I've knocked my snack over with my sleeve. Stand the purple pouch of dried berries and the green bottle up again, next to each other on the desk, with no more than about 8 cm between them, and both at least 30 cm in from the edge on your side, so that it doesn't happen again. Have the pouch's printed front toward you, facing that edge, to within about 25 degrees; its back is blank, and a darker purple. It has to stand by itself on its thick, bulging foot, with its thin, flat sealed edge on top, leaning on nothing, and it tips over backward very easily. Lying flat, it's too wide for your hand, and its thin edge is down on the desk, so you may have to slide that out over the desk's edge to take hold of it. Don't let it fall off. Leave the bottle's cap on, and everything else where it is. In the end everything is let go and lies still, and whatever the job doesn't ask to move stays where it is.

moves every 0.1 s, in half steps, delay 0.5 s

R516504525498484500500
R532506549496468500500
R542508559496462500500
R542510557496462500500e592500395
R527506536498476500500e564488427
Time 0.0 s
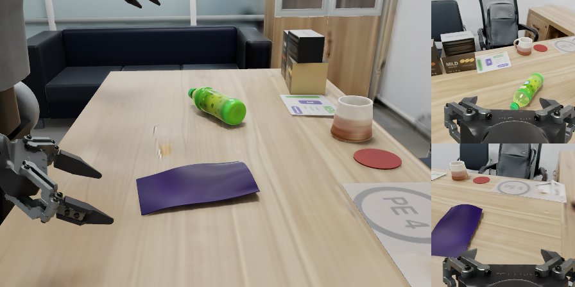C524 R470566356577555533538502407103e323518339 L457530540574560470464497407104e316499530

R526508534496476500500
R532510553496468502500
R527504536496478500500
R527504536498478500495e580482444
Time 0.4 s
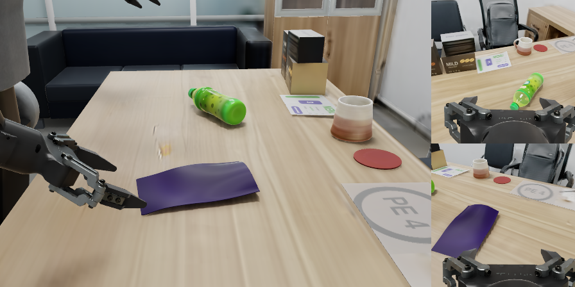C524 R475566364570555545554500416103e333520327 L457530540574560470464497407103e316499530

R532508553496468502495e614472430
R528504532494476500500
R528506534496476502500
R530508552496466504500
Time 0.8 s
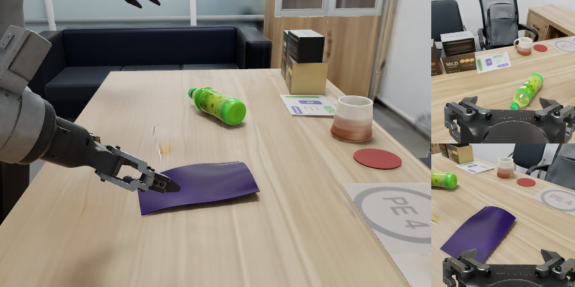C524 R482568374558557558571498430103e352519310 L457530540574560470464497407103e316499530

R532500530496478500500
R532504530496478500500
R530508550496466502500e612510500
R546502552492462499500e629524516
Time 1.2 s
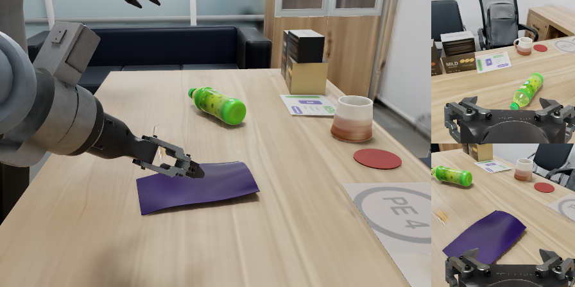C524 R487569383547558566583497444099e369516301 L457530540574560470464497407103e316499530

R547504548492462501500
R532502532498478502500
R532502526498482500500
R522510530496474502500
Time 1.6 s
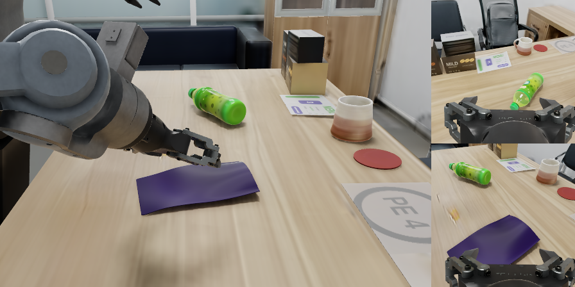C524 R491570392531561573593498463099e388516298 L457530540574560470464497407103e316499530

R524504532498476500500
R523506520496480500500
R517510517496480502500
R517506517498482502500
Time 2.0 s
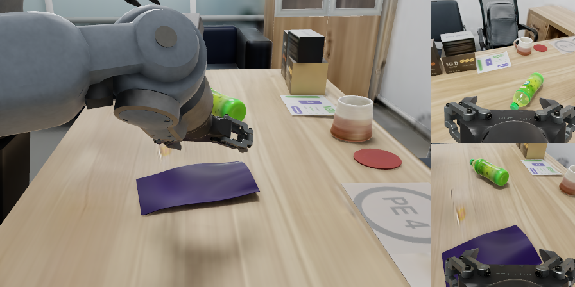C524 R498570400515563576598497482099e407521301 L457530540574560470464497407103e316499530

R513508513498484502500e547486514
R510504507498490500500e532478502
R506506500498490500500
R504510500496486502500
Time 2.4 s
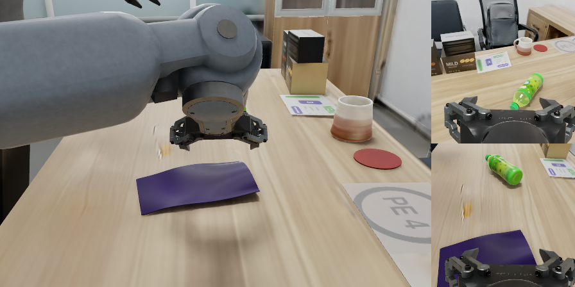C524 R501572405502566575600498500099e420524308 L457530540574560470464497407103e316499530

R504514504496484502500
R506512504498484500500e539478511
R504512502498486502500e536470505
R506506496498494502500
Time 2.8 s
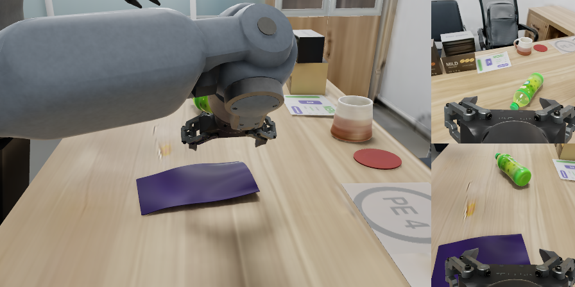C524 R503573408492567574599499512099e430523312 L457530540574560470464497407103e316499530

R504502498
hold
hold
hold
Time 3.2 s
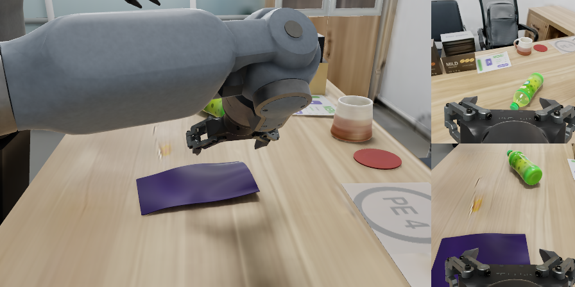C524 R503575409483568571597500523099e436521314 L457530540574560470464497407103e316499530

R497510510
R497518518
R493530517
R493534512e506492498
R495526508e508484495
R500518498
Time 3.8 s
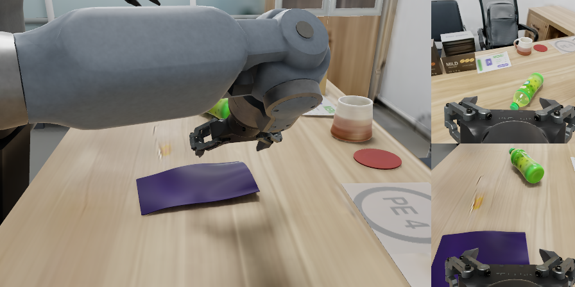C524 R504576409482568571597500525099e438519315 L457530540574560470464497407103e316499530

R502516498
R500518498
R498518500
R498510500e506486496
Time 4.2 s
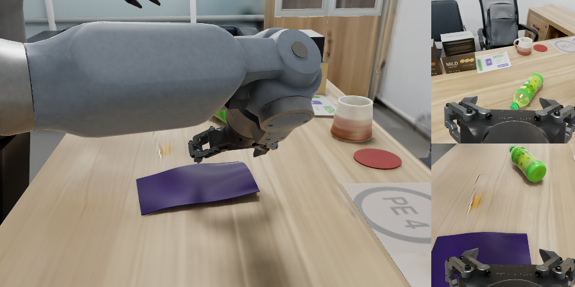C524 R503581413481568571597500525099e439519316 L457530540574560470464497407103e316499530

R498510500e508484495
R502510496
R502512498
R500510498
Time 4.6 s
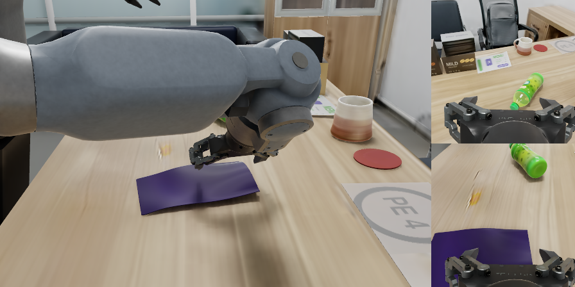C524 R503584413482568571597500525099e439519316 L457530540574560470464497407103e316499530

R498506500498500500495
R498504500498500500495
R498502502500498500494
R500502500500498500494
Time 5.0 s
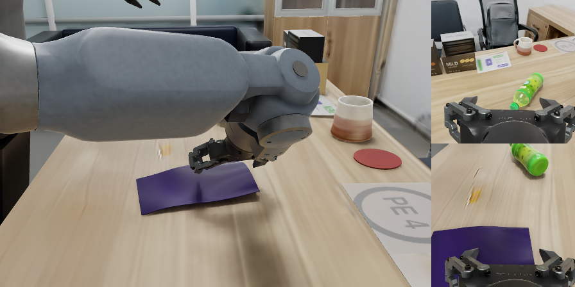C524 R503586413482568571597500525099e440517315 L457530540574560470464497407103e316499530

R500502500500500500494
R500500500500500500494
R500498500500500500494
R500500498500500500494
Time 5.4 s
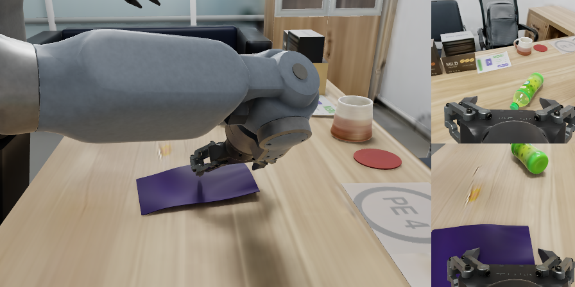C524 R503587413482569571597500525095e440517315 L457530540574560470464497407103e316499530

R500500500500500500494
R500500500500500500494
R500500500500500500494
R500500500500500500494
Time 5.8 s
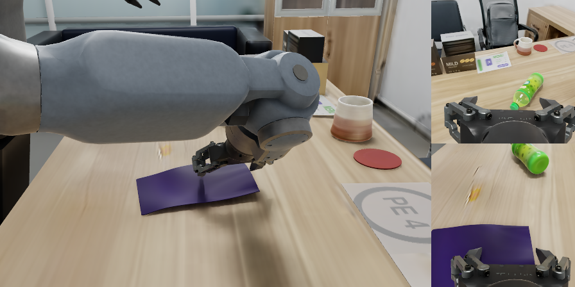C524 R503587413482568571597500525089e440517316 L457530540574560470464497407103e316499530

R500500500500500500494
R500500500500500500494
R500500500500500500494
R500500500500500500494
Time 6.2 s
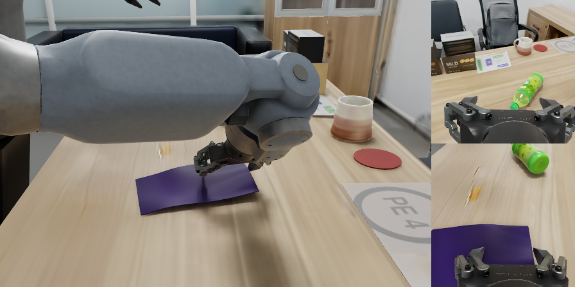C524 R503587413482568570597500525081e440517316 L457530540574560470464497407103e316499530

R500500500500500500507
hold
hold
hold
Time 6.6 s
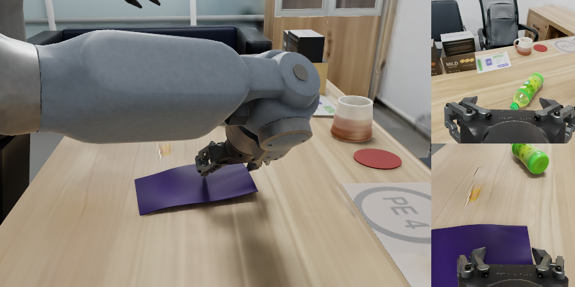C524 R503587413482568571597500525077e440517316 L457530540574560470464497407103e316499530

hold
hold
hold
R485500507498492500500
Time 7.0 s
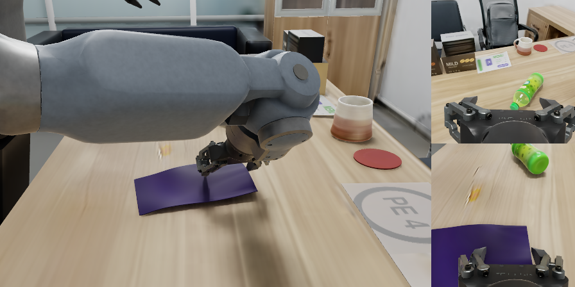C524 R503587413482568571597500525075e441517316 L457530540574560470464497407103e316499530

R471500514498482498500
R454502523498474498500
R444502524496472500507
R432502519494470500500e518482503
R425502514494468498500e516478499
R445504506496478498500
R446504496496480498507
R435504487494478498500
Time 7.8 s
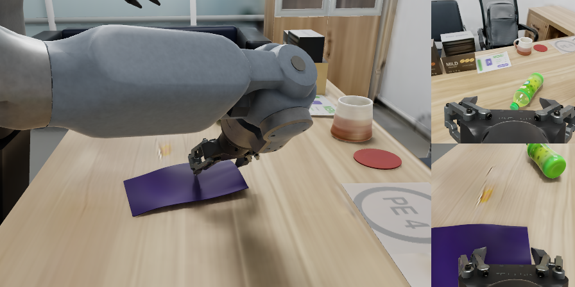C524 R497587415474570567593500537074e442517317 L457530540574560470464497407103e316499530

R437504487494482498500e499472482
R439504479494486498500e490466471
R434504465492488495500
R444504470494490498507
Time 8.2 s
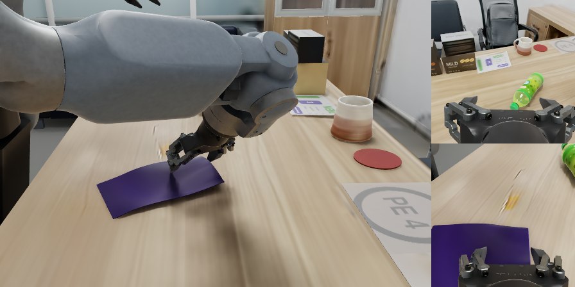C524 R485587418463572559585499553073e444514317 L457530540574560470464497407103e316499530

R445506464494496498500
R443506454494502498500
R449506456494502498500e461464459
R453506454494506498507e455460459
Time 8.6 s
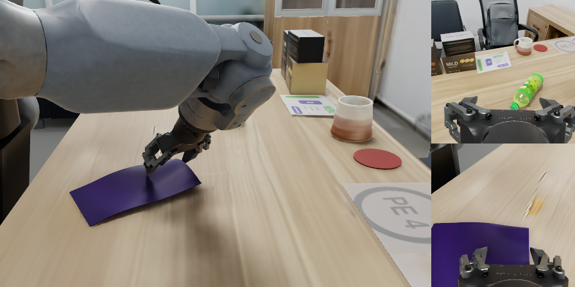C524 R474587414459575552578499562072e442510313 L457530540574560470464497407103e316499530

R452506442494512498500
R458506447494512500500
R458506449494516500500
R458506441494522498500
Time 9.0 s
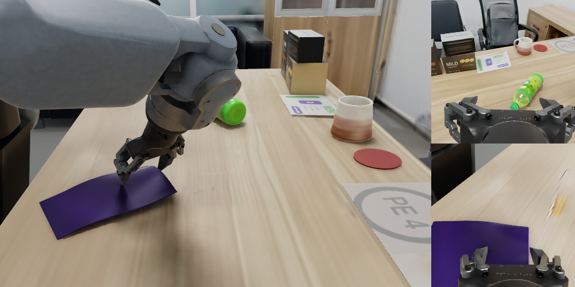C524 R464587407461578549578499563070e435505305 L457530540574560470464497407103e316499530

R460506443494518500500
R460506447494520502500
R462506447494524502500
R465506453494520502500
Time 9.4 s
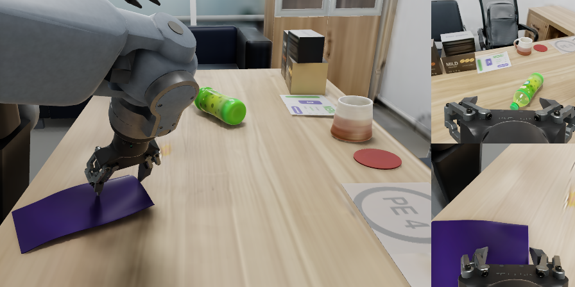C524 R458587398466580549582499558070e426498298 L457530540574560470464497407103e316499530

R471506464496518502500
R474506468496516502500
R476504470496514502500
R480504478498512502500
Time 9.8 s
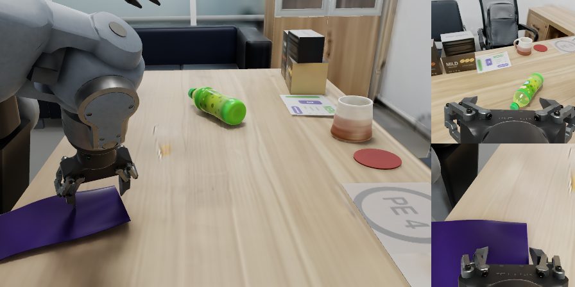C524 R452587386477583552590498543069e411487291 L457530540574560470464497407103e316499530

R485504487498506502500
R487504489498504502500
R489502489498506500500
R487502487498508500500
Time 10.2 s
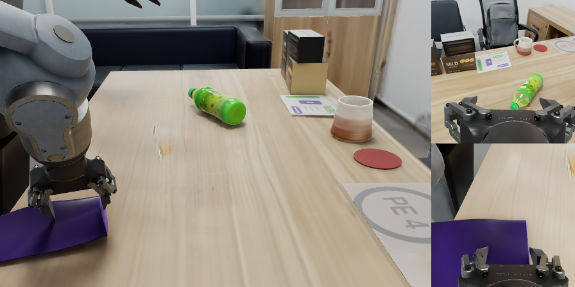C524 R448587380483584552595499532069e402479288 L457530540574560470464497407103e316499530

R487502489500506502500
R489502489500506502500
R491504489498506502500
R491502491
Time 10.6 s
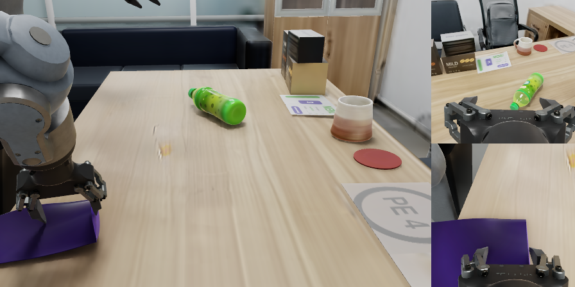C524 R445587376486585552596499527069e398475288 L457530540574560470464497407103e316499530

R492502495
R496502498
hold
hold
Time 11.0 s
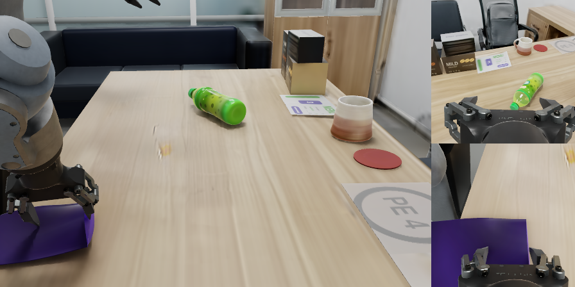C524 R444587374489585552597499522068e395473288 L457530540574560470464497407103e316499530

hold
R498502500500502500515
R498500500500502500515
R498498500500500500522
R502494502500500500514
R500476494503502488509
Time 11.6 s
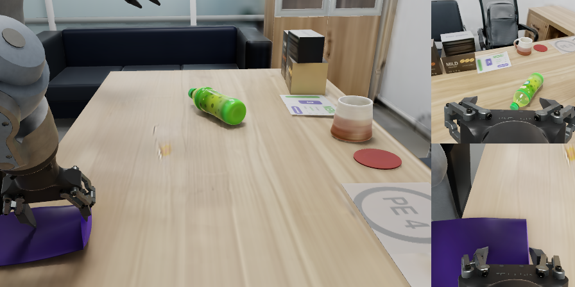C524 R443587374489585551598500522068e394472288 L457530540574560470464497407103e316499530

R501458486504504476500
R488452467502504468500
R479452460503504464500
R472464450501508464500
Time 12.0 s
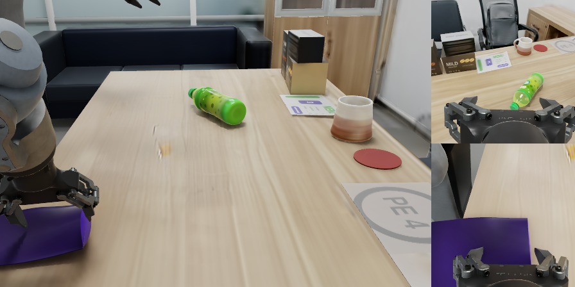C524 R442588373488585551598501521088e393470288 L457530540574560470464497407103e316499530

R470474450501508464500
R464486447501508466500e452418547
R462494445499510466500e469436540
R454510444498512468500
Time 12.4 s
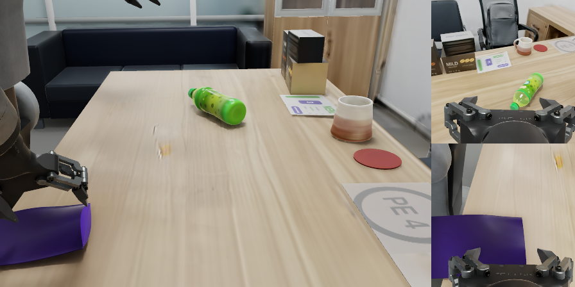C524 R443580368506585553597482518093e382457290 L457530540574560470464497407103e316499530

R452520444496514468500
R450530448497514466494
R447534456497514466494
R446540472497512466492
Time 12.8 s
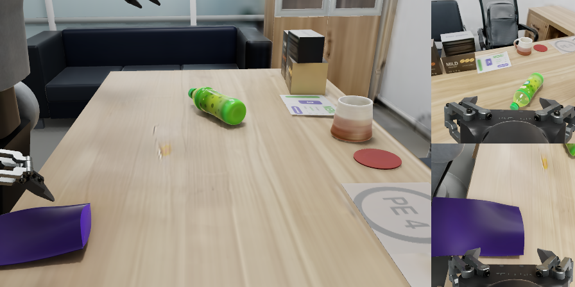C524 R438575357532579552588455514093e368440299 L457530540574560470464497407103e316499530

R447542482497512466495e556600448
R448540498499510466494e587630442
R447538508499508466500
R452532518499508466495
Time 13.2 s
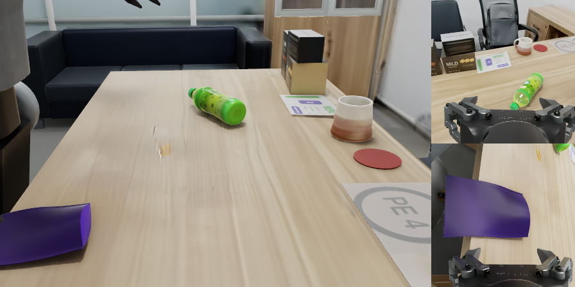C524 R430579347556569546574434508091e366440300 L457530540574560470464497407103e316499530

R458524525495508458500e314598546
R459522539498512452495e244598593
R464522547501516456500e270606623
R477512538501514462500
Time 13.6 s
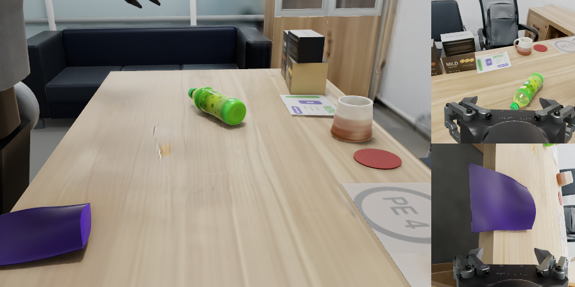C524 R420585345576552539556417503084e372460292 L457530540574560470464497407103e316499530

R480506529498512472500
R484504525500508478500e430552581
R491502513499504486500e449530564
R496500506499506488500
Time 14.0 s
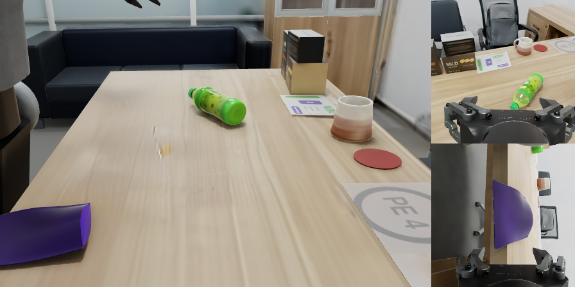C524 R411588352589530534532405502079e348478300 L457530540574560470464497407103e316499530

R497496510499504488500
R495498516501504490500e466522556
R495498512501504492500e463516561
R496498504499504492500
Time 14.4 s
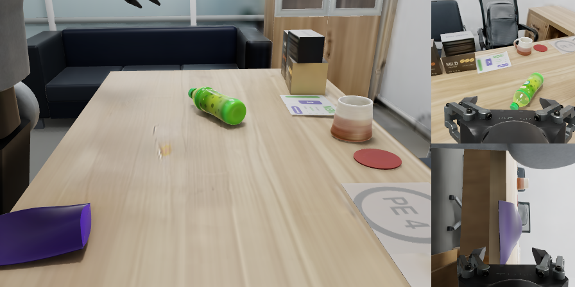C524 R406589359595513529513401500077e326492318 L457530540574560470464497407103e316499530

R498498504499502492500
R500498506501502492500e476516552
R497498510501502492500e471516566
R500498498498504494500
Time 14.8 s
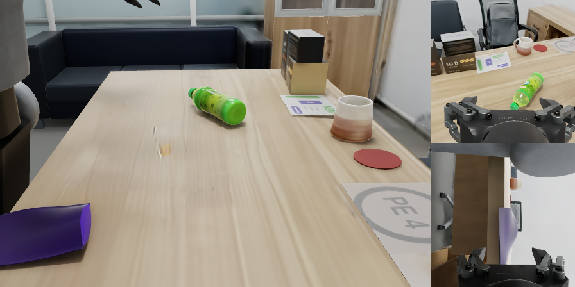C524 R405589361596507527507400500077e321496326 L457530540574560470464497407103e316499530

R502500496
R502498498e495502514
Re495500514
R502498496
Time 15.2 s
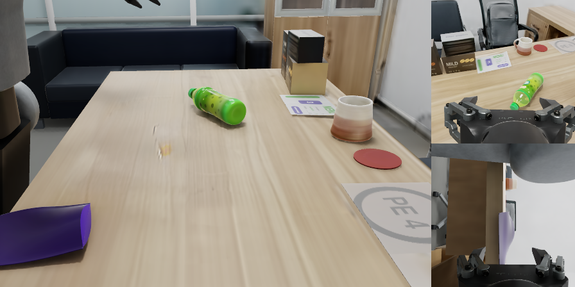C524 R404588364597501526502400499077e316499336 L457530540574560470464497407103e316499530

R502498496
hold
hold
hold
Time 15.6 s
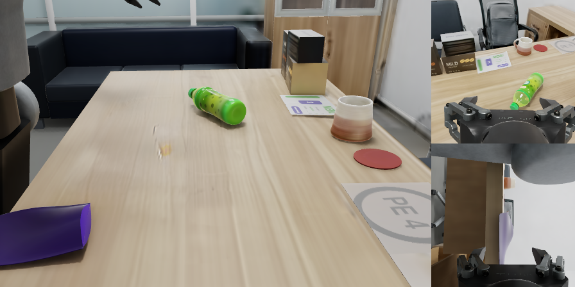C524 R404588364597500525500400500077e314500341 L457530540574560470464497407103e316499530

hold
hold
hold
R512500507500496500500
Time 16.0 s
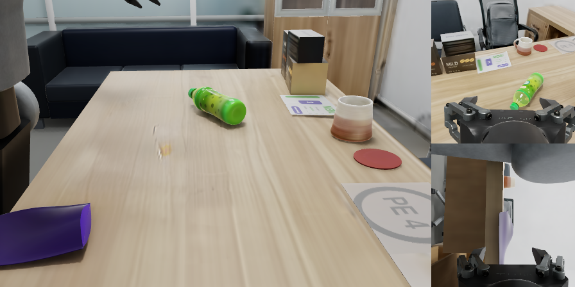C524 R404588364597500524500400500077e314500341 L457530540574560470464497407103e316499530

R521500512500490500500
R531498514500484500500e500506502
R533498515500484500500e499508510
R526498504500492498500
R522498506500494498500
R519500507500494500500
R516498507e497504512
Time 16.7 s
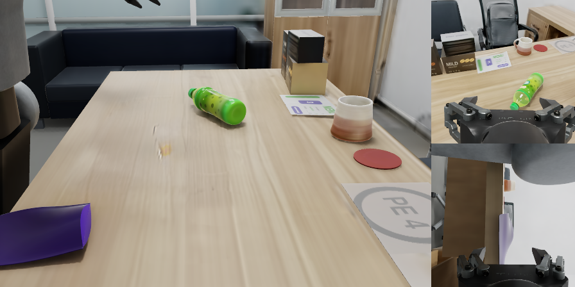C524 R406589365596500529500400500077e315500340 L457530540574560470464497407103e316499530

R508496503500496500460e493502517
R504496498500500500460
R502494496498500500460
R498494500500500500460
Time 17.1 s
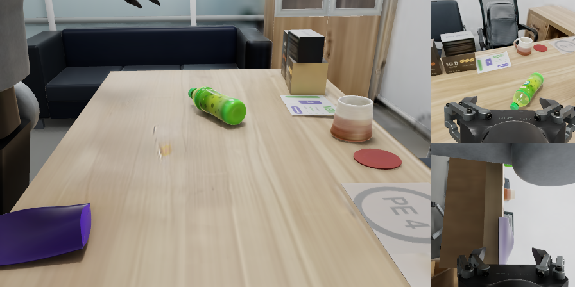C524 R410588367594500535500400500077e315501341 L457530540574560470464497407103e316499530

R498492500500500500463
R500490500500500500475
R500488500500500500492
R500486500
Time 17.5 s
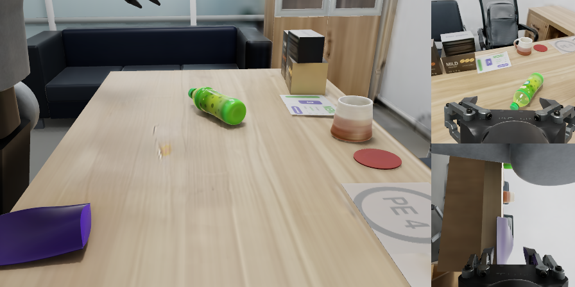C524 R413588368593500538500400500043e314502342 L457530540574560470464497407103e316499530

R502490498
R502496498
hold
hold
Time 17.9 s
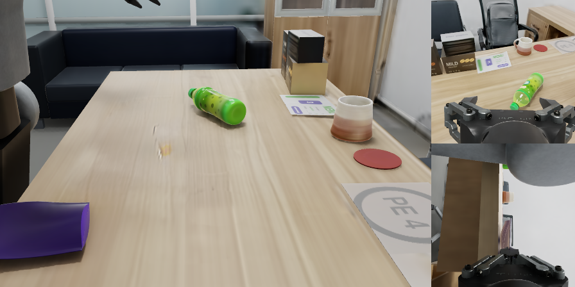C524 R412586368593500538500400500001e314500342 L457530540574560470464497407103e316499530

hold
R508490499500498504500 L506508496500504500500
R516482499500498506500 L511514493502508498500
R518474499500498506500 L513518493502508498500e504460522
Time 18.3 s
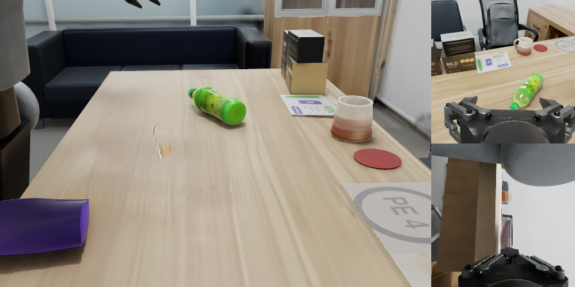C524 R412585368593500537500400500001e313499342 L457530540574560470464497407103e316499530

R520474502502496506500 L513520493502508500500e506450525
R512482501 L504518496
R514482501500498502500 L506512496500504502500
R518484501500498506500 L510512497502504500500e509470519
R522478500500496506500 L510516495502506502500e512462523
R524476500502496506500 L509518493502506504500
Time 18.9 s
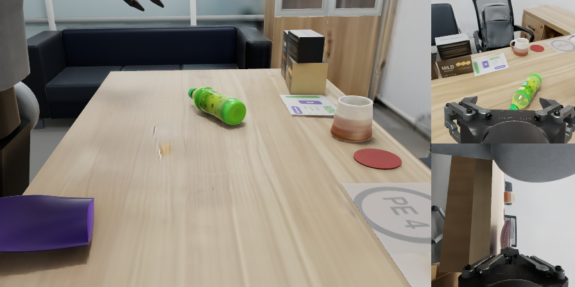C524 R415582368592504539505400500001e313494340 L459532539574559467460499408103e317495532

R522476500501496508500 L510514495502506502500
R522476500499496508500 L510516495502506502500
R516482501 L506512496e511478515
R518484501502496504500 L506510496502504502500e511474515
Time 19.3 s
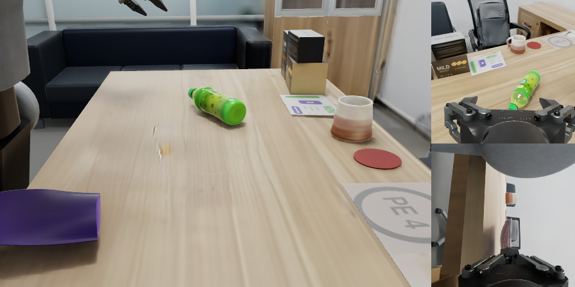C524 R418580368591507540508400500001e313491338 L461534538572559465457499410103e318490535

R522486500502496506500 L508512495
R526482498500496506500 L512512495502504502500
R526482500502496506500 L511514493502506502500
R526480500501496508500 L510514495502506502500
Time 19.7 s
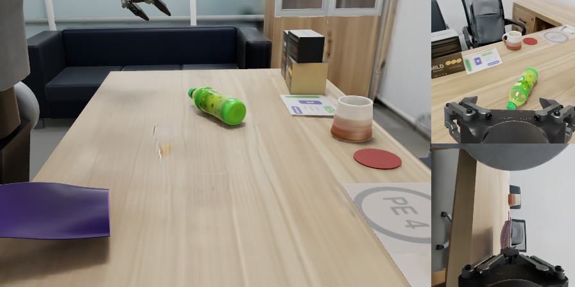C524 R422576367590512542514401500001e314485335 L463537536570561463453500412103e321487539

R526480500499496508500 L508514495502506504500e519482519
R524480500500496506500 L508514495502506504500e521480520
R524482500502496506500 L510512495
R524484500502496506500 L510512495502504502500
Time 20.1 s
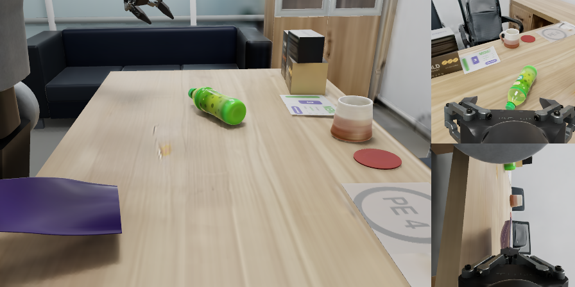C524 R427573367588516545518402500001e315481332 L465540535568563461450500413103e324484543

R526484500500496506500 L511514493502506504500
R526486500499496508500 L510514495502506504500
R528484500501496508500e520484471 L510514495502506504500
R528484500502496506500e522486472 L511514493502506504500
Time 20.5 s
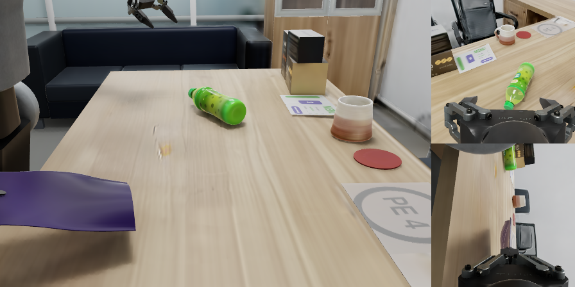C524 R432570366586521547524403500001e317477328 L467542533565565459447500415103e328482546

R526484502500496506500 L511514493504504502500
R526486502500496506500 L510516495504504502500
R526484502502496506500 L511514493502506504500e525484516
R526486500502496506500 L511514493502506504500e527484518
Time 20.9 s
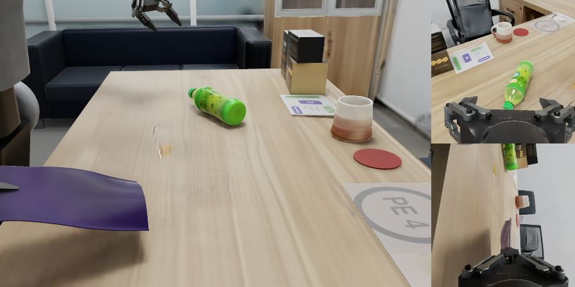C524 R437567366583526549530405501001e319475325 L469544532562566458443500418103e332481549

R526486502501496508500 L510512495502506502500
R528486502499496508500 L511512493502506502500
R528486504500496506500 L510514495502506504500
R526486504502496506500 L510514495502506504500
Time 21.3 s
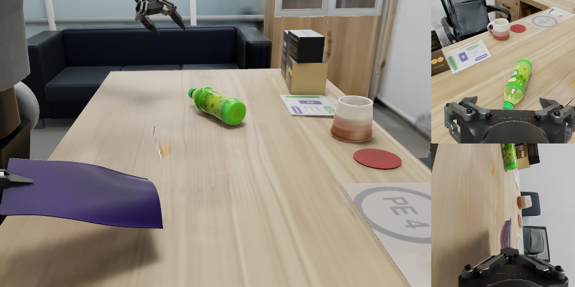C524 R443565365581530551535406501001e323472320 L471547530559568457440501420103e336480552

R526488504501496508500e528488472 L510514495502504502500
R526488502499496508500e530486470 L511516493502504502500
R526488504500496506500 L511516493502506502500
R526488504500496506500 L511514493502506502500
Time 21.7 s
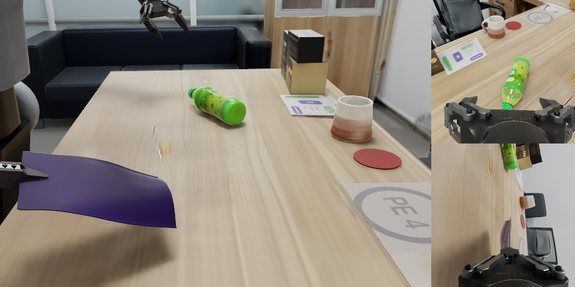C524 R448563365578535552540408501001e327471316 L474549528556570455437500423103e341478555

R528488504499498508500 L508514495502506504500
R528486506499498508500 L511514493504506504500
R528486506499496508500 L510516495504506502500
R528488506499496508500 L511514493502506502500
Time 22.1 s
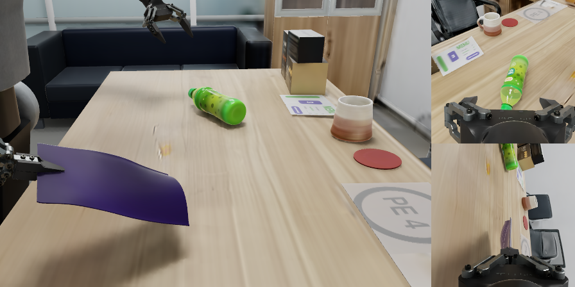C524 R454561366574539554545411502001e331469311 L476551527553571454434500425103e345478558

R528488506499498508500 L508516495502504504500
R528488506499498508500e534494476 L511516493502506504500
R526488504500496506500e536492477 L509516493502506502500
R526490506499498508500 L508514495502506502500
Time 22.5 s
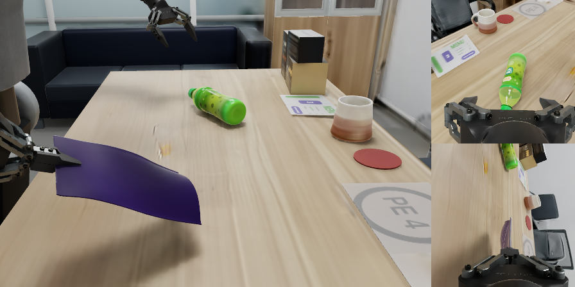C524 R459559366571543555551414502001e336469308 L478554525549573453430500428103e350478560

R526492504499500510500 L508516495502504504500
R527490508499498508500 L511516493502506502500
R529490508497498508500 L509516493502506502500
R529488508497498508500 L508516495504504504500
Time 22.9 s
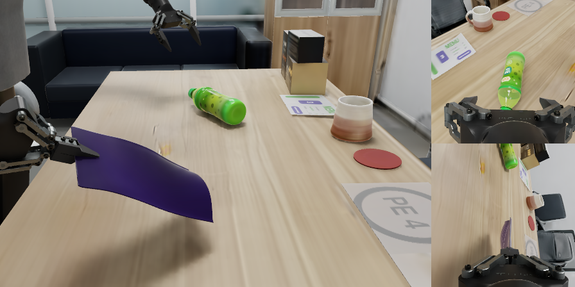C524 R464557367568547556556417503001e341468304 L480556523546574452428500431103e355478562

R529486508497498508500 L509516493504506504500
R532486506497498508500 L509516493502506502500
R530486506500498506500 L508516495502504502500
R530490506498500506500 L506516494502504504500
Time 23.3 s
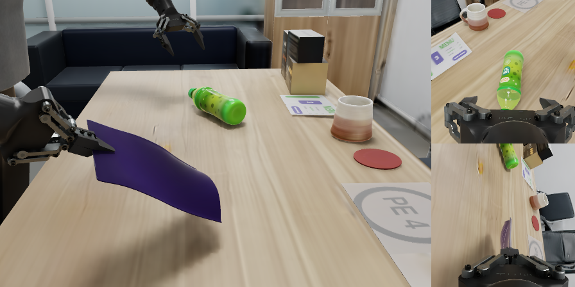C524 R469555368563553557562422504001e347469300 L482559521543575450425500434103e360477563

R530492504495502508500e544500481 L509516493502506502500
R531488508495500508500e548500482 L506518494502506502500
R527492510495498510500 L506518494502506504500
R530492506497500510500 L507516492502506504500
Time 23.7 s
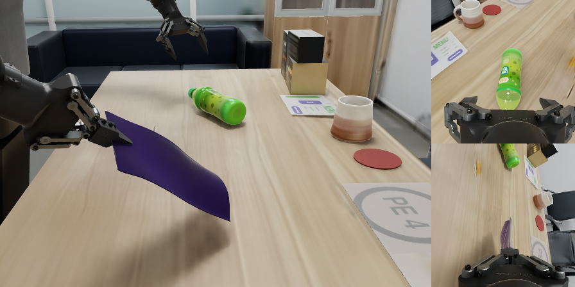C524 R474554370559557557567426505001e353470296 L484561520540577450422500437103e365477565

R532488504497502508500 L509516493504506502500
R532488504495502508500 L507518492504506502500
R526490506496500506500 L506514494
R528490506496500506500 L502508500
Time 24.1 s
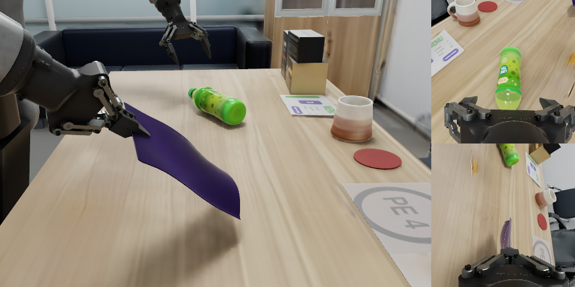C524 R479552372556562556571430507001e361471293 L485564518537578450420499440103e369477565

R528492506495502508500 L500504502
R531488510495502508500
R531488510495502510500
R531488510495502508500
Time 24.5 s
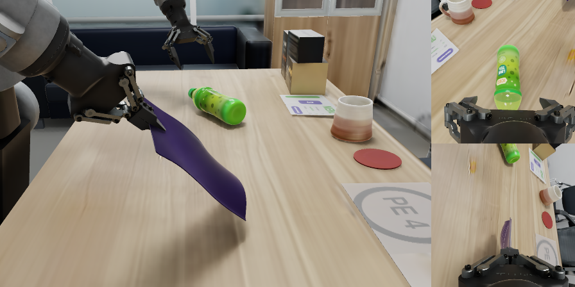C524 R485550374550568554577436508001e372473290 L487567516533580450417499444103e375477566

R533488509495502508500
R529488508495502510500
R524490504
R522492506496502504500
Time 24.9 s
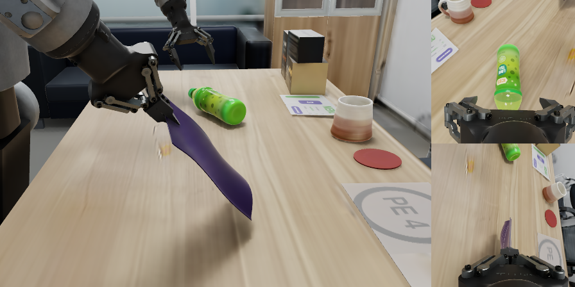C524 R488550376546572552580441509001e380474288 L487568516533580450417499444103e376477566

R523492508493502508500
R529486514493502508500
R531488512495504508500
R529488514495504510500
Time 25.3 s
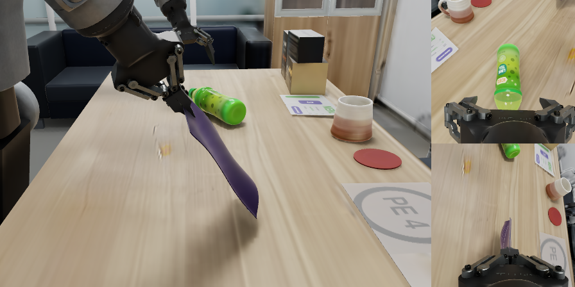C524 R494548379541577549585448511001e393475288 L487568516533580450417498444103e376477566

R531488512493504510500
R527488510496502506500
R525490510495502508500
R527492512493504510500
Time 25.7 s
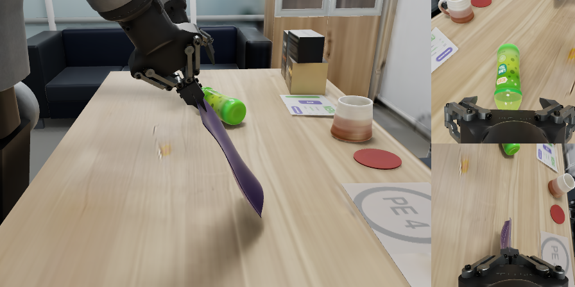C524 R497547381537581546588453511001e401475288 L487568516533580450417498444103e376477566

R531488516493504510500e563502521
R529490514493504510500e560502523
R529494514493504512500
R523496512493504510500
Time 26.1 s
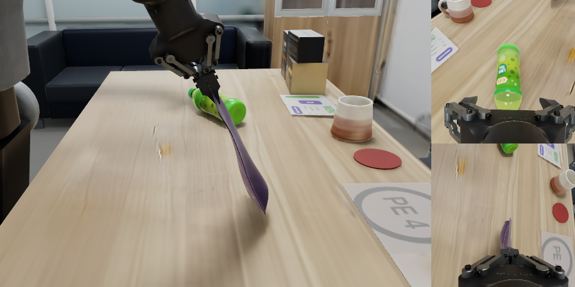C524 R501545384532585542591461512001e414474291 L487568516533580450417498444103e376477566

R525494512493504510500
R521498512493504512500
R523498510493504510500
R521500508493504510500
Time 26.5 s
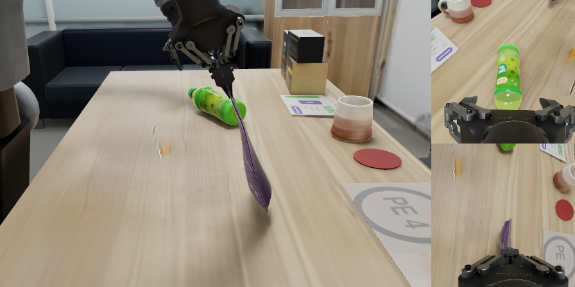C524 R505544387526589537594467512001e425474294 L487568516533580450417498444103e376477566

R519500507495504510500
R518498505495504508500
R514498503496504506500e523472520
R512502503495502508500e524468522
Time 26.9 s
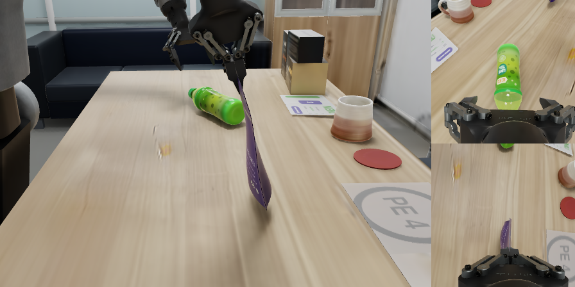C524 R509544391519593532597477511001e437472300 L487568516533580450417498444103e376477566

R514502499493502510500
R512504501495504510500
R512502503495504508500
R510504501495504508500e520470524
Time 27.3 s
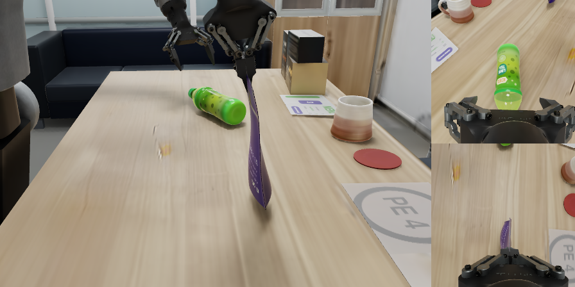C524 R511544393514595529598483510001e443471305 L487568516533580450417498444103e376477566

R512502501495502508500e520464526
R514502497495502508500
R512502501495504508500
R508506499493502512500
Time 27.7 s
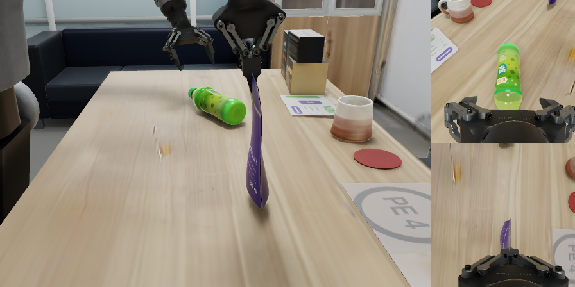C524 R513544395507597525599490510001e449465310 L487568516533580450417498444103e376477566

R506508498493502516500e527460542
R508508497493502516500e527454546
R513504491493502514500
R508504495495504512500
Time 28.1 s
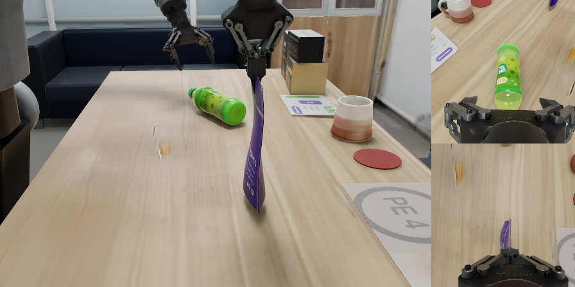C524 R514545396502597522600496509001e453461315 L487568516533580450417498444103e376477566

R508502495498504506500e508482521
R504502496e503484510
R507498492
R504498496
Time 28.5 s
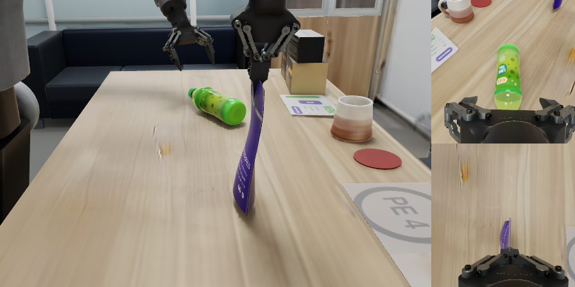C524 R514547396491598518599508509001e458455322 L487568516533580450417498444103e376477566

R504498496
hold
hold
hold
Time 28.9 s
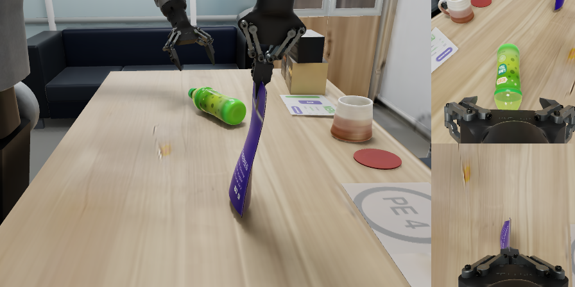C524 R514547396487598517599512507001e460453326 L487568516533580450417498444103e376477566

hold
hold
R498510502498500500500
R498516504496500498500
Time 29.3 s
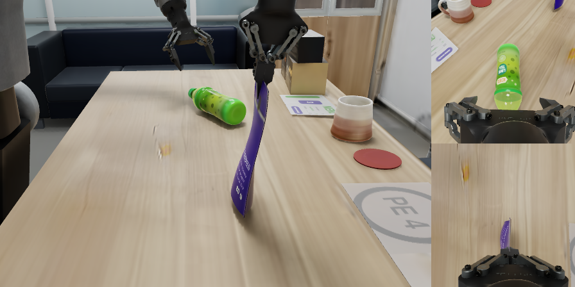C524 R515547396487598517599512507001e460453326 L487568516533580450417498444103e376477566

R496518504
R494518502e503474516
R496516502e502466520
R500510498
R500508500
R498510500
R496514502e503480516
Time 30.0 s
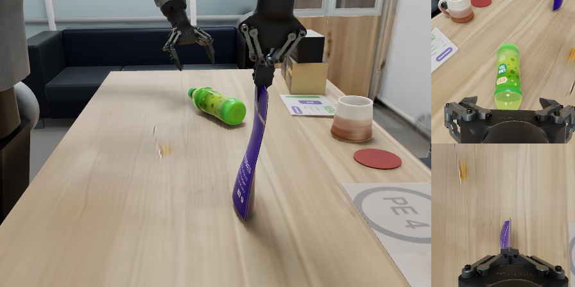C524 R515549396488598516599511506001e460453327 L487568516533580450417498444103e376477566

R496514502e502474520
R496510496
R496508494
R496508496
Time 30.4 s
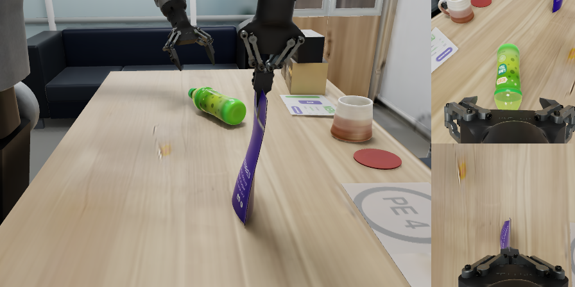C524 R515551396489598515599511506001e461449329 L487568516533580450417498444103e376477566

R496508496
R496508496
R496506496
R498506498
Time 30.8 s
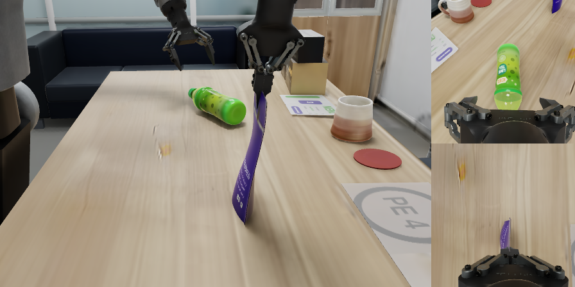C524 R515552397489598516599511506001e461446331 L487568516533580450417498444103e376477566

R498504498
R498504498
hold
R498502500498500500514
R498502500498500500507
R500500500500498500513
R506490506502500498509e497476514
R506488504502500498523e497470518
R506488500498500498519
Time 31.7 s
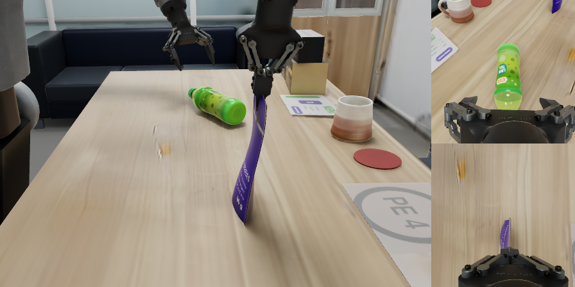C524 R515553397489598515599511507001e461445331 L487568516533580450417498444103e376477566

R504476500500500500526
R504460500502500500518
R508436495502500498522
R505424490502500498514e473448506
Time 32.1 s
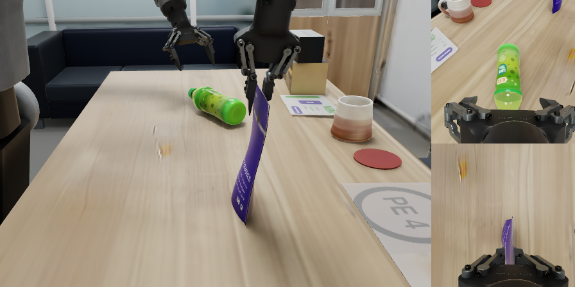C524 R514553396488598515599511507016e461444332 L487568516533580450417498444103e376477566

R496420470510502499530e456450477
R486424451516502499524
R475452438522502500531
R468476439526500500519
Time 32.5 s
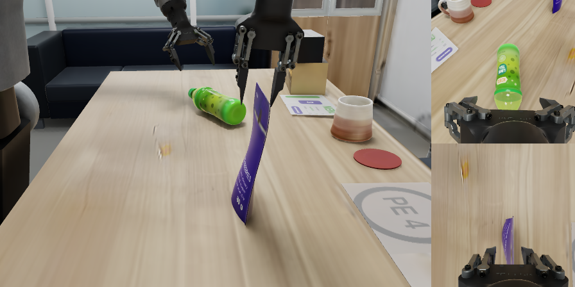C524 R514548396487598514599512507045e459440333 L487568516533580450417498444103e376477566

R464490439526500504512
R466496443520500502511
R472500452514500499508
R473500462512500501506
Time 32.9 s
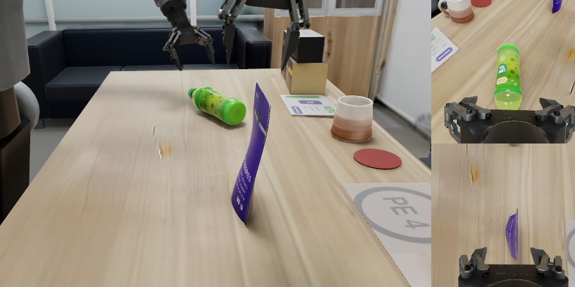C524 R512533389488597522599511508077e450434326 L487568516533580450417498444103e376477566

R478498468510500501500
R489498483506500500500
R493498489506500500500e486490497
R491498487e484488497
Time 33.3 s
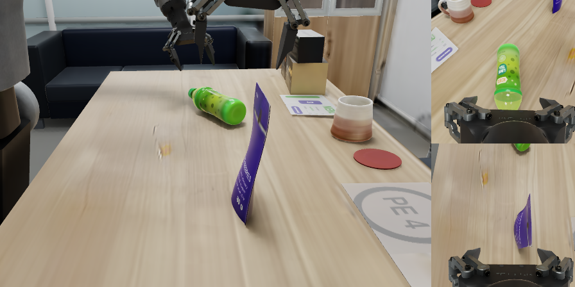C524 R506532376487592536599510509095e439439311 L487568516533580450417498444103e376477566

R493500483
R493498489504500498500
R493498491
R495498492
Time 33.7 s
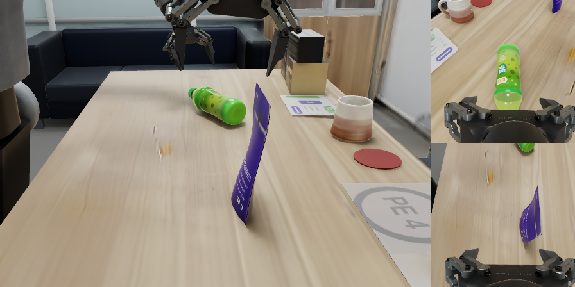C524 R502532370486590541599511510099e433442306 L487568516533580450417498444103e376477566

R494498494504500500500e492488501
R494498494e492484503
R496498494
R500496498
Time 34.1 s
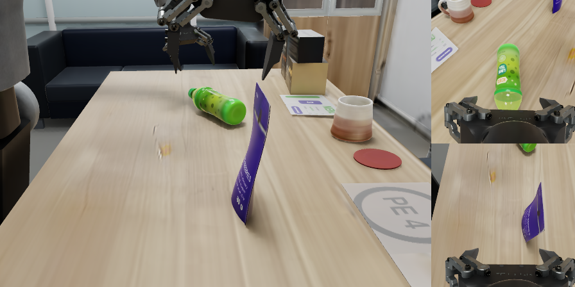C524 R500533367486590542599511510099e430442304 L487568516533580450417498444103e376477566

R500496502
R502498502
R502498504
R502498504
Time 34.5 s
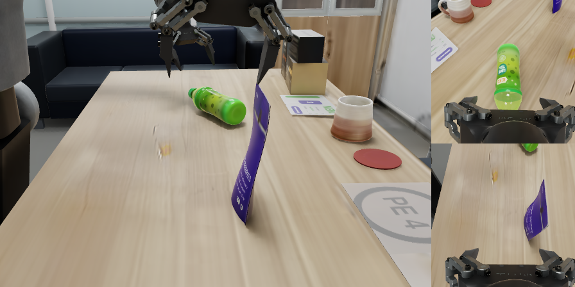C524 R499533365485589543599511510099e429441304 L487568516533580450417498444103e376477566

R502498504
R500496502
hold
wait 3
L504510494
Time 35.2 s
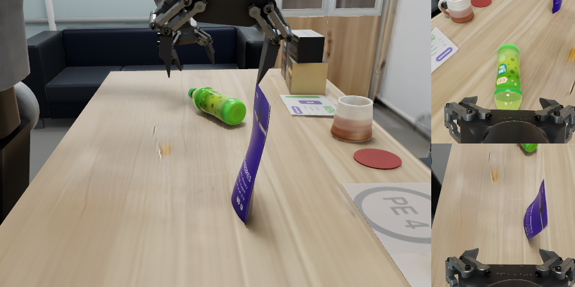C524 R499533365486589544599511510099e428441304 L487568516533580450417498444103e376477566

L507518486
L507524483
L507522484
L507522484
L507524484
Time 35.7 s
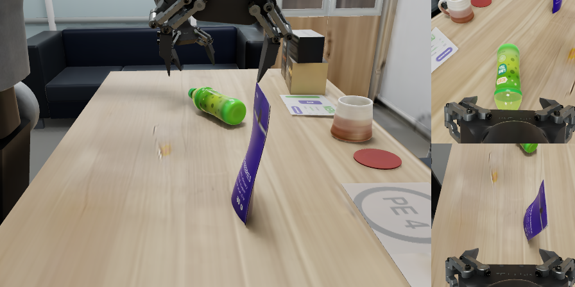C524 R499533365486589544599511510099e428441304 L487568516533580450417498444103e376477566

L507524484
L507524484
L507524484
L505520488
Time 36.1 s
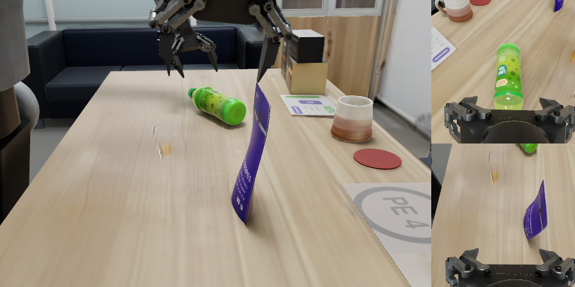C524 R499533365486589544599510510099e428441304 L490572513533580450417499444103e380477567

L505518490
L507516490
L505516490
L505516492
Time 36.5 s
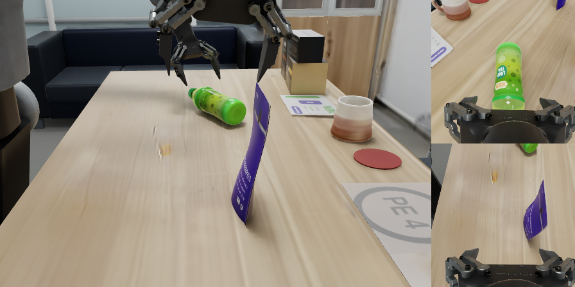C524 R499533365486589544599510510099e428441304 L491577510533580450417499444103e384478567

L505514492e522494500
L505512492e520492500
L506508494
L506508494
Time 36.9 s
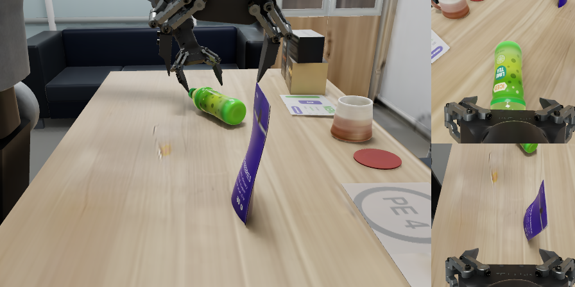C524 R499533365486589544599510510099e428441304 L493580507533580450417499444103e388478567

L504508496
L502506496
L502508496500500502484
L500508496500500502484
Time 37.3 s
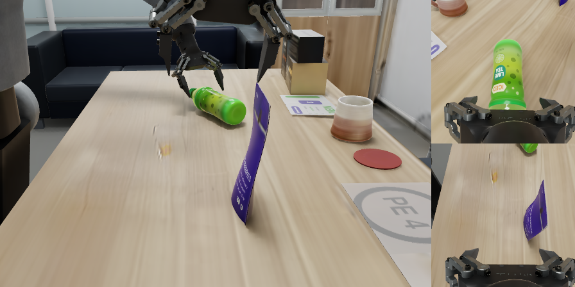C524 R499533365486589544599510510099e428441304 L494583506533580450417499444103e391477566

L502508496500500500488
L502510496
L502510494
L502508496
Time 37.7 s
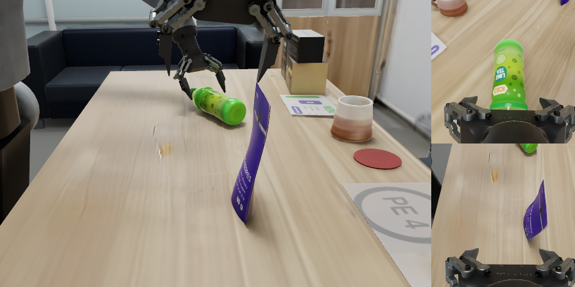C524 R499533365486589544599510510099e428441304 L495584505533580450417499444102e393478566

L502508496
L502508496
L500508496
L500504498500500502460
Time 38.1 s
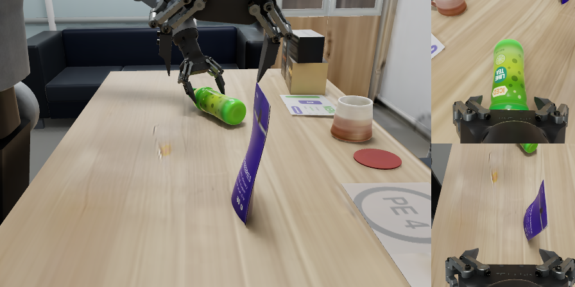C524 R499533365486589544599510510099e428441304 L495586504532580450417499444088e395478566

L500502500500500502460
L500500500500500500460
L500500500498500500460
L500500500498500500460
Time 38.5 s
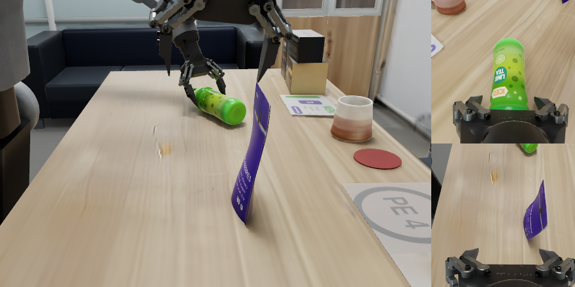C524 R499533365486589544599510510099e428441304 L496587503532580450417499444088e396478566

L500500500500500500460
hold
hold
hold
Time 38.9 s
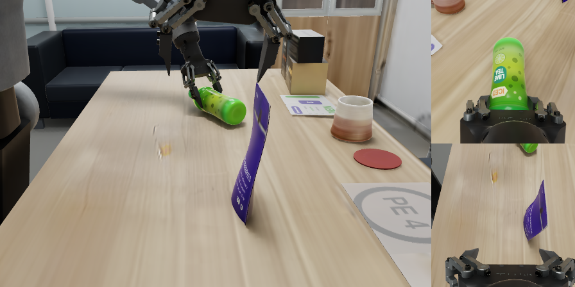C524 R499533365486589544599510510099e428441304 L496588503532580450417498444060e397478566

hold
L500488498508508495490
L500476496517518489490
L501474490515516491490
L505472482513516491490
L508470479515520489490
L510470477513518489490
L510472473513518489490
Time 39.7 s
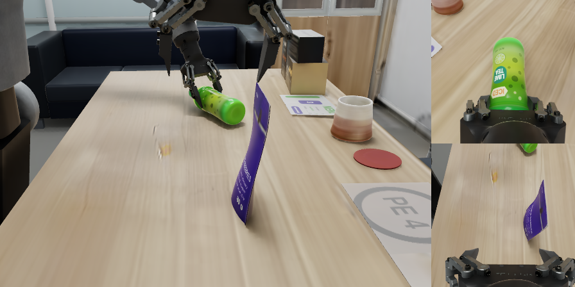C524 R499533365486589544599510510099e428441304 L496587504532582452415502448060e397478566

L508476473515518489490
L509474467513520489490
L506480474507514492490
L508482477507512492490
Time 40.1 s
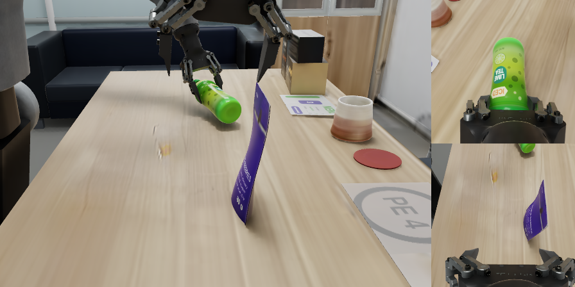C524 R499533365486589544599510510099e428441304 L496583502531585458410513460060e396477566

L508484475511514491490
L509480467513516491490
L508482473511514493490
L508482473509514493490
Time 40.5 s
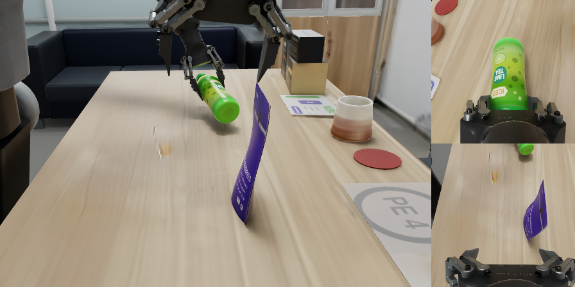C524 R499533365486589544599510510099e428441304 L497580498532587463407523473060e398476565

L508484473511516493490
L507484466511516491490
L506484470511514491490
L504486470511514493490
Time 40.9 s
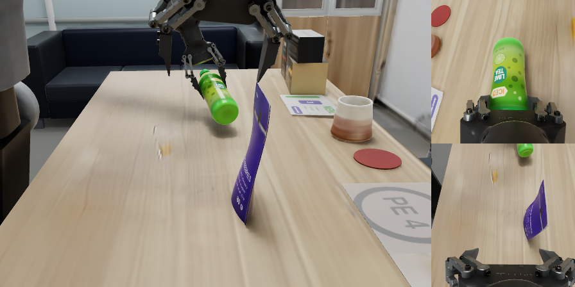C524 R499533365486589544599510510099e428441304 L498578495533588467406529482060e400475565

L506486468511516493490
L506486468511516493490
L504486470511514493490
L504486470511514493490
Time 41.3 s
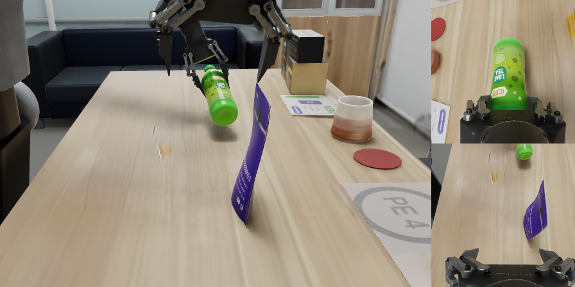C524 R499533365486589544599510510099e428441304 L500575490535589470406535494060e404474564

L504488468511516493490
L506488468511516491490
L506488468511516491490
L504488468511516493490
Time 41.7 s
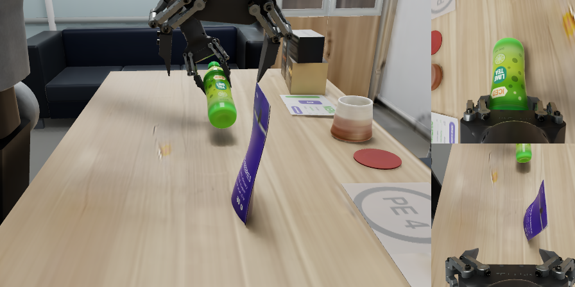C524 R499533365486589544599510510099e428441304 L502573485537589475409540508060e410472562

L506488468511514493490
L506488468511514491490
L504488468511516491490
L502492478506510494490e521480488
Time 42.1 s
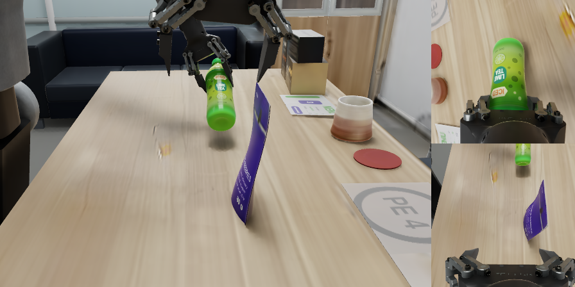C524 R499533365486589544599510510099e428441304 L503571479540589478413544521060e415470560

L503492480506508496490e523480486
L506490476509512493490
L508488469511516491490
L504490468511514493490
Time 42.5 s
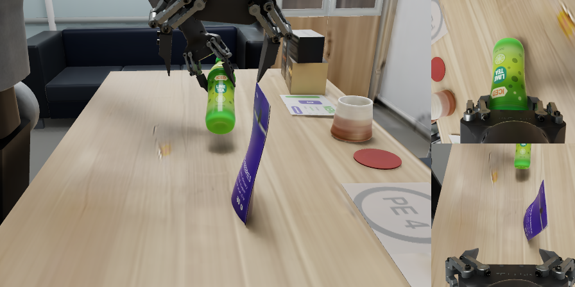C524 R499533365486589544599510510099e428441304 L504569474542589481418546534060e421468558

L504490478506508494490
L503492480506510494490
L506492476509512493490
L506488468511514493490
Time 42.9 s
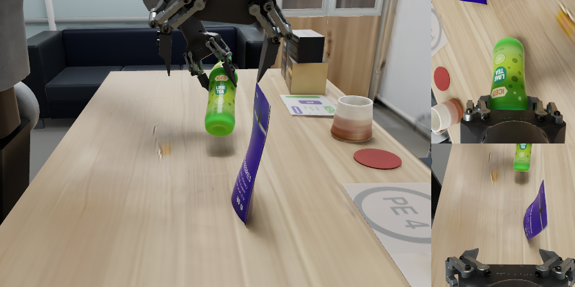C524 R499533365486589544599510510099e428441304 L505568469545588483423547543060e426465555

L504490470511514493490
L503492480506510494490
L503494480506510494490
L506492474511512491490
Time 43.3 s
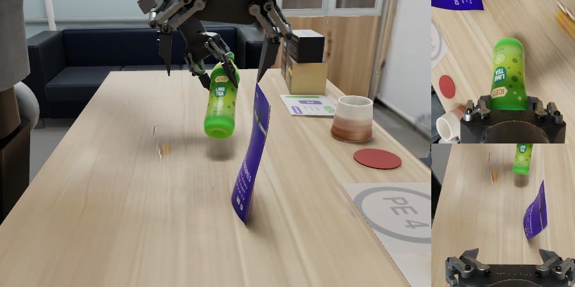C524 R499533365486589544599510510099e428441304 L506567465547587485429548551060e431463551

L504490468511514491490
L502490470511514493490
L503492482506510494490
L505492480506510494490
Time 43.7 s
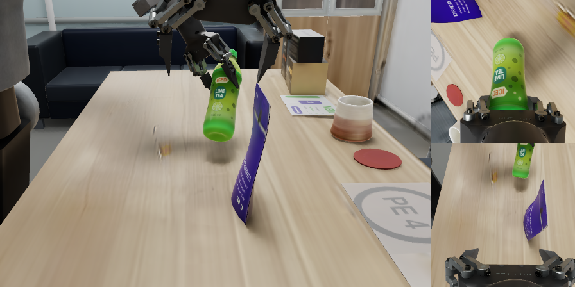C524 R499533365486589544599510510099e428441304 L507565460549586486435547559060e435461548

L506494476511512493490
L506490468513514489490
L506492472511514491490
L504492470511514491490
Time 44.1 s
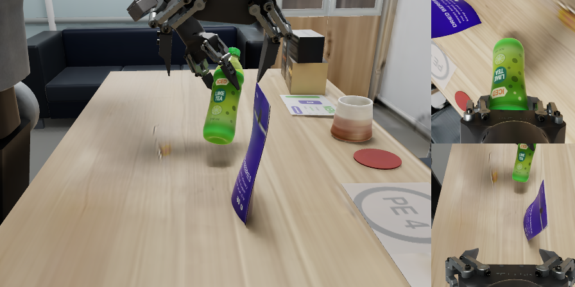C524 R499533365486589544599510510099e428441304 L508564455553584488444546569060e441458542

L506492472513514491490
L506492470513516491490
L506492474511514491490
L506492476511514491490
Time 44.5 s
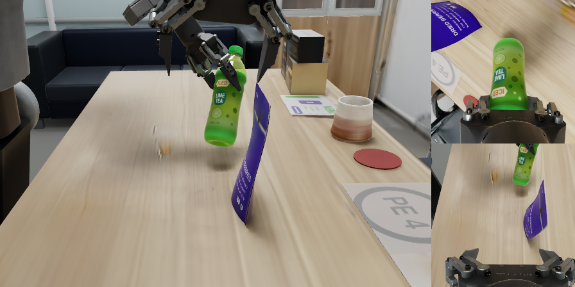C524 R499533365486589544599510510099e428441304 L509563450557582489452544576060e446455536

L508492475513514489490e520500469
L506492472515514489490e520502469
L504496474509512493490
L506494478509512493490
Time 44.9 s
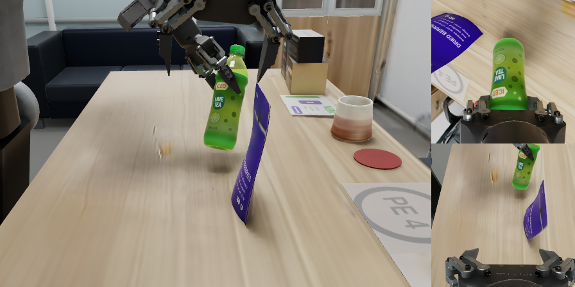C524 R499533365486589544599510510099e428441304 L510562444560579489463539584060e451452529

L507494481511512491490
L508494479511512491490
L507494484511510491490e513512485
L507494488509506493490e508522499
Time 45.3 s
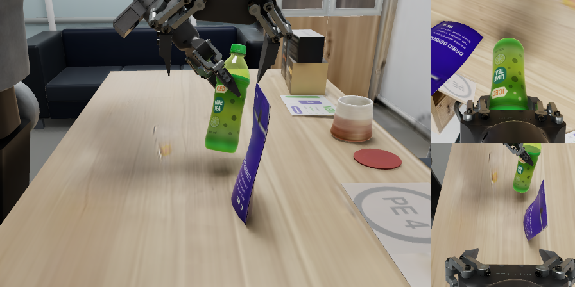C524 R499533365486589544599510510099e428441304 L510561439565576490475533591060e455451523

L503500486506508494490
L505498486507510492490
L505498488509510493490
L507496488509508493490e508520497
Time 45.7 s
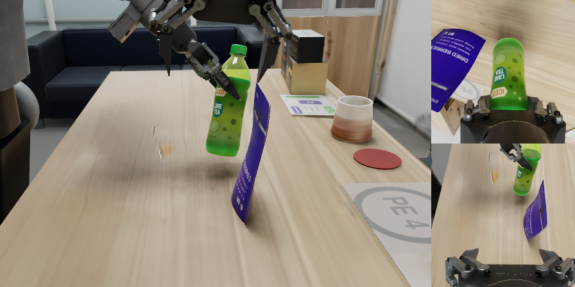C524 R499533365486589544599510510099e428441304 L511560435568573490485527595060e457449517

L507496488508506495490e508530507
L503500490504506496490
L505498488506508494490
L503500490511510493490
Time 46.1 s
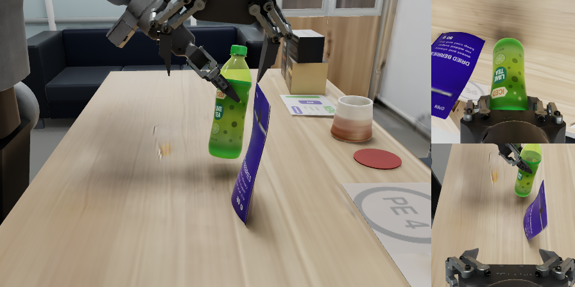C524 R499533365486589544599510510099e428441304 L511560432571570490492522597060e459452515

L505498490513510491490e508528501
L507500492511510491490e505538510
L503504492506508494490
L504502496511510493490
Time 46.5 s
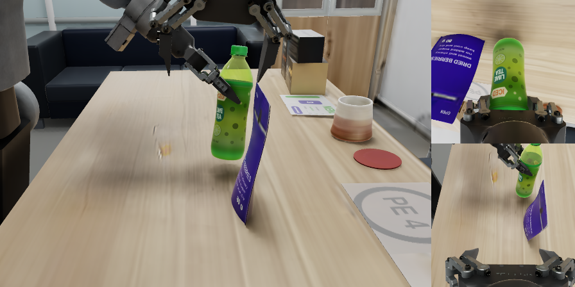C524 R499533365486589544599510510099e428441304 L512559431572568490497518598060e460455515

L504504498517514489490e506520496
L504506498519516489490e506530502
L500508500510508495490
hold
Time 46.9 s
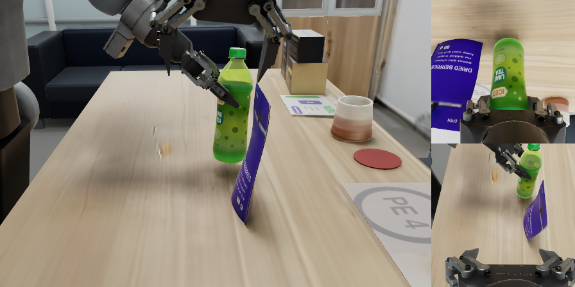C524 R499533365486589544599510510099e428441304 L512560428575565489507509599060e462459513

Le500508504
Le500508506
L504498500
L504498500
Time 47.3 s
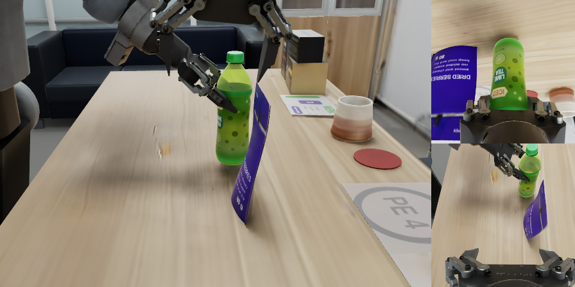C524 R499533365486589544599510510099e428441304 L512561428578561488517498599060e463462512

hold
hold
hold
L500504500
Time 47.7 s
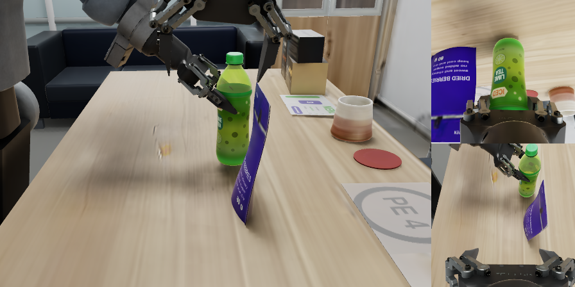C524 R499533365486589544599510510099e428441304 L512561428578561488517497599060e463463512

L502506500498500500490
L502510500e497528518
L502512500e496534522
L500510500498500502490
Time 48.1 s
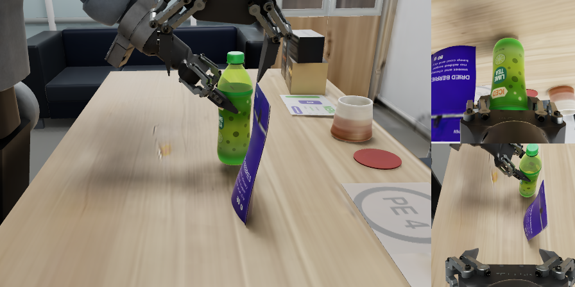C524 R499533365486589544599510510099e428441304 L513561428579561488517497599060e463463512

L502506498
L502508500
L500510500
L498508500e500518506
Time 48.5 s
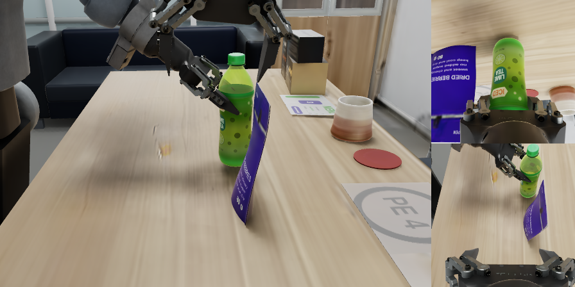C524 R499533365486589544599510510099e428441304 L513562428579560488517498599060e463466514

L498504498e500516506
hold
hold
L500502500500500500514
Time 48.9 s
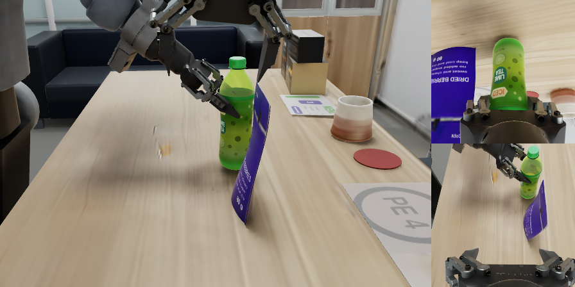C524 R499533365486589544599510510099e428441304 L514564428579560487517499599060e463469515

L500502500500500500508
L500500500500500500529
L498500502500500500523
L490492503500500500520
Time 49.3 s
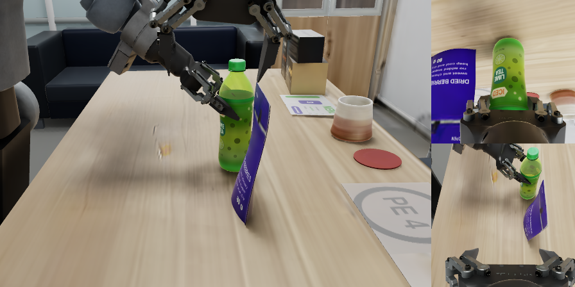C524 R499533365486589544599510510099e428441304 L513564427579561487517499599060e463471516

L482484505500500502508e493500514
L476480502e493500514
L482488501
L480488500
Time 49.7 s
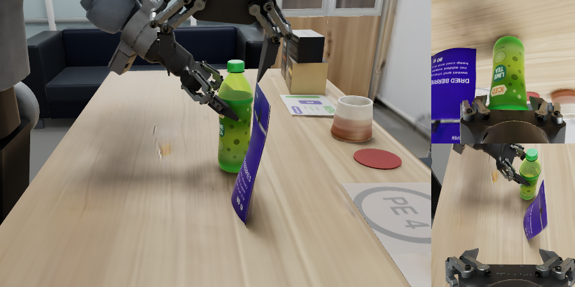C524 R499533365486589544599510510099e428441304 L514564427579560487517499599079e463471516

L480482502
L476478502
L476478502
L476478502
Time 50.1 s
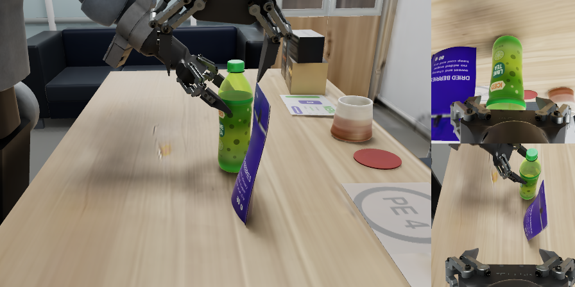C524 R499533365486589544599510510099e428441304 L511561428579560487517499599092e462470518

L484484501
L484484501
L480482502
L478478502
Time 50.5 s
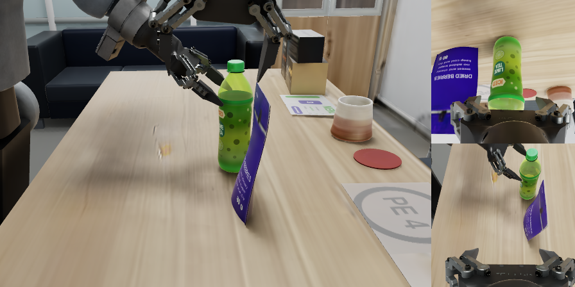C524 R499533365486589544599510510099e428441304 L508558429579561487517499599092e461468519

L478478502e498474496
L478476502e498472494
L476478502
L476480502
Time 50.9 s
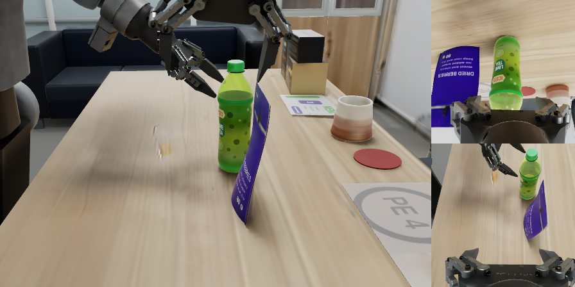C524 R499533365486589544599510510099e428441304 L505554430579561487517499599092e460466520

L484486501
L486484501500500500508
L484482503500500500508e496472494
L480476500500500500506e494466494
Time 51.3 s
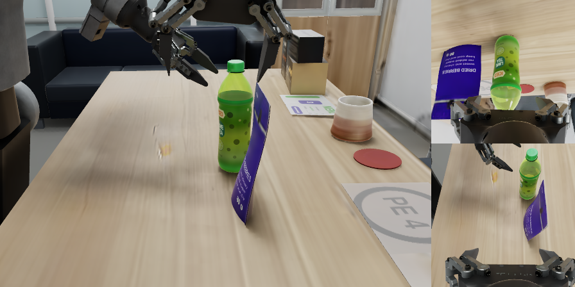C524 R499533365486589544599510510099e428441304 L501549430579561487517499599092e459461521

L478476500
L478476500
L478478502
L484484503
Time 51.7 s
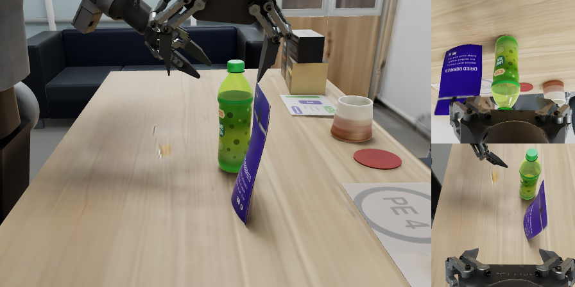C524 R499533365486589544599510510099e428441304 L498545431579561488516499599096e458459521

L484482501e490466495
L482478503e488458493
L482474501
L480478500
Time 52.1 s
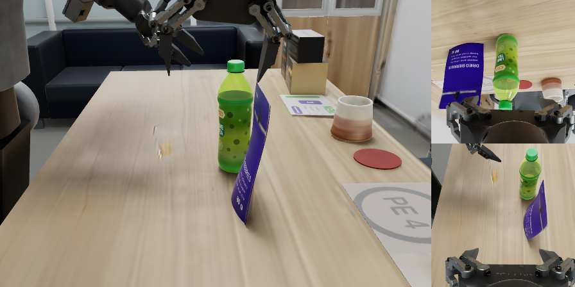C524 R499533365486589544599510510099e428441304 L495541431579560488516499599100e457454520

L484484501
L490492501e492476495
L496498502e494480496
hold
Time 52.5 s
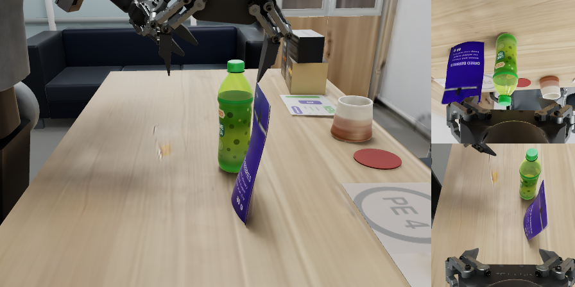C524 R499533365486589544599510510099e428441304 L492536432579561488516499599100e455449520

L496504500
L496504500
L496504500
L496504500
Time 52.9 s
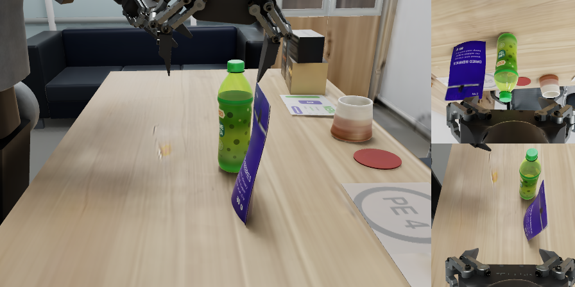C524 R499533365486589544599510510099e428441304 L490533432579560488516499599100e454445520

hold
hold
hold
hold
hold
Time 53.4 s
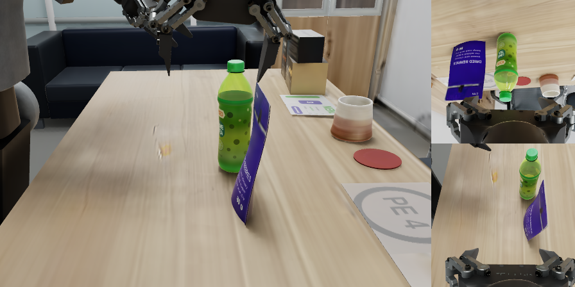C524 R499533365486589544599510510099e428441304 L490533432579560488516499599100e454444520

hold
hold
hold
hold
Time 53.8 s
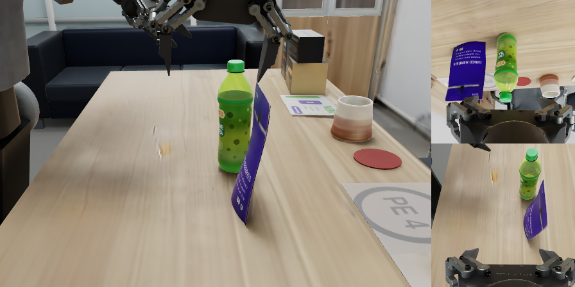C524 R499533365486589544599510510099e428441304 L490534432579561488516499599100e454444520

hold
hold
hold
hold
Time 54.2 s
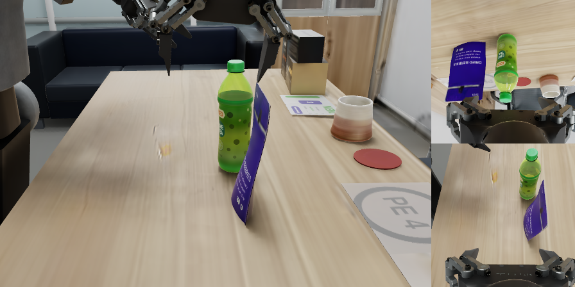C524 R499533365486589544599510510099e428441304 L489534432579561488516499599100e454444520

hold
hold
hold
hold
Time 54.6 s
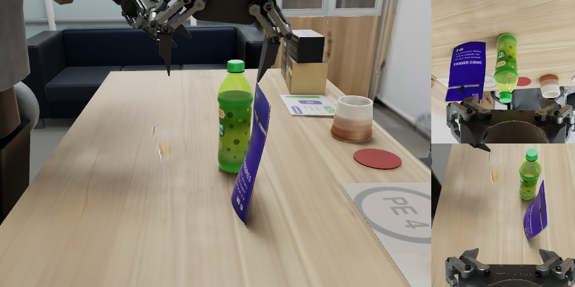C524 R499533365486589544599510510099e428441304 L489534432579561488516499599100e454444520

done
